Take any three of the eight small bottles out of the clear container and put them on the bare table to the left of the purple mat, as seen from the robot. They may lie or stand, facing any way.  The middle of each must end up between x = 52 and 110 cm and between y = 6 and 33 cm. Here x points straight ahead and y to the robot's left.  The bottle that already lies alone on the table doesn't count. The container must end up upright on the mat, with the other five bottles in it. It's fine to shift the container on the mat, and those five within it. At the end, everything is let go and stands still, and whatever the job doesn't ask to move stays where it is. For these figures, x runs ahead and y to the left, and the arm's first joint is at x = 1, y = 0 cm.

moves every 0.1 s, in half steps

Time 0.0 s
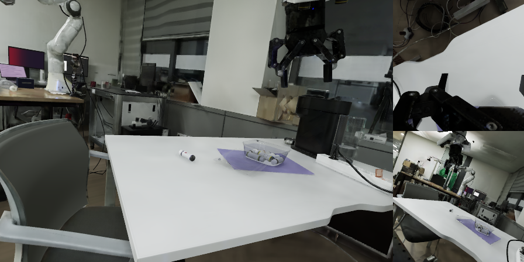C511 R559493378526597504403526502089e585387270

R504512517501496502460
R507524535501490504460
R513540558502484506460
R521552575501480507460
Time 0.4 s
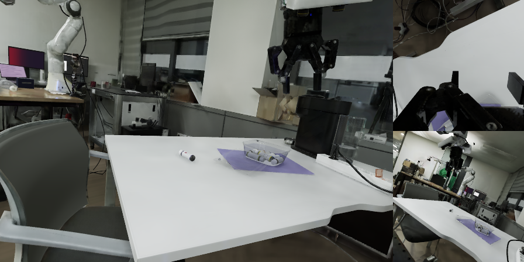C511 R559495381523597506403523500065e585387272

R523550574501480504469
R524552578501478504479
R522550585502476506489
R521550593502476506500
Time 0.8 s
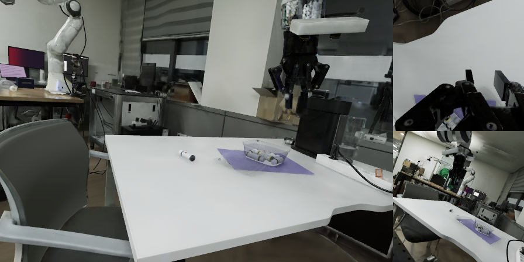C511 R562504391518598509402519490033e584387283

R518536577502480503500
R520538579502480503500
R518542583504478505500
R520546592502476506500
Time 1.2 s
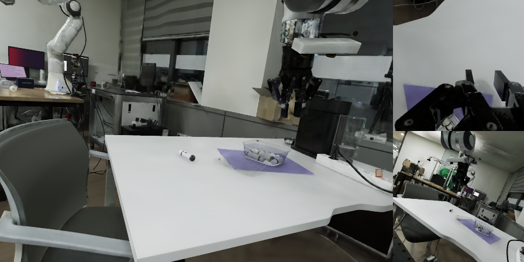C511 R563511401513598512403515481033e584388293

R518538577501480504500
R518542580501480504500
R516544584502480506500
R517548592503478508500
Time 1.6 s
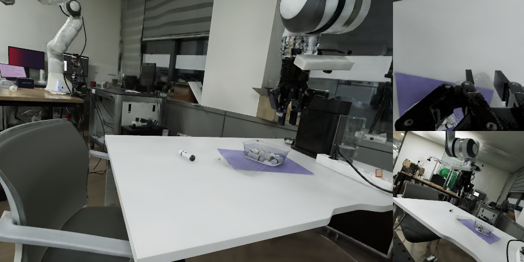C511 R566517411510598514405514472033e584391304

R513540577502482506500
R512542580502482509500
R512544585502480509500
R514546594502478512500
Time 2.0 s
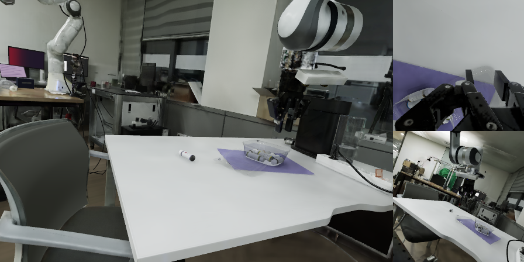C511 R568523419506599516407512464033e584394313

R512538580502482509500
R511540584502482509500
R509540588503482510500
R506542597502480512500
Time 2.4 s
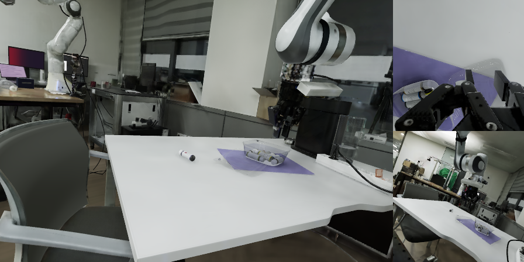C511 R571530430501599517411509455033e586400323

R506534582503484510500
R507534586503484510500
R507534592503482510500
R507534602503480510500
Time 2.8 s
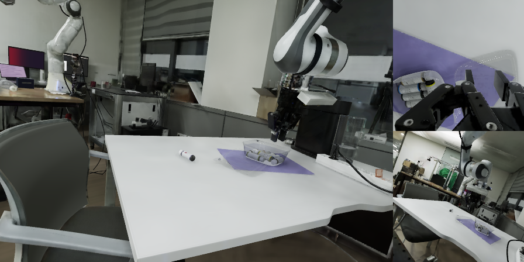C511 R573535441496598518415507448033e589407332

R506528587503484510500
R507528589500484510500
R510528592500484510500
R511526601499482511500
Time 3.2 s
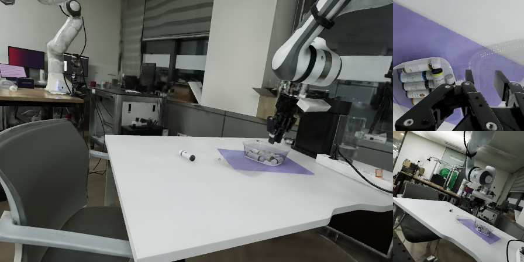C511 R575540452492598519419505442033e593415340

R509522585499486511500
R509522585500486510500
R506518582500486510500
R504516579500486510500
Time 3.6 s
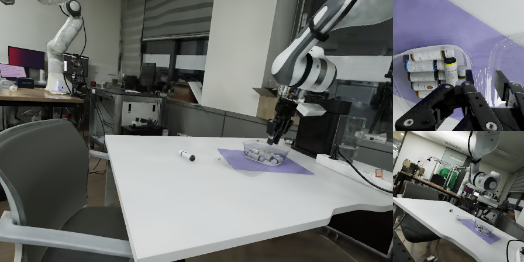C511 R577543463489597519423504437033e596423347

R501510563499490508500
R504508556499492508500
R502504550499492508500
R501502546499492508500
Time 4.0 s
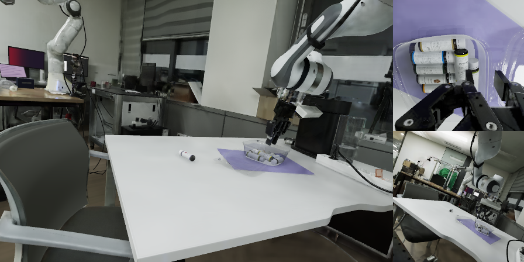C511 R578545469487597519425503434033e597430350

R502502542498494507500
R502500532499494506500
R500500528499494506500
R500500526499494506500
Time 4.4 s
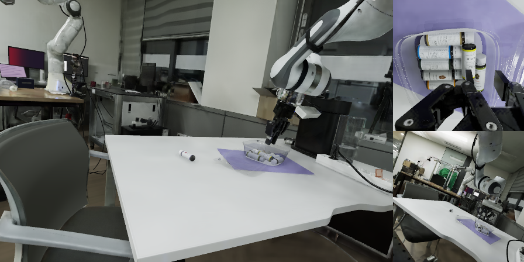C511 R578545473486597519426502433033e597434352

R500500526499494506500
R500498523499496506500
R502498522498496507500
R501498520498496507500
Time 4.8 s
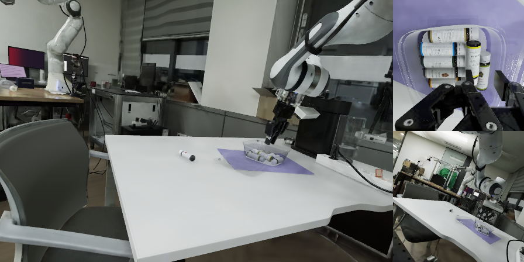C511 R579546475485597519426502432033e598436353

R500496516499496506500
R498496514499496506500
R497496510499498506500
R498496507
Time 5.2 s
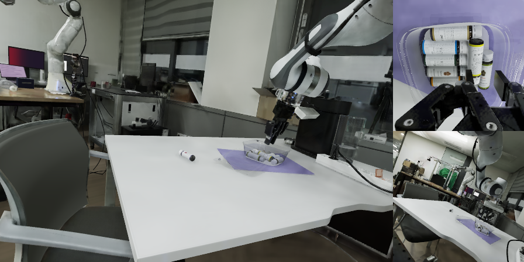C511 R579546476484597519427502432033e598437354

R499494506
R499494506
R499496506
R500498503
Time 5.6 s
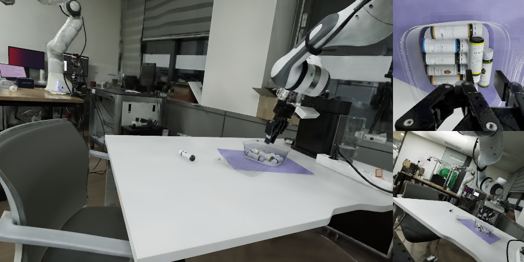C511 R579545477483597519427501432033e598438354

hold
hold
hold
hold
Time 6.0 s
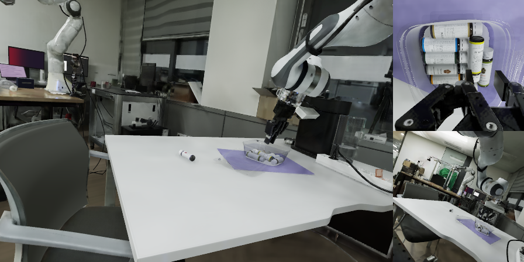C511 R578546477482597519427500431033e598439355

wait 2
R498508501
R497518505499498498500
R493536511
R490548516
R491542515
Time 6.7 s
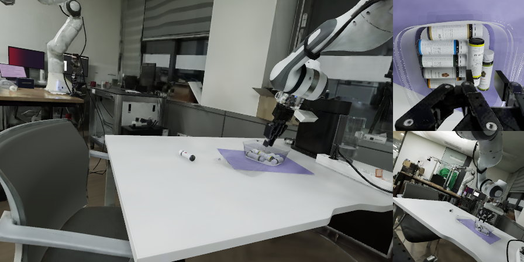C511 R578550477481597518428498431033e598442356

R492542516
R494536518502498496500
R497532518
R500522516
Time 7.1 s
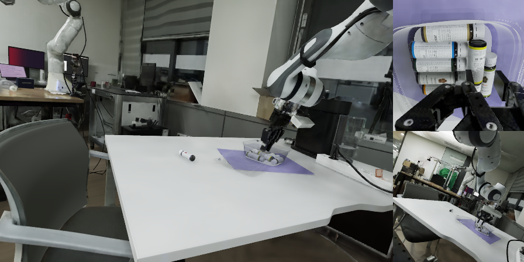C511 R576555478480597517428498431033e598446357

R500520513
R502518512
R502520512
R502516512501498494500
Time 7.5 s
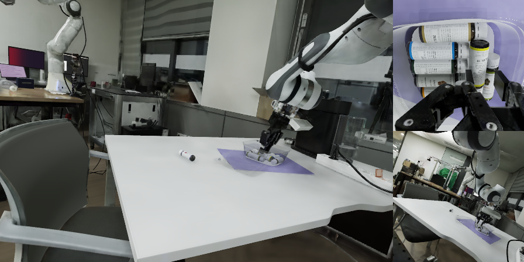C511 R576557479480596517428497431033e597449358

R503516510502498493500
R502516509502498493500
R503514508502498493500
R503512508502498493500
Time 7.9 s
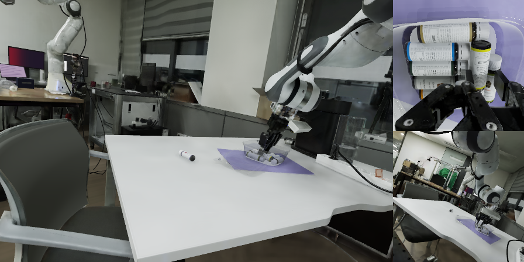C511 R575559480479596517428497430033e597451358

R503508508502500493500
R505506506502500493500
R505504506502500493500
R505504506502500493500
R505504506502500493500
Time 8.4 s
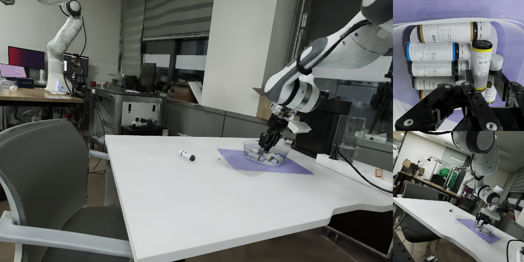C511 R575560480480596517429497430033e597452359

R505504503502500493500
R505504503
R505502503
R504502505
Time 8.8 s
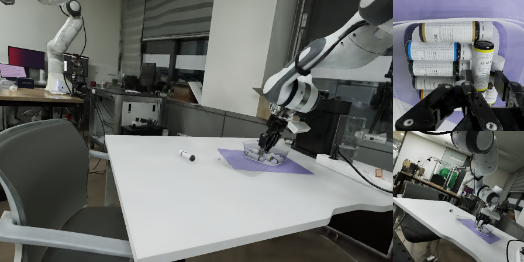C511 R575560480482597518429500429033e596452359

R502500503
hold
hold
hold
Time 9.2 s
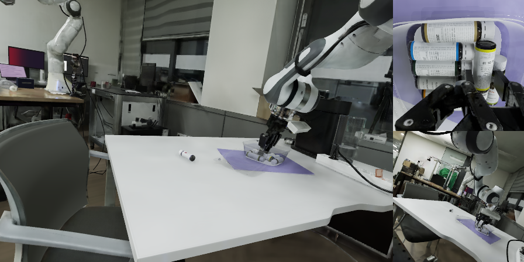C511 R576560481482597518429500430033e596452359

hold
R499502498498500501467
R499502498498500501467
R499502498498500501470
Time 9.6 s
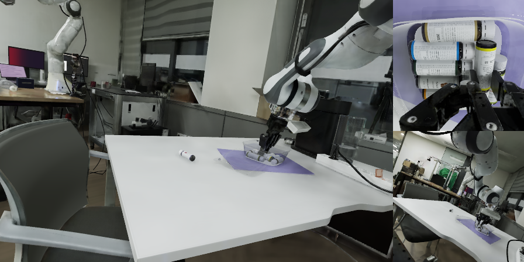C511 R576560481482597518428500430023e596452359

R500504497498500501478
R500502497498498501478
R500502497498498501478
hold
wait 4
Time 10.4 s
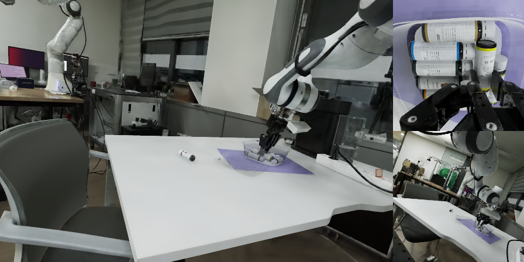C511 R576560481482597518428500430022e596452359

hold
hold
hold
hold
hold
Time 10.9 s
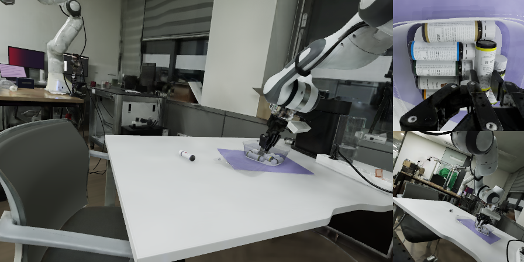C511 R576560481482597518429500430022e596453359

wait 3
R499494498
R499488498
R499472498
R499454498
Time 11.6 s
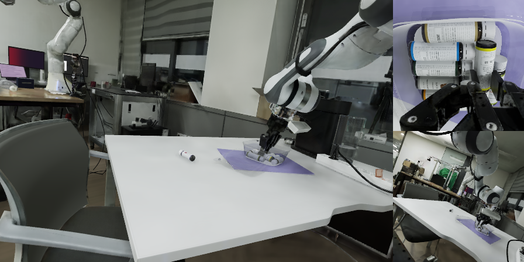C511 R576560481482597517429499430022e596452359

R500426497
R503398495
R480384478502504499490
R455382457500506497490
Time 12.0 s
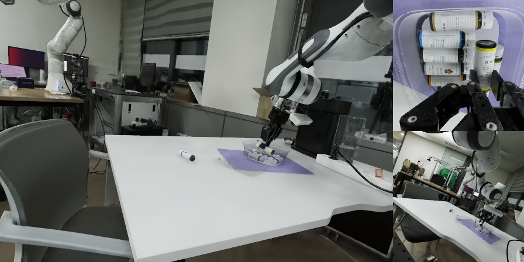C511 R575551482481597518429499429020e596448358

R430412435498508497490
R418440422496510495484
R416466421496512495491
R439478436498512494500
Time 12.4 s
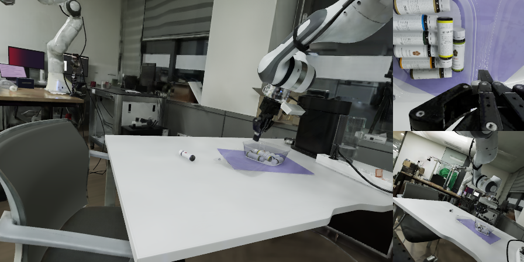C511 R562544474481597515429497430001e593438355

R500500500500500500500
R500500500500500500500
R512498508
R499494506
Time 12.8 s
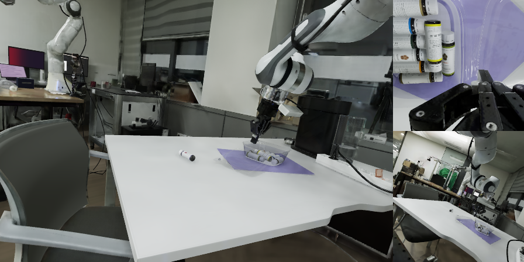C511 R561547472481597513429496429001e593437354

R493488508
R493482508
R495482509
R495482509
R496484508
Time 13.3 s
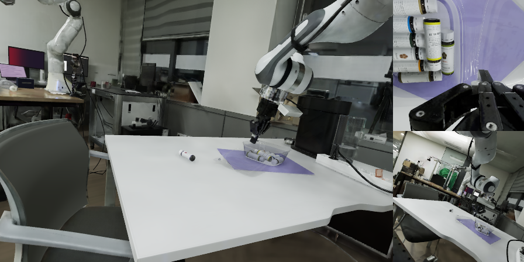C511 R561546472481597514429496429001e593437354

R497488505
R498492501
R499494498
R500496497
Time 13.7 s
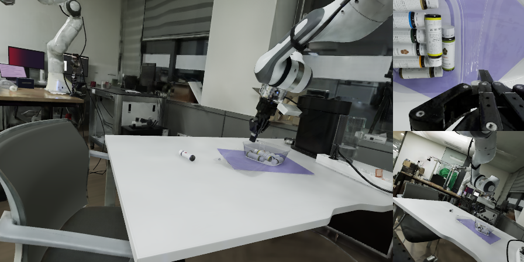C511 R560545473481597515430497429001e592437354

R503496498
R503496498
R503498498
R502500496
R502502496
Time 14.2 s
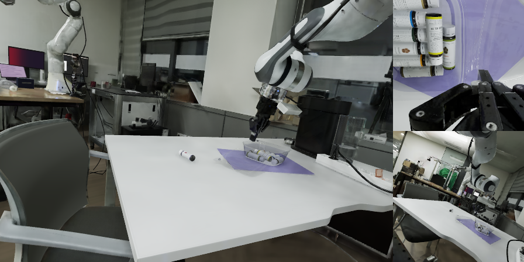C511 R560544473481597515429497429001e592437354

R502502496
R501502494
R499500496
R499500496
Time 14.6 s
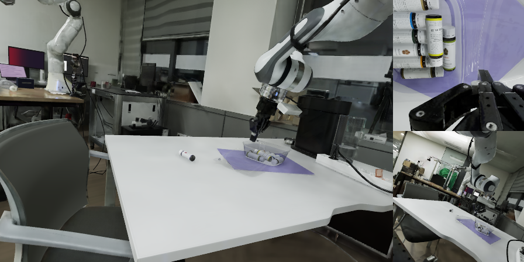C511 R560545473481597515429497430001e592437354

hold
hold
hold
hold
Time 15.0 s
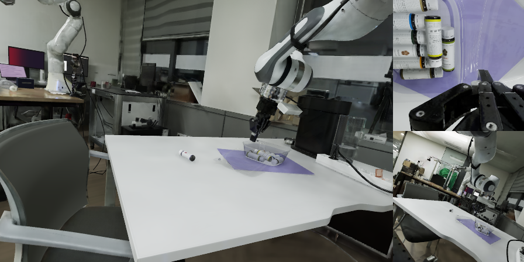C511 R560545472481597514429497430001e592436354

hold
hold
R512500508502500503533
R523500513502500506533
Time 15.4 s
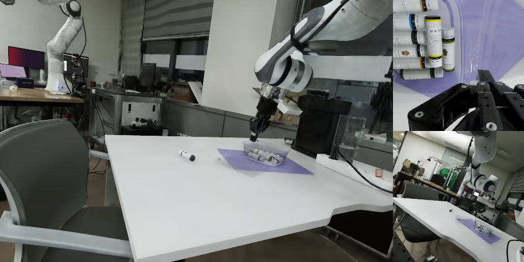C511 R561545473481597515428497430009e592436354

R543502522503500510530
R558502531505498516520
R569504542508496519510
R573508549509496524500
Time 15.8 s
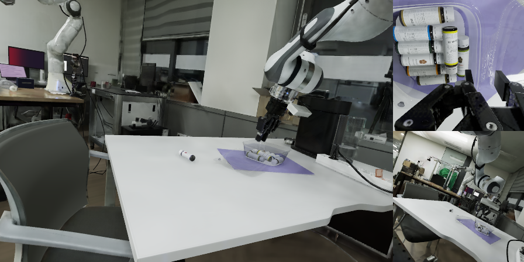C511 R568544474478596516427494432034e596436354

R555534556510496523500
R533554558509496521500
R512556550508494517500
R491558546506494513500
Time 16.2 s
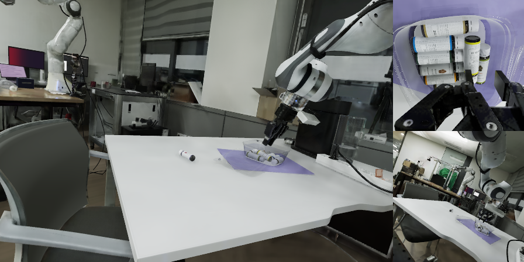C511 R577548478471594518428491432034e602442355

R484550541506494511500
R483544539506496508500
R489532534505496506500
R491528533505496503500
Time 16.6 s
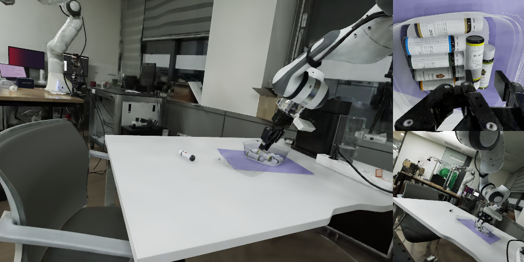C511 R575554480469593518428489431034e602449357

R494526531505496503500
R495528529505496503500
R498528527505496503500
R498528527505496503500
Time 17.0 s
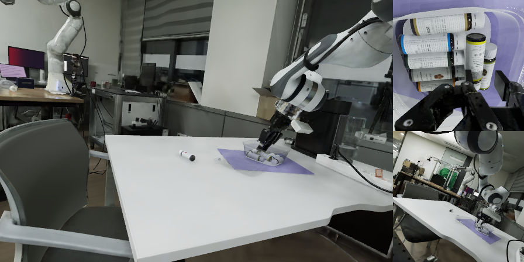C511 R573556481468593518428489431034e601452358

R498528527504496502500
R500526526504496502500
R500524523
R501522520
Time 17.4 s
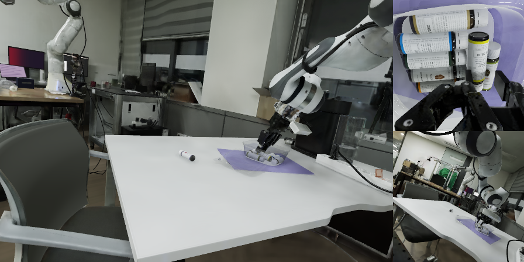C511 R573557482468593519428489431034e601454359

R501520517
R502520516
R502518516
R504518515
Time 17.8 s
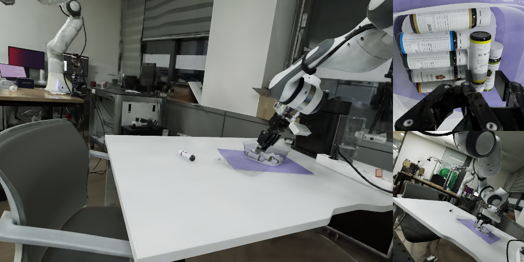C511 R572559483468593519429489431034e600455359

R503516513
R504508512
R504498512
R504498512
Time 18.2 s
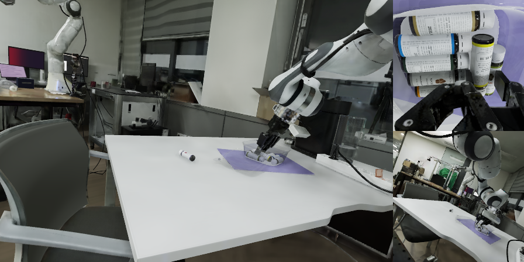C511 R572560483467593518430489430034e600457359

R504498512
R504498512
R506498513503500500466
R504498512503500500466
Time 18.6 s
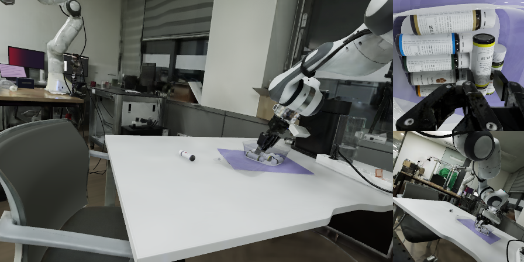C511 R572560483467593518430489430027e600457359

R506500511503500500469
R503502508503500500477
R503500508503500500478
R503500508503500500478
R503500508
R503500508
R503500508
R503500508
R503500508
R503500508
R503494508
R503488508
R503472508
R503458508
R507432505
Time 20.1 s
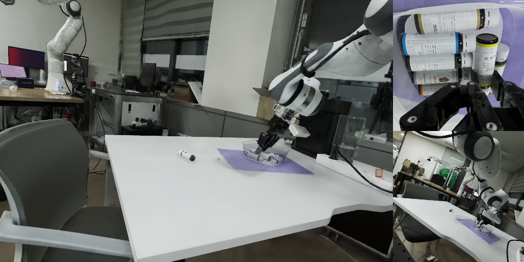C511 R572560483466592519430489430023e600457359

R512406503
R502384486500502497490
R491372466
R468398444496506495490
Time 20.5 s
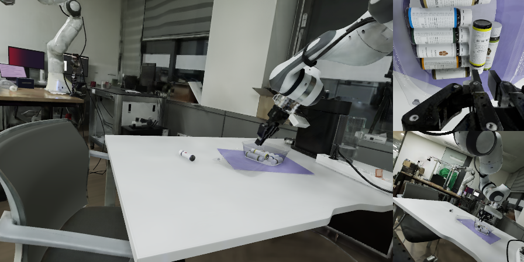C511 R570550485466592521430490429018e600453358

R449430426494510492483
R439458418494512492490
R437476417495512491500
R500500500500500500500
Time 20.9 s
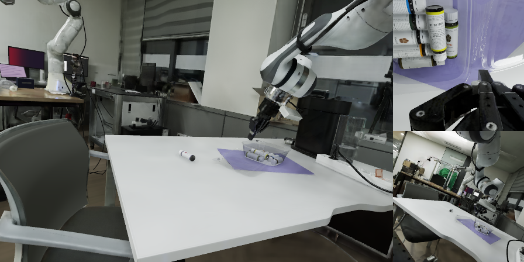C511 R557544477467593518430488430000e597441356

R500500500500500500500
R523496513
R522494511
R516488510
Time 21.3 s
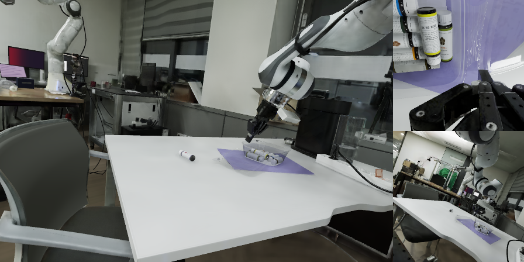C511 R556547476466593517430487430000e597442356

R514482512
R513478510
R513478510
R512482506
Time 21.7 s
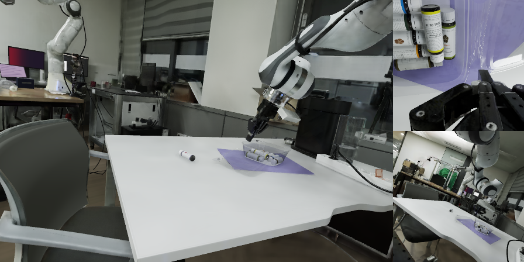C511 R557546478466592518429488430000e597442356

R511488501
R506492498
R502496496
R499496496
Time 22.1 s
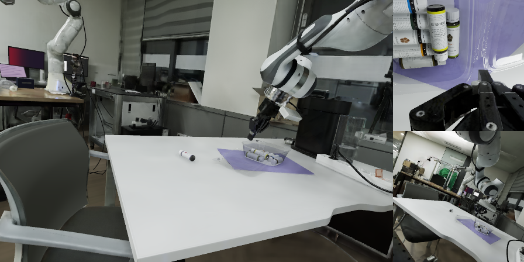C511 R558545478466592518429488430000e597442356

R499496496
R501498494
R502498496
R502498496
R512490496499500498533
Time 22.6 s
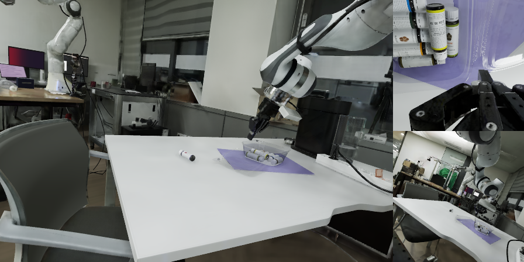C511 R558544478466592518430488430002e598442356

R523480497499500496533
R545490502498498494530
R557500508498498491520
R560512511498498491510
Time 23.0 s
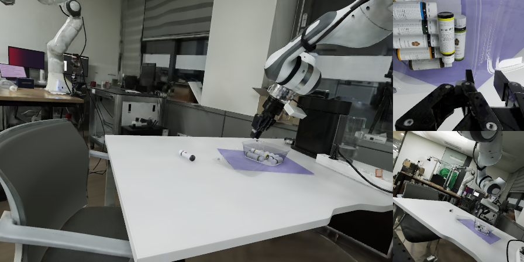C511 R564542478468593517430489430033e599441355

R544516513499498493500
R534518517501498494500
R528520519
R526522520502498496500
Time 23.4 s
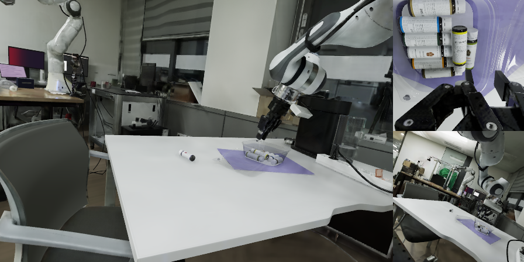C511 R570543478471594516430491429034e600441355

R525522521
R516520520
R515520522502498499500
R515520522502498496500
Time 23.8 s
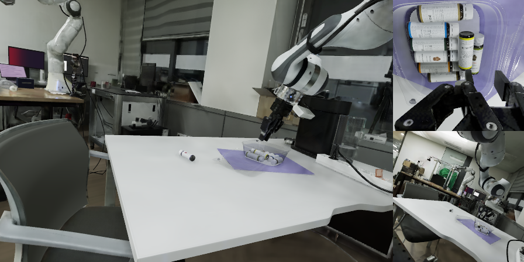C511 R573544479472595515430491429034e601442356

R516520520
R515520522
R511520520
R508518519
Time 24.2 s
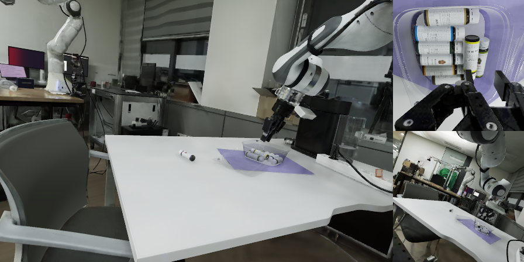C511 R575544479473595515431492428034e601443356

R504518517
R502516516
R501516517
R501514517
R500514516
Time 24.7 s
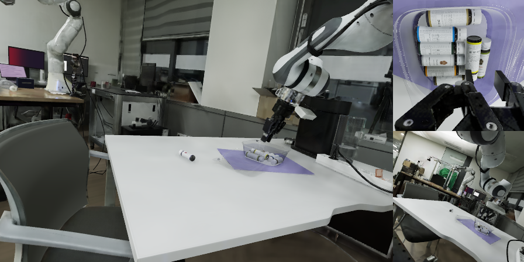C511 R575545480473595515431492428034e601444356

R498514514
R499510511
R498506507
R498500504
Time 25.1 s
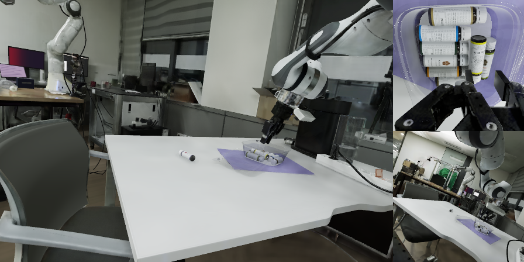C511 R575547481473595516431493428034e600447357

hold
R500496500
hold
hold
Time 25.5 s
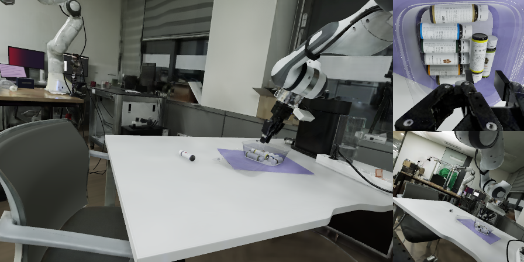C511 R575547482474595517431493428034e600447357

R502500496
R500500497
R499500496
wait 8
R496508498
R494516499
R491532505
R487544510
R489540512
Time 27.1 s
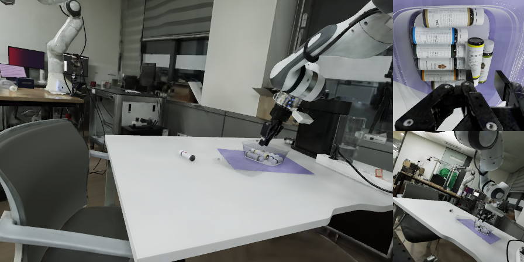C511 R574550480473595514431492428034e600448358

R491540520
R493534526
R495530529
R498524530506502501500
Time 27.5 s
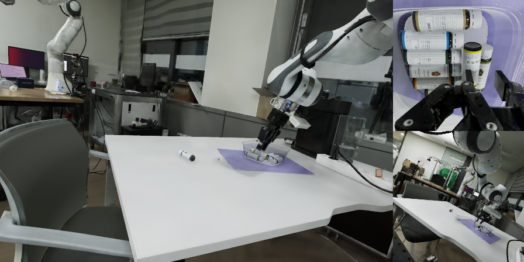C511 R572555479473595513432491428034e599452358

R498522530506504501500
R500522528504504499500
R500522528504502499500
R498522527
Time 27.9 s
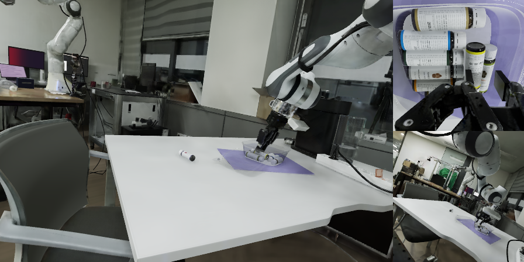C511 R572557481473595514431491428034e598454359

R499522524
R498522520
R498520517
R498518514
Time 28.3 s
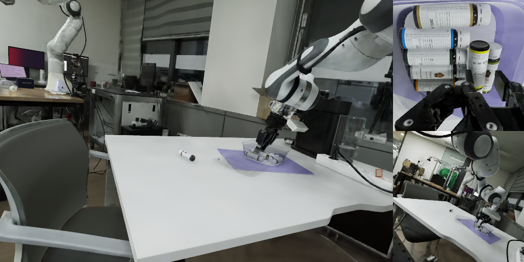C511 R571558482473595515431491428034e597456359

R498516514
R497516512
R499514511
R499514511
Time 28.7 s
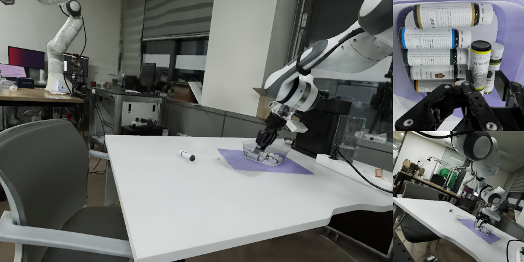C511 R571559482473595515431492428034e597458360

R500510510
R501506507
R502500506
R504500505
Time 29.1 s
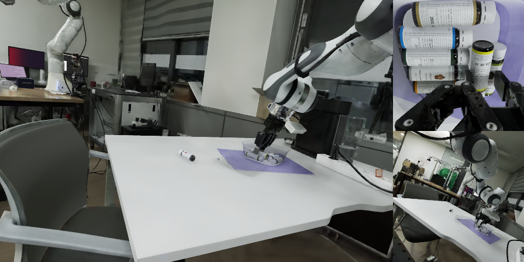C511 R571560483473595515431492428034e596460360

R504500505
R502500503
hold
hold
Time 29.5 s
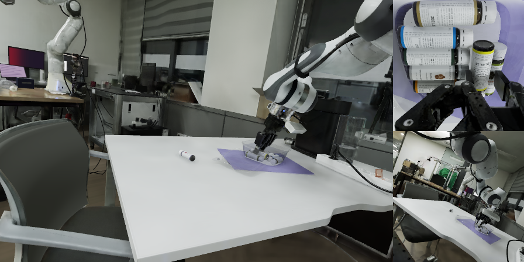C511 R571560484473595515431492428034e596460360

hold
R503500500502502499467
R503500500502502499467
R502500499500502500470
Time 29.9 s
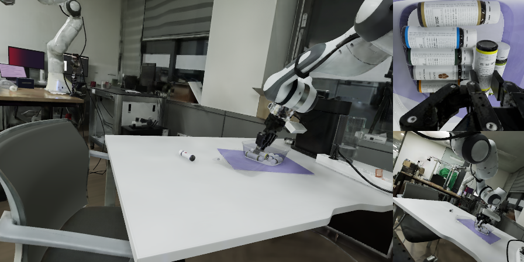C511 R572560484474595516431493428023e596460360

R498502497500500500478
R498502497500500500478
R498502497500500500478
R498502497
R498502497
R498502497
R498502497
R498500497
R498500497
R498498497
R498494497
R498484497
R498476497
R498462497
R499450496
R501430494
R504414492
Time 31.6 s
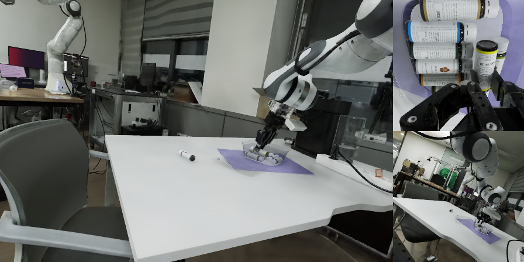C511 R571556485474595517430494429022e596458360

R501400482
R499392473
R476410450493502501490
R452430433493504501490
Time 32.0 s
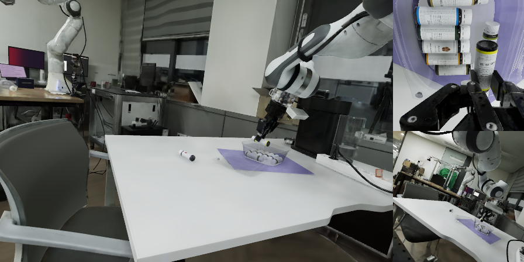C511 R571546485475595519430496429022e596450358

R445452428493504501490
R434468424494504499490
R432478424496504498490
R428482422496506498490
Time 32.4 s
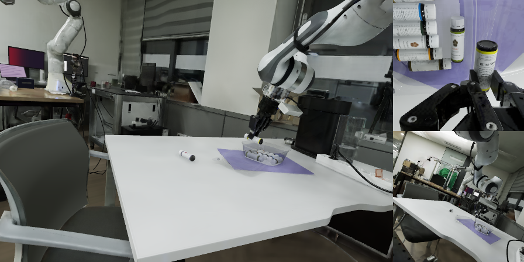C511 R559543477475595517428494431022e594440355

R446480436496504498490
R449478436496504495490
R449478436496506495490
R442478434498506494490
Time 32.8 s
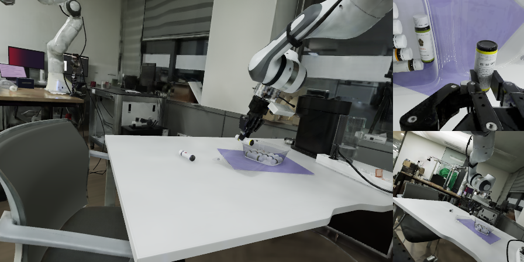C511 R550544470476596516426493433022e591434353

R456478445498504494490
R455480444499504493490
R452480443499506493490
R446484438499508493490
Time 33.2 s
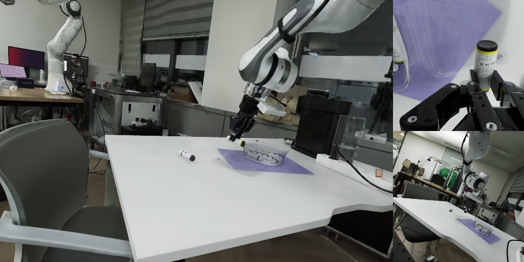C511 R540545463477596516424493435022e587430351

R459482448498506494490
R456484448498506494490
R453486448499506493490
R445488444499506493490
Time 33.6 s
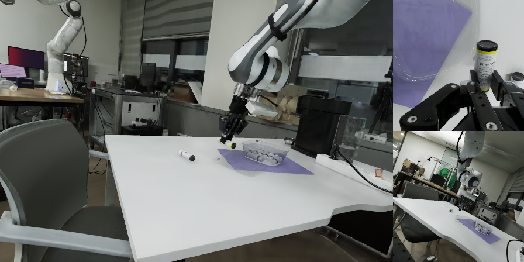C511 R530546455480597516422494438022e581427349

R457486452501504494490
R454488452501504494490
R454492452501506494490
R446496446501508494490
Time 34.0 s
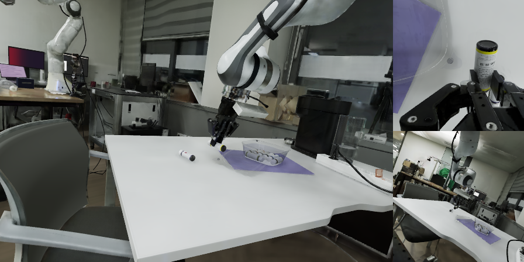C511 R522548449481597516421495439022e577425347

R459492456499506496490
R455492454499506496490
R454492455501506494490
R444496450499506493490
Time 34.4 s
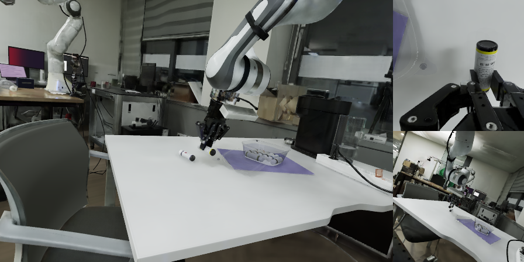C511 R513551442482597516419495442022e571425346

R458492460501504494490
R454494458501504494490
R451494457501506494490
R444498452501508494490
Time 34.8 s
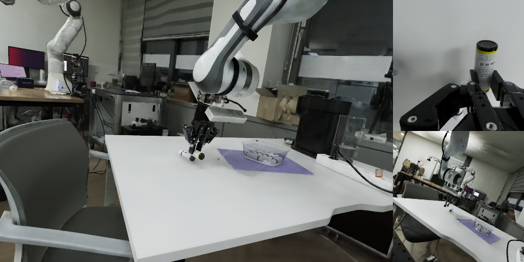C511 R503554435485598516418496444022e565425344

R456494461499506496490
R450496460499506496490
R452498462499506496490
R458498467499506496490
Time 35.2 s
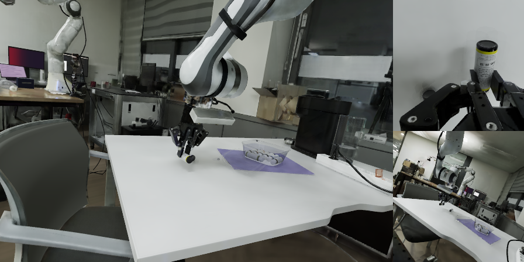C511 R495556429487598515416497446022e559425341

R457504468
R460508473
R469510481500504497490
R478516489
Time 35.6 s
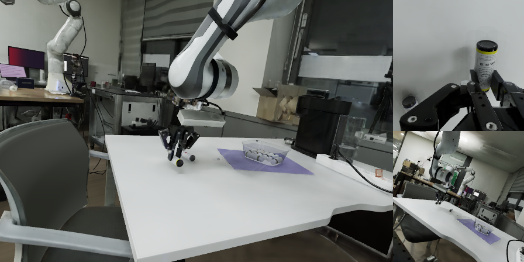C511 R487558422488598515415497448022e555426339

R485520497
R490520503
R492512506
R495510509
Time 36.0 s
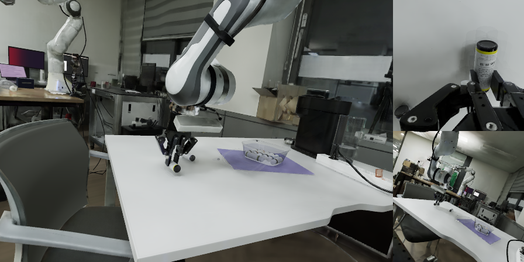C511 R486562421488598515414498449022e553428340

R493508511
R492506512
R492508512
R493508513
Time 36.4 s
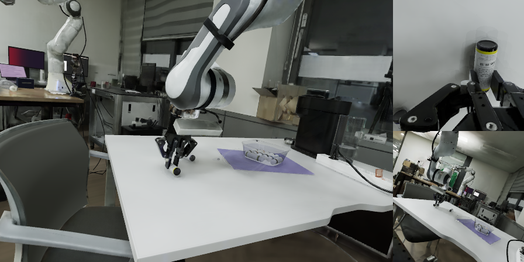C511 R487563420488598515414498449022e553428340

R491506515
R491502515
R490498516
R490498516
R490498516
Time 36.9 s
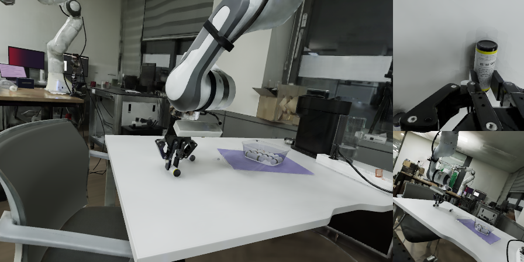C511 R487564420488598515414498449022e553429340

R490498516
R493500513
R495500509
R498498504
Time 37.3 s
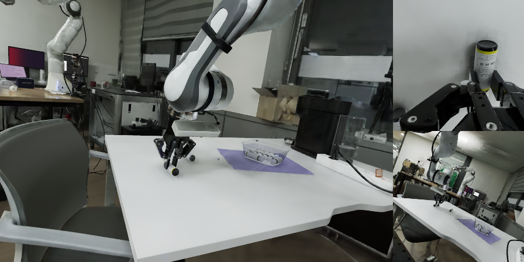C511 R485564422488598516414498449022e552430341

hold
R503498498
R505498496
R503498498
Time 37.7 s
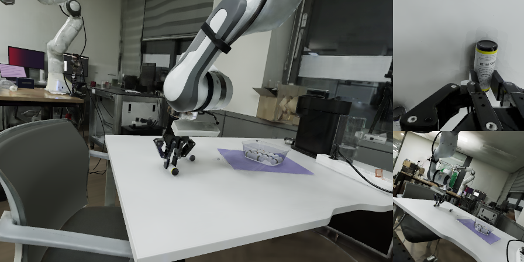C511 R485564422488598516414498449022e552431341

R503498498
R503498498
hold
hold
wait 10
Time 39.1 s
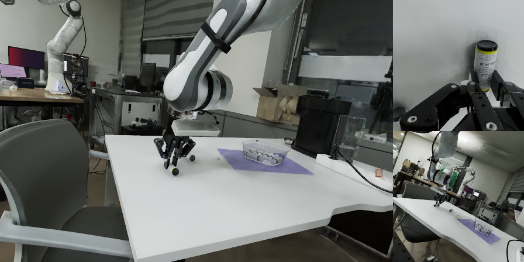C511 R485564422489598516414498449022e552431341

R502498499500500500514
R502498499500500500512
R502492499500500500512
R502486499
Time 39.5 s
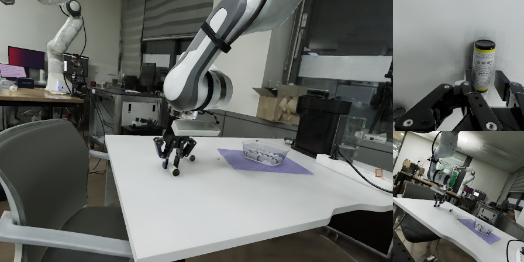C511 R486564422489598515414498449034e552431341

R502466499
R503448500
R528434513501498504500
R553426524501498507500
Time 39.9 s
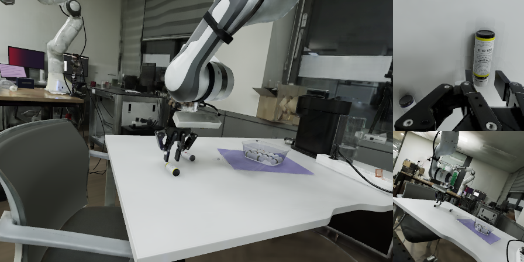C511 R487558425489598517414499449034e554427340

R575440533499496511500
R586456537498492514500
R584472535498492514500
R556484522498492514500
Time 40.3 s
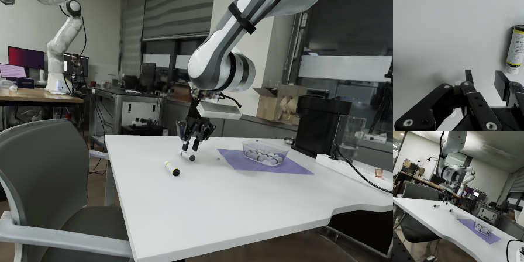C511 R501551432486598517414497448034e564422341

R547486524500492516500
R544484526501492517500
R553480534502492519500
R543480532504494517500
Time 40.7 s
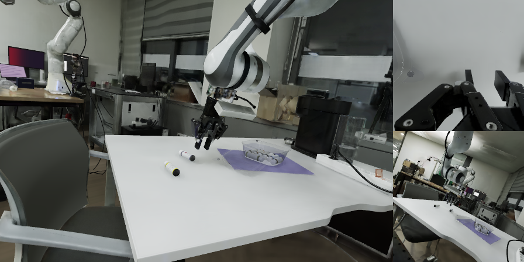C511 R511549437481597515416492446034e572421343

R547480534504494517500
R550478537502494519500
R555476540503494520500
R546482535504494517500
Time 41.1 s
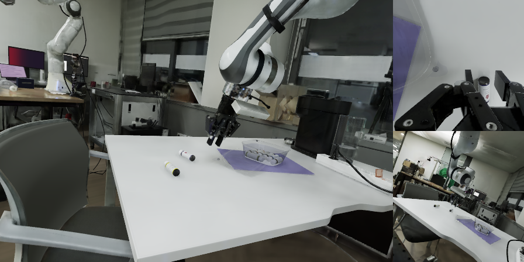C511 R519546442477596516417489445034e580421345

R550486537502494516500
R548490538501494517500
R553490544501492520500
R541492542501494517500
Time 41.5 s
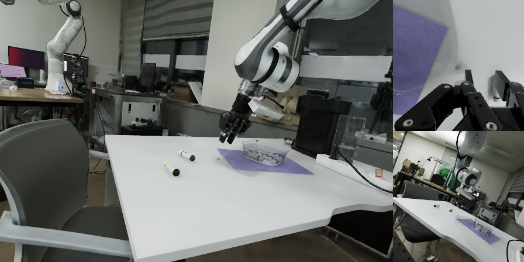C511 R531543447472595516419485443034e589421345

R544496552502494519500
R545498559503494520500
R550500565502494522500
R539500558503496520500
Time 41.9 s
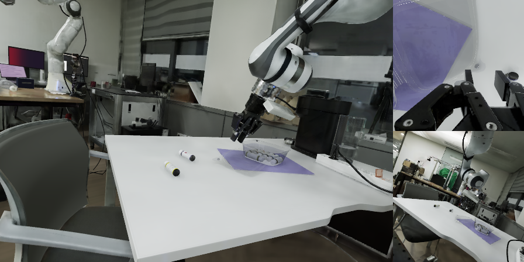C511 R541542452468593515421482442034e596423346

R543504563503496520500
R545504566505494522500
R553506570503494523500
R541504564503496520500
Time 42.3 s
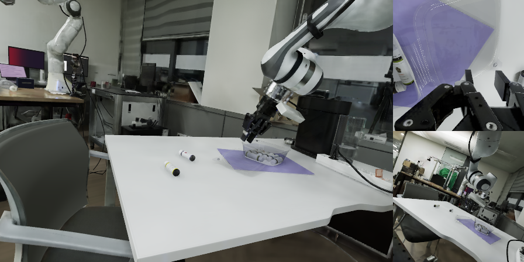C511 R550542457464592514423479440034e602426348

R545506566505496522500
R548506569506496523500
R554506574506494523500
R544506568505496522500
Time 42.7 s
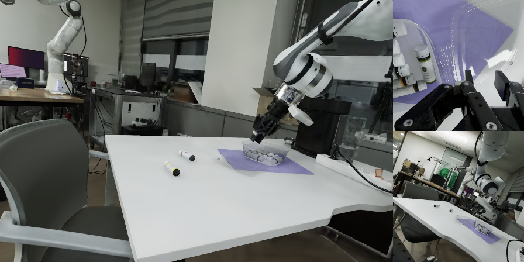C511 R560543463459590513425475439034e608432350

R546508568505496522500
R540508566507498522500
R537506565507498522500
R524506555508498519500
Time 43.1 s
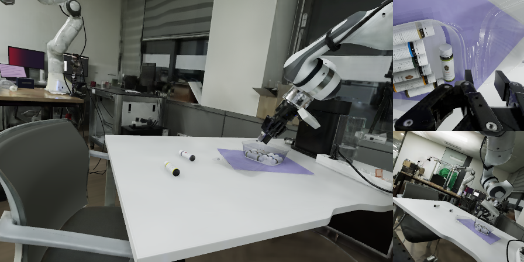C511 R569543468455588512427472438034e612438351

R520504551507498518500
R516504546507498518500
R515504544507498518500
R514504543507500518500
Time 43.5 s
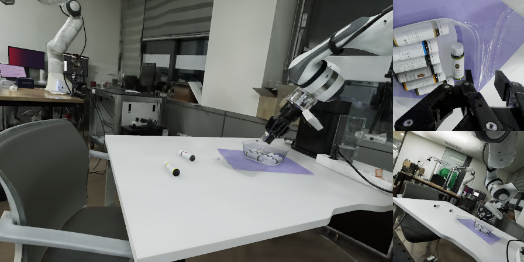C511 R573544472452587512429469437034e614443353

R510504538507500515500
R507504535507500515500
R506504533507500515500
R507502535507500515500
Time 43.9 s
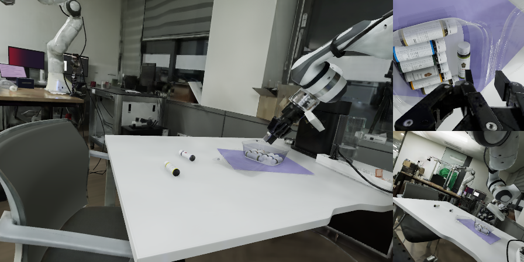C511 R576544474451586511430468437034e614446354

R505502532508500514500
R504504530508500514500
R502504529508500514500
R500504526506500513500
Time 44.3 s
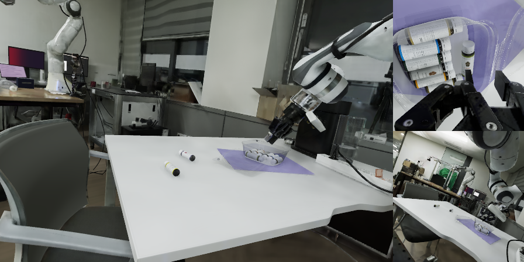C511 R577544475450586512430468436034e614448354

R499502524506500513500
R496502524507500512500
R495502522507500512500
R495502522507500512500
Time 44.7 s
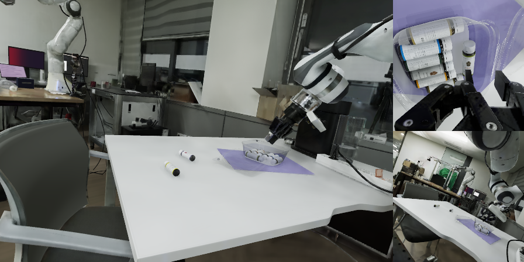C511 R577544476449585512430467436034e614449354

R495502522507500512500
R497504518505500509500
R498504514505500506500
R499502508
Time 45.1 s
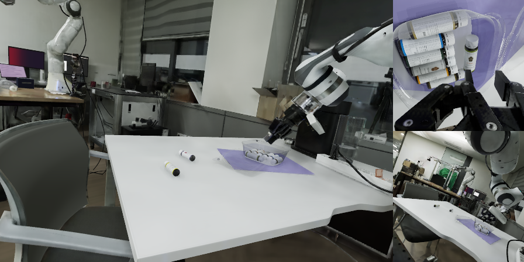C511 R577545478446583514432466435034e614452355

R498500504
hold
hold
hold
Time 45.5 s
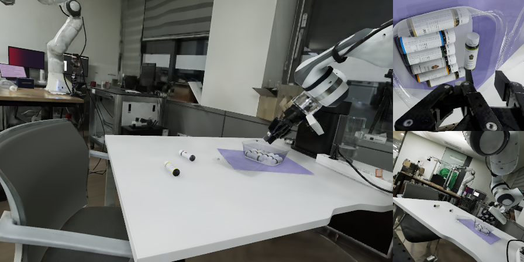C511 R576545478445582514432466435034e614452355

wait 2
R497508500499502498492
R490516500499502498492
R481530502499502498494
R472544507
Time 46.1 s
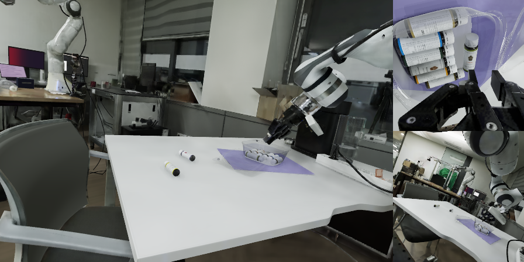C511 R575546478444582514433465435026e614453355

R465556510
R464560516
R472550517
R481546518
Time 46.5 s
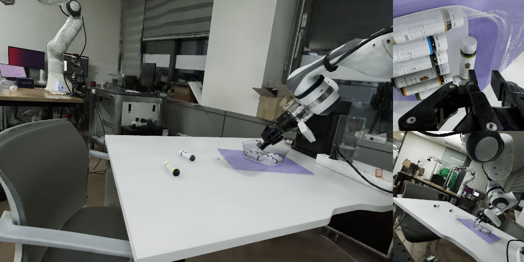C511 R570553478443581513433464435026e612458357

R491540517501502494500
R494538515501502494500
R496532511501502494500
R496532508501500494500
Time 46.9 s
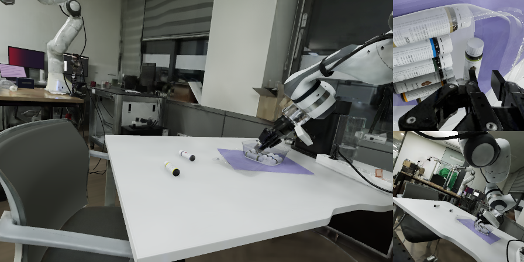C511 R568556480443581514433464435026e610461358

R498532507501500494500
R499534506499500493500
R498530504499500493500
R500528503499498493500
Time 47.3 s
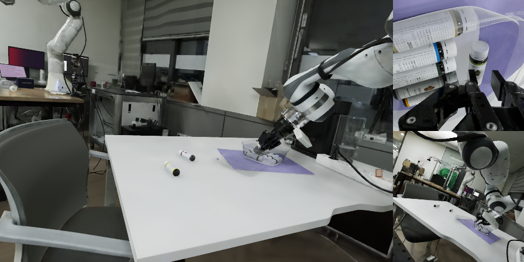C511 R568558480443581514432464436026e609463358

R500528503499498493500
R500526503499498493500
R500526500499498493500
R500522500499498493500
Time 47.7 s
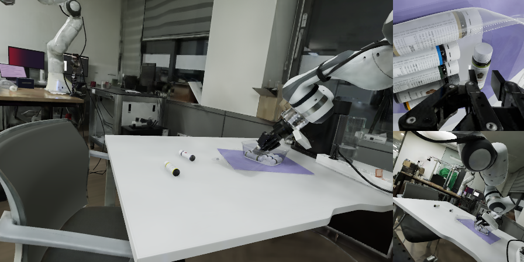C511 R568560480443581515432464436026e609465358

R500518500499498493500
R500518500499498493500
R500516500499498493500
R500516500499498493500
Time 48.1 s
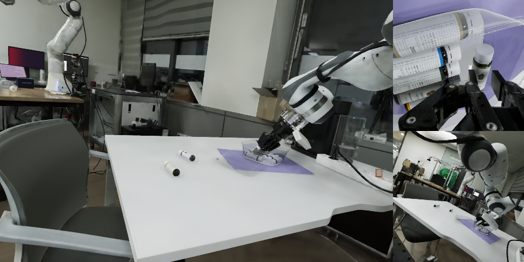C511 R568560480444581514432464436026e609465358

R500514500501498494500
R500512500
R502508499
R502506499
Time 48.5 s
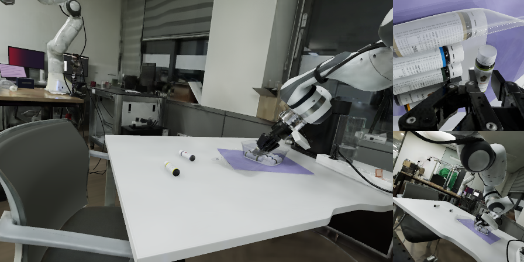C511 R568561481445582514432466435026e608466359

R502506499
R502506499
R502506499499502498475
R502506499499502498475
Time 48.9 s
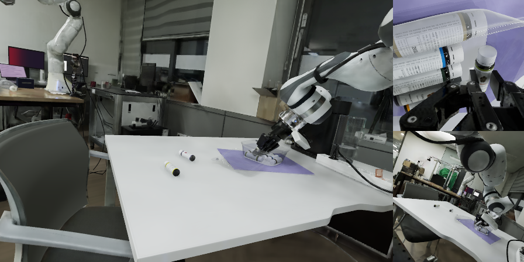C511 R568561480445582514432466435023e607466359

R502504499499502498478
R504506499500502500479
R504504499500502500480
R504504499500502500480
R504504499
R504504499
R504504499
R504504499
R504504499
R504504499
R504500499
R506498498
R505490496
R506482495
R509468493
R511454491
R513434490
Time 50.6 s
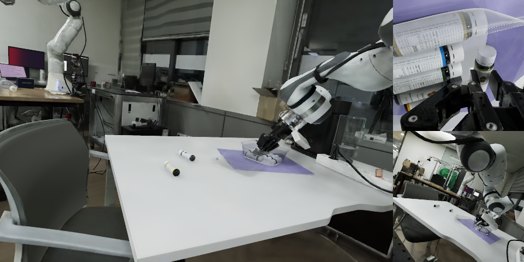C511 R568561481445583514432467435021e608466359

R514414489
R514390489
R512376486
R486378463497502500490
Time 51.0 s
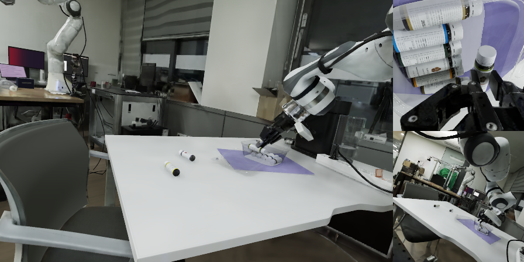C511 R570551483447583517431469435021e609459358

R460388437496504498490
R435420416498506497490
R425448403498506494490
R425468393499508493490
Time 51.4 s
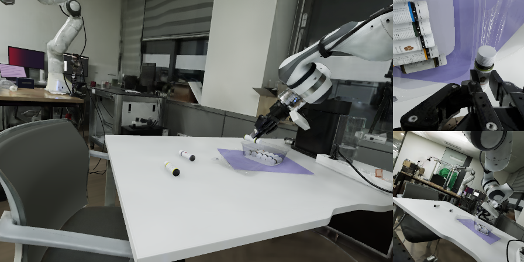C511 R563543479448583519430471435021e610447355

R449476407498506494490
R454476407499508496490
R453474409499508496490
R444472407501510494490
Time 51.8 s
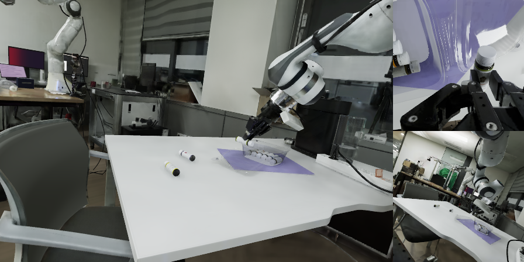C511 R552544469452585522427475436021e608437352

R456470420499508496490
R454472419499508496490
R449474417501510494490
R443476412502512493490
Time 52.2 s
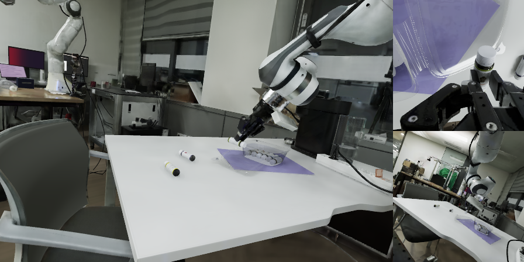C511 R542544461454585525425478438021e605432350

R456476425501510494490
R457480424499510493490
R462484423500510490490
R456488420500512490490
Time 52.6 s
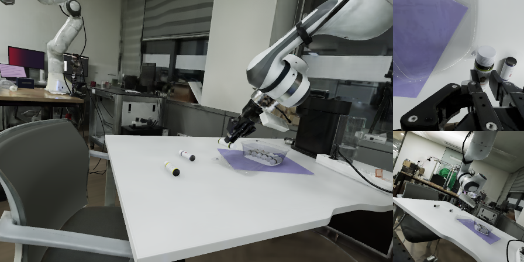C511 R534545455456586527424480439021e601428349

R468486431501510492490
R467488429501512492490
R467490429501512492490
R460496424503514490490
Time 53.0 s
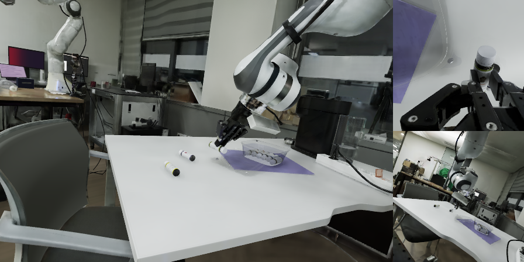C511 R523548446460586530421484441021e592424348

R472490436501512492490
R469490435502512493490
R469492435502512493490
R464496429504514492490
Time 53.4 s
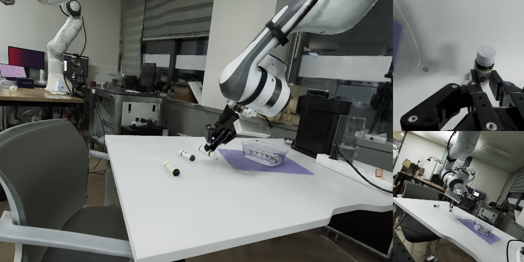C511 R516551439463587533420487442021e583423347

R475492440502512493490
R470492437502512493490
R470492440502512493490
R479490445501514494490
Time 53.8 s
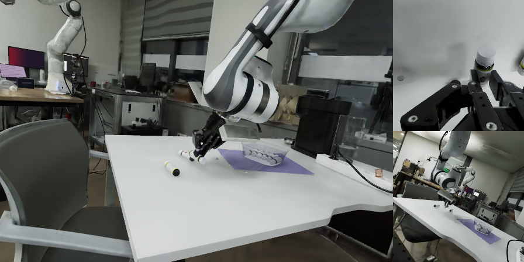C511 R507554432466587535418491443021e572422344

R479494448501512494490
R484496451499512496490
R494494461500512497490
R503498469500512497490
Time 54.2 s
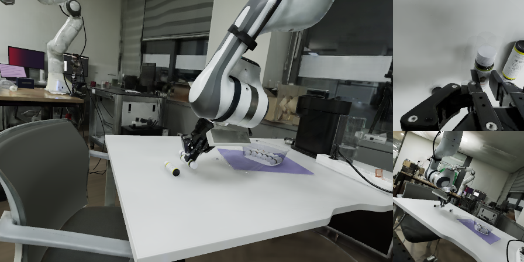C511 R500557425470588537417495445021e561423341

R510502477499510498490
R513506482499510498490
R517502486498510501490
R517506489498510501490
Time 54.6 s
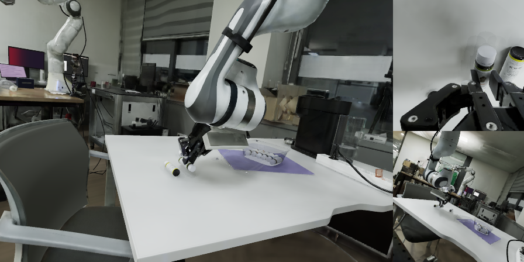C511 R499559424471588538416496446021e558423339

R518508491498508501490
R517508492498508501490
R514506492498508501490
R513506494498508501490
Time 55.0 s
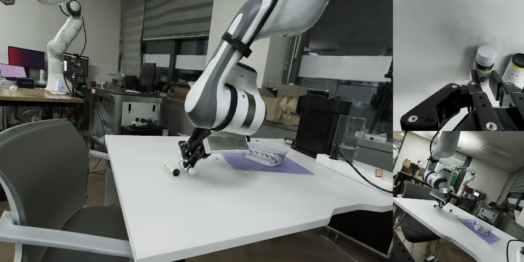C511 R500561423472588538416496446021e558425340

R512502496500508503490
R510500497500508503490
R510496497498508504490
R510496497497508502490
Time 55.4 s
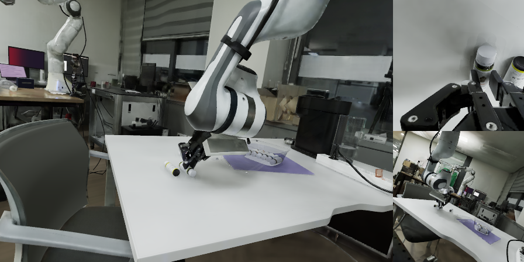C511 R500562423472588539416496446021e557425341

R510496497497508502490
R510496497497508502490
R510496497497506502490
R509496495
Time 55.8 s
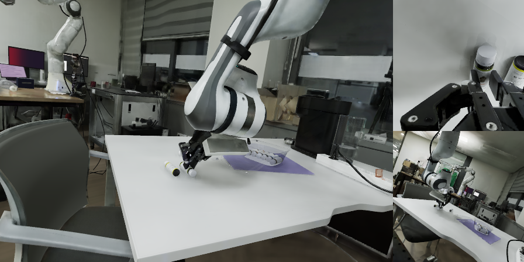C511 R500562423472588539415496448021e557425341

R506496495
R506496495
R506496495
R505496493
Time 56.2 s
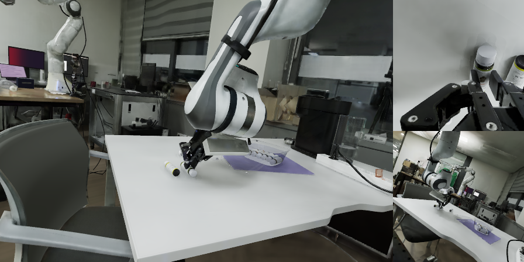C511 R501562423472588539414494449021e558425341

R503496495
R502496493
R502496493
R502496493
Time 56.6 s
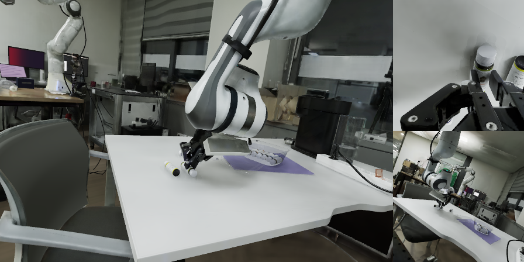C511 R501562423471588538414494450021e558425341

R502496496
R500496497
R498496501
R497496502
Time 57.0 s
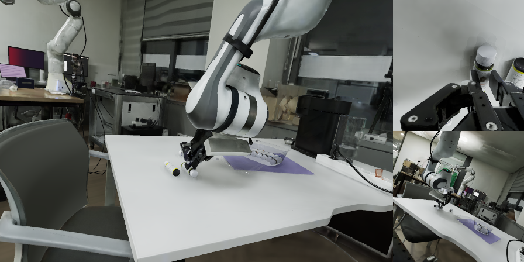C511 R502562422472588538414494449021e559425341

R498496504
hold
hold
hold
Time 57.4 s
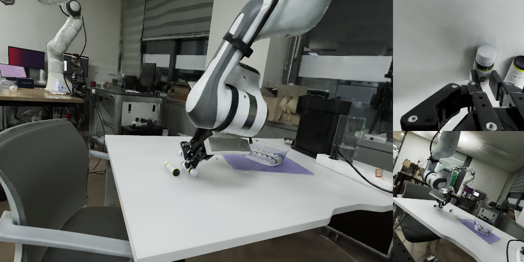C511 R501562422472588538414495449021e559424340

hold
hold
R498500501500500500514
R498500501500500500514
R498494501500500500514
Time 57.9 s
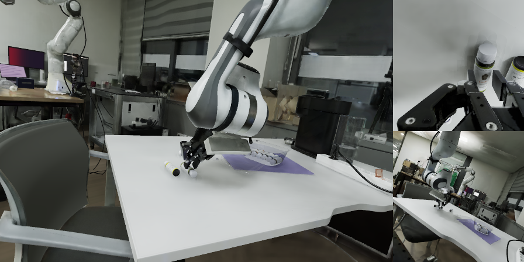C511 R501561422472588538414495449031e559424340

R498490501500500500506
R500470503
R501454502
R518440513503488495500
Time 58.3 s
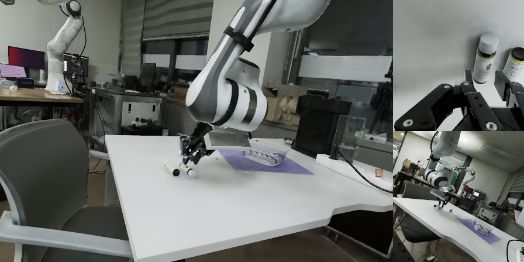C511 R501559423471588538414494449035e559423339

R537434524507478489500
R557446536512466486500
R569462545512460483500
R574478548513454482500
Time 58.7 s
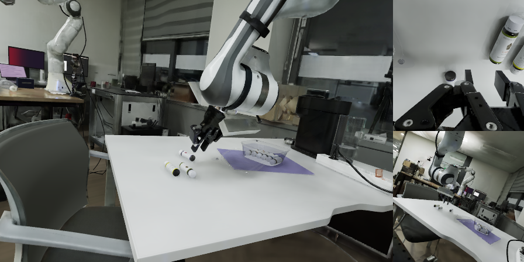C511 R508548430471588539424503435035e567417338

R574488551513452482500
R566490554515450483500
R559488561515450483500
R555488566516452485500
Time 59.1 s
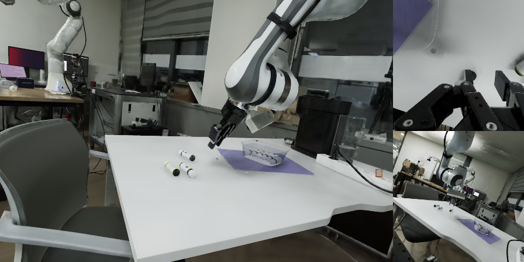C511 R519546436471588538440514421035e578416341

R551492570516452485500
R550498573516450485500
R549504574516450485500
R550508578517452486500
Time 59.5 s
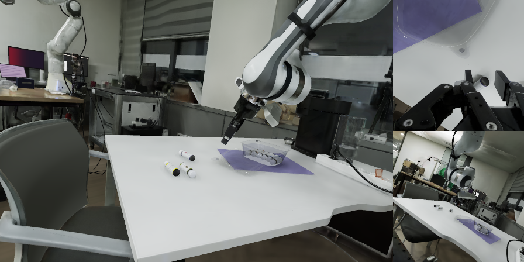C511 R529542444471588536464525410035e589417343

R549510581517452486500
R549512581516452488500
R548514582516452488500
R549516584517452489500
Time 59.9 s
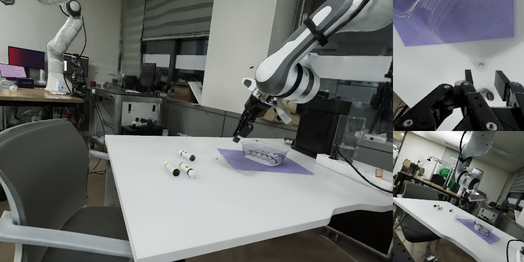C511 R539541453470589535490533406035e600422345

R550518585518452488500
R552520584518452488500
R553522586517452489500
R553524586517452489500
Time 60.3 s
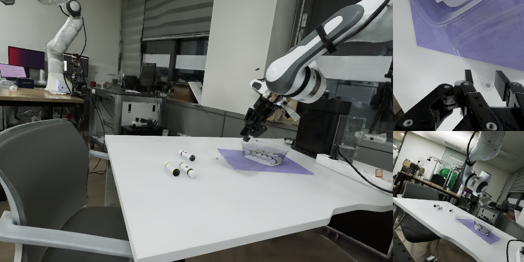C511 R550541463469589533521540411035e609430348

R554526587517454489500
R554528587518454488500
R551528583517458489500
R536528568515468493500
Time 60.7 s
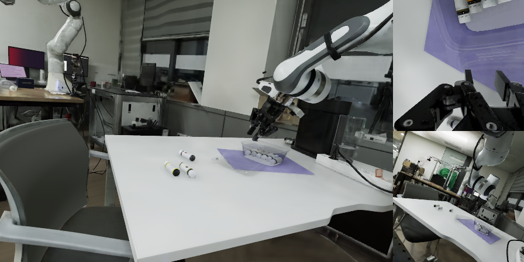C511 R558541471468589532542543421035e615437350

R531528562512474496500
R525528554512478496500
R524526550509482495500
R516526539508488497500
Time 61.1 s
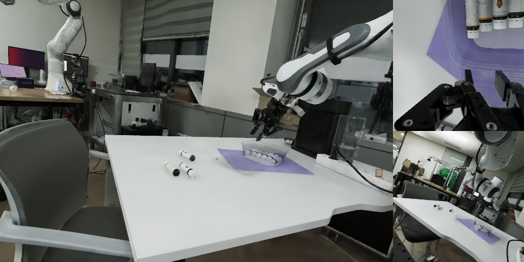C511 R563542477467589532555545430035e617443352

R515526534506490498500
R512526531506492498500
R513526533506492498500
R514526530504494499500
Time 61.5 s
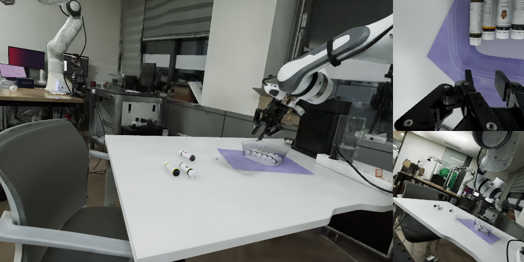C511 R566542480467589531560546435035e617446353

R512528528504494499500
R512528528504494499500
R510528525504496499500
R509528524
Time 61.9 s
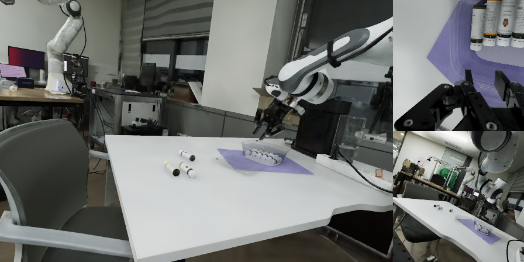C511 R567542482467589531563546438035e617448353

R506528521
R504526517
R502526516
R501526514
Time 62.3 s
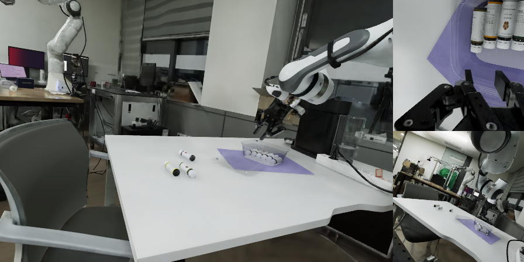C511 R568542483466589531564546438035e617449353

R501526514
R500528513
R500526513
R499518511
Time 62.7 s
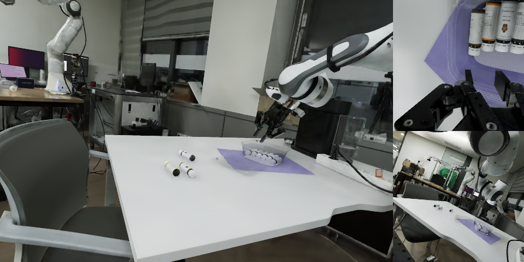C511 R568544483467589531564546439035e617451354

R497508510
R496498508
R498494504
R498492501
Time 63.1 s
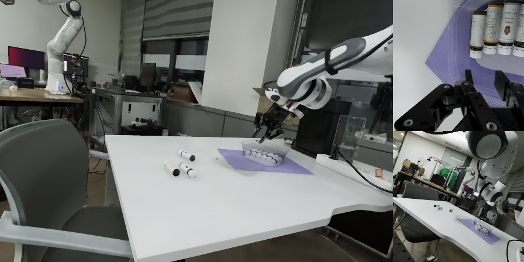C511 R568546484466589532563546438035e617453354

R500496497
R502498496
R502498496
R502498496
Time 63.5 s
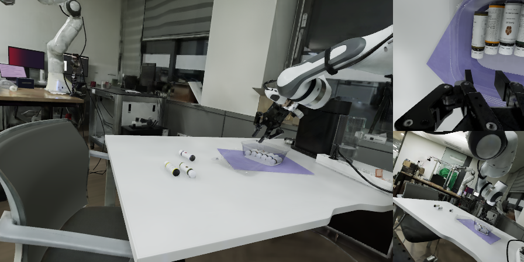C511 R568545485466588533563547438035e616453354

R502500496
R501500494
R501500494
R501500494
R502500493
R503500495
R503500495
R505498496
R505498496
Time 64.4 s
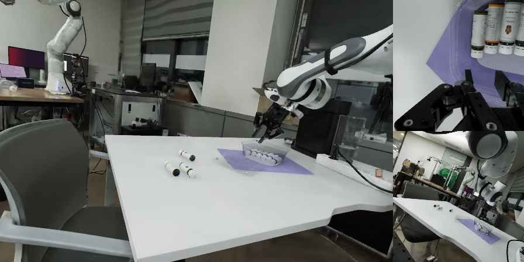C511 R568545485466588532563547438035e616453354

R503498498
hold
hold
hold
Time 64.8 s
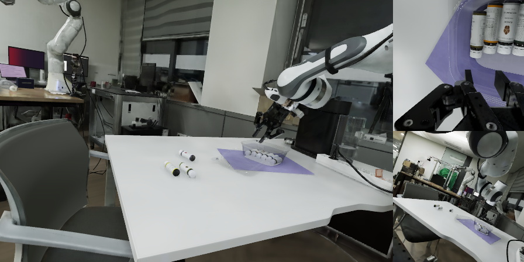C511 R568545484467589532563546438035e617452354

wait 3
R495508504500500500491
R492518509500500500491
R487532516500502500493
R480546523500504500500
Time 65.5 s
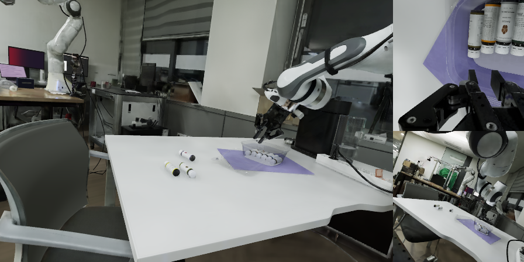C511 R568547484468589532563545437025e616453355

R472560532501506502500
R471566541502508503500
R474558541502506503500
R478554540502506503500
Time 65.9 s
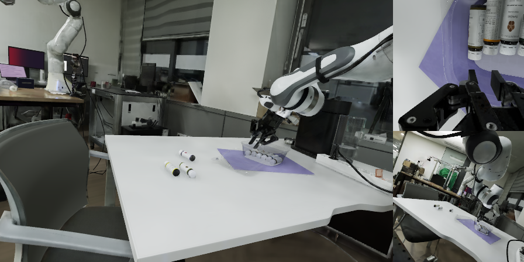C511 R565554485469589532562545436025e612457357

R484548538504506502500
R489544537504506502500
R492536532
R492534529
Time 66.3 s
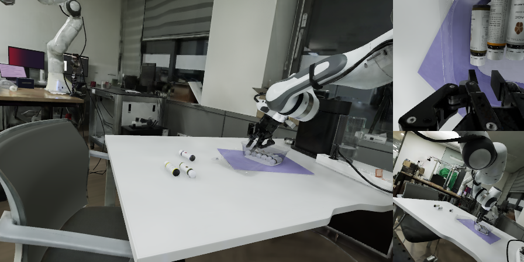C511 R563558487469589533561546435025e609462358

R493532526
R493534526
R495530522
R493530521
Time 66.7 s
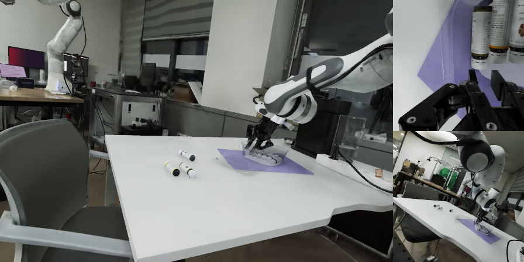C511 R563559488469589534561546435025e608464358

R495530519
R495530519
R497528518
R497526518
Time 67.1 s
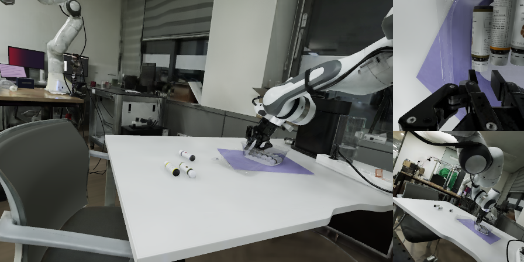C511 R562561489469589534560546435025e607466359

R497522515
R497520515
R498520514
R498520514
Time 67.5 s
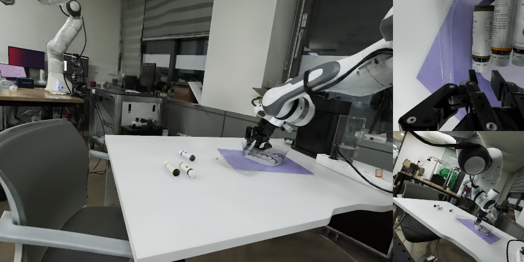C511 R561562489469589534560546435025e606467359

R500516513
R507508515
R511498514
R512498508
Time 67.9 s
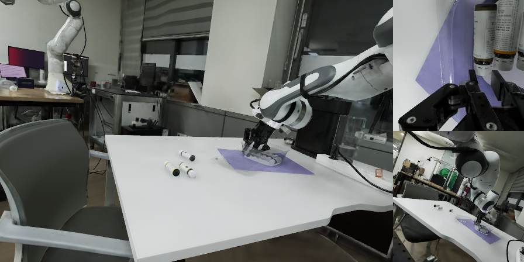C511 R561564491469588535560547435025e604470359

R510498503
R504498499
hold
R499498496
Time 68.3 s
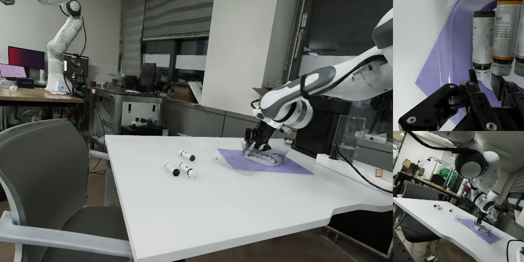C511 R562564491469588535560547435025e604470359

R498498497
R498498497
R498498497
R498498497
R498498497
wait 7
R499498498500500500475
R500498500500500500475
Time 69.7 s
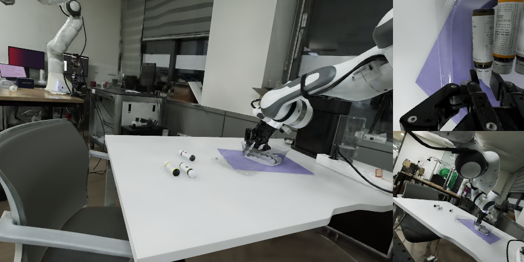C511 R562564491469588534560547435021e604470359

R502498499500500500478
R503500500500500500480
R503500500500500500480
R503500500500500500480
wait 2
R502496499
R502492499
R502484499
R500474497
R501460494
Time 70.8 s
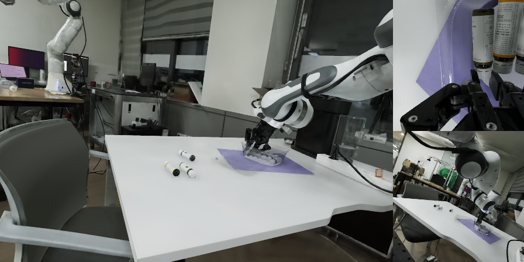C511 R562563491468588534560547435021e605469359

R501448494
R501434492
R503424490
R502410483
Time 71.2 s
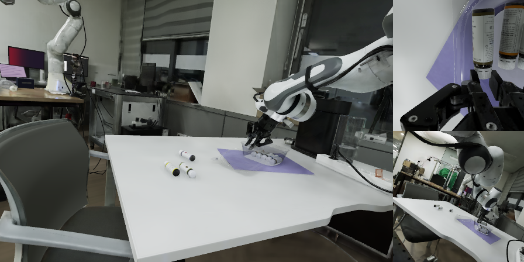C511 R562555492468588536561548437021e607464358

R503400478
R485414453491506495490
R468434431487508493490
R460456424485508491490
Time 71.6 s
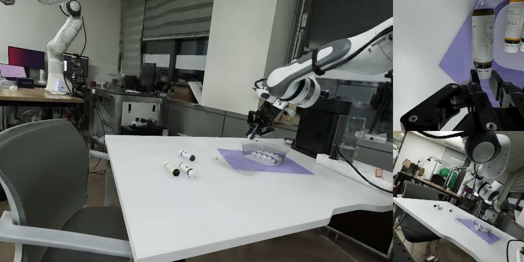C511 R561545489468588535560548436021e610455357

R455476415486510488490
R459490413486512486490
R460496412488514484490
R472494433492512486490
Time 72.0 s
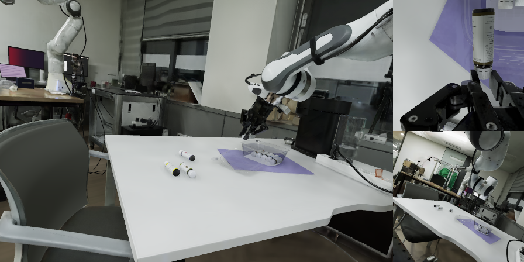C511 R552543477470591528560541431021e609445355

R470492437495512484490
R466490438495512484490
R458492431496512483490
R465488446498512484490
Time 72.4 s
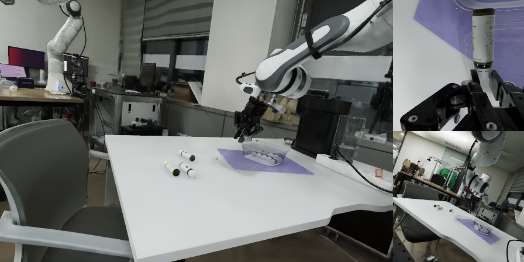C511 R544545465475594522560533427021e606438353

R465488446499512483490
R464490445499512483490
R459492438498512484490
R466490451499510486490
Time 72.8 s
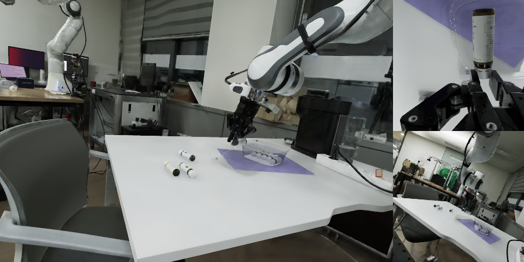C511 R537546457479596518559527424021e602433352

R466492451499512486490
R464496449500512484490
R458502441499512483490
R465498453500510484490
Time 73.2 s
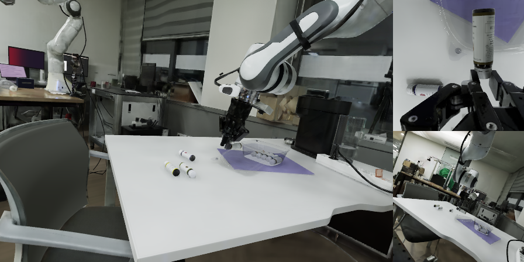C511 R529549446484598514557521421021e597429350

R463500453500510484490
R464504452499510486490
R459510446498510484490
R468504457500510484490
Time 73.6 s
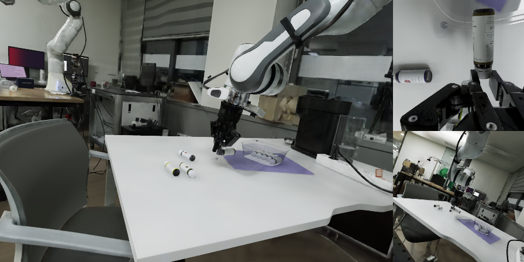C511 R522553437487599510556515418021e592428350

R464506457500510484490
R462506456500510484490
R467504462500510484490
R467506465502508486490
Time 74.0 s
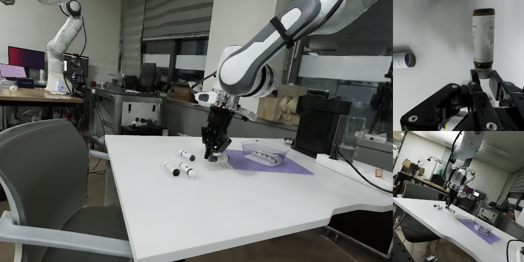C511 R516557428492599506554509416021e587428350

R473506473503508488490
R479504481504506489490
R487508490506506488490
R492510499507506489490
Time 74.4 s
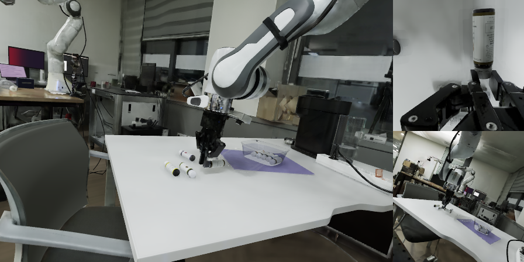C511 R512560422495600503553506415021e583428350

R492512506507506492490
R493506511508504494490
R491508515508504494490
R491510517508504497490
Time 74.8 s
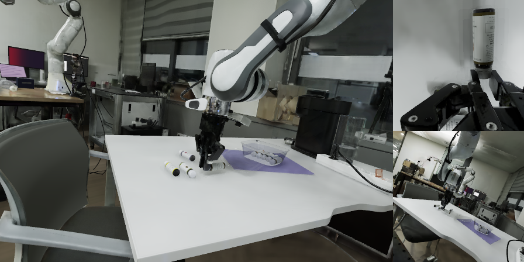C511 R513561421496600503552505415021e582428350

R490512516508502497490
R488514517508502497490
R488514520509502498490
R485510522509504498490
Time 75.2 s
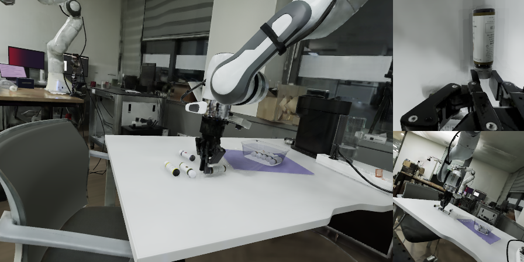C511 R514564420497600502552503415021e582429350

R483508524510504500490
R482504525510504500490
R481500528510502500490
R481498528510502500490
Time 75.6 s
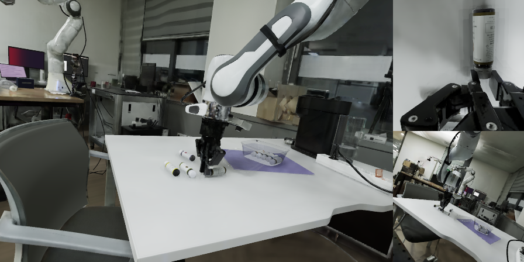C511 R514565420498600502552503415021e582429350

R481498528510502500490
R481498528510502500490
R483498524509502498490
R487500518506502501490
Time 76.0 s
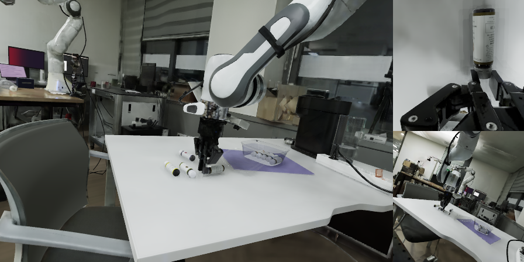C511 R512564422498600506552506415021e580430350

R493502511
R499502506
R502502503
hold
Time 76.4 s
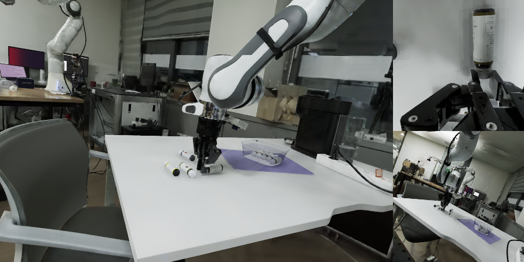C511 R511565423498600507551507414021e580431351

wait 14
R502500496
R502500496
R502500496499500498530
R502500496499500498530
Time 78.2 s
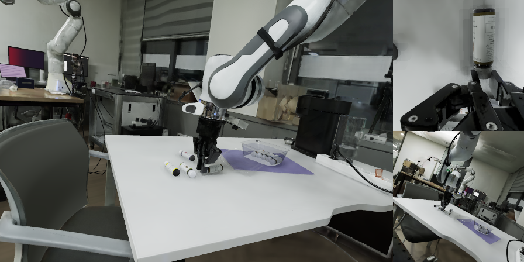C511 R511565424497600507551507414021e580431351

R502496496499500498530
R502492496499500498521
R502476496499500498511
R505462496
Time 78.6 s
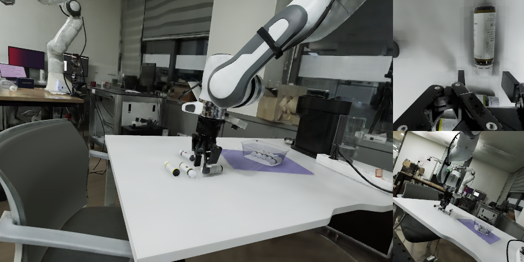C511 R510564424496600507551508414051e580430351

R508436494
R511416488
R515404480
R518402471
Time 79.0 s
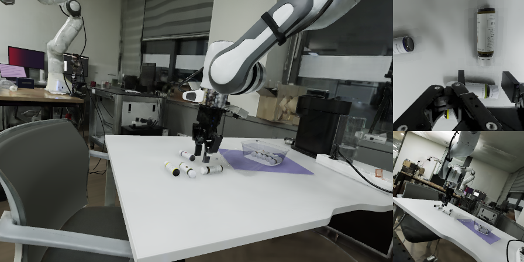C511 R510554425496600508551509414051e582426348

R519416467
R519428467
R518446471
R516460475
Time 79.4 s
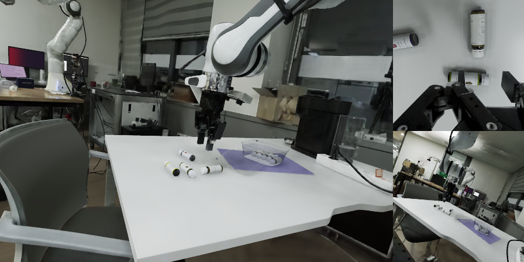C511 R511544422497600508551509414051e584419344

R514472479
R511478481
R510484484
R509486485
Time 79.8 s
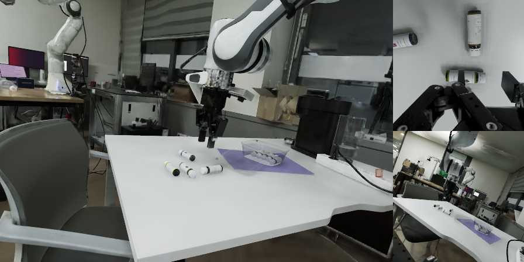C511 R511542421497600508551509414051e584417342

R508488488
R508488488
R505488491
R505490493
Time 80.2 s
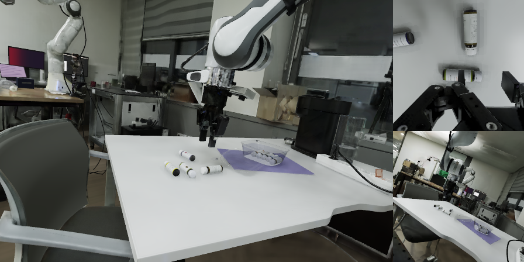C511 R512541420498600506551507414051e584416341

R503496498
hold
hold
R500504503
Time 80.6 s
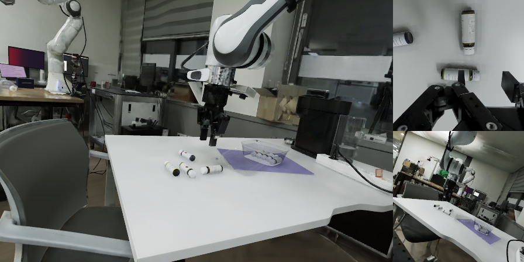C511 R512540419498600506551506414051e584415341

R500504503
R500502503
R500502503
R498502504
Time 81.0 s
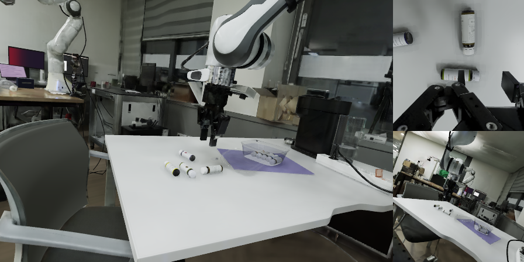C511 R513540419498600506551506414051e584415341

R498502504
R497502502
R497502502
R497502502
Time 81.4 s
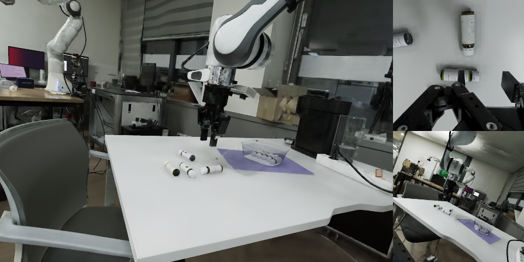C511 R513541419498600506551506414051e584415341

R497502502
R497502502
R497502502
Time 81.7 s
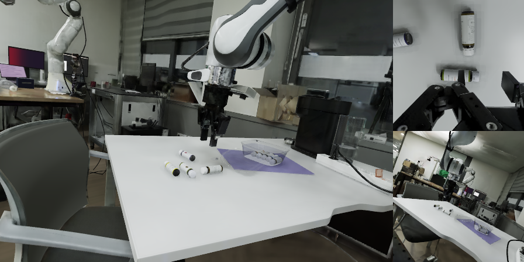C511 R513541419498600506551506414051e584415341

R497502502
R497502502
R497502502
R497502502
R497502502
R497500502
R497500502
R497500502
R497500502
R497500502
done
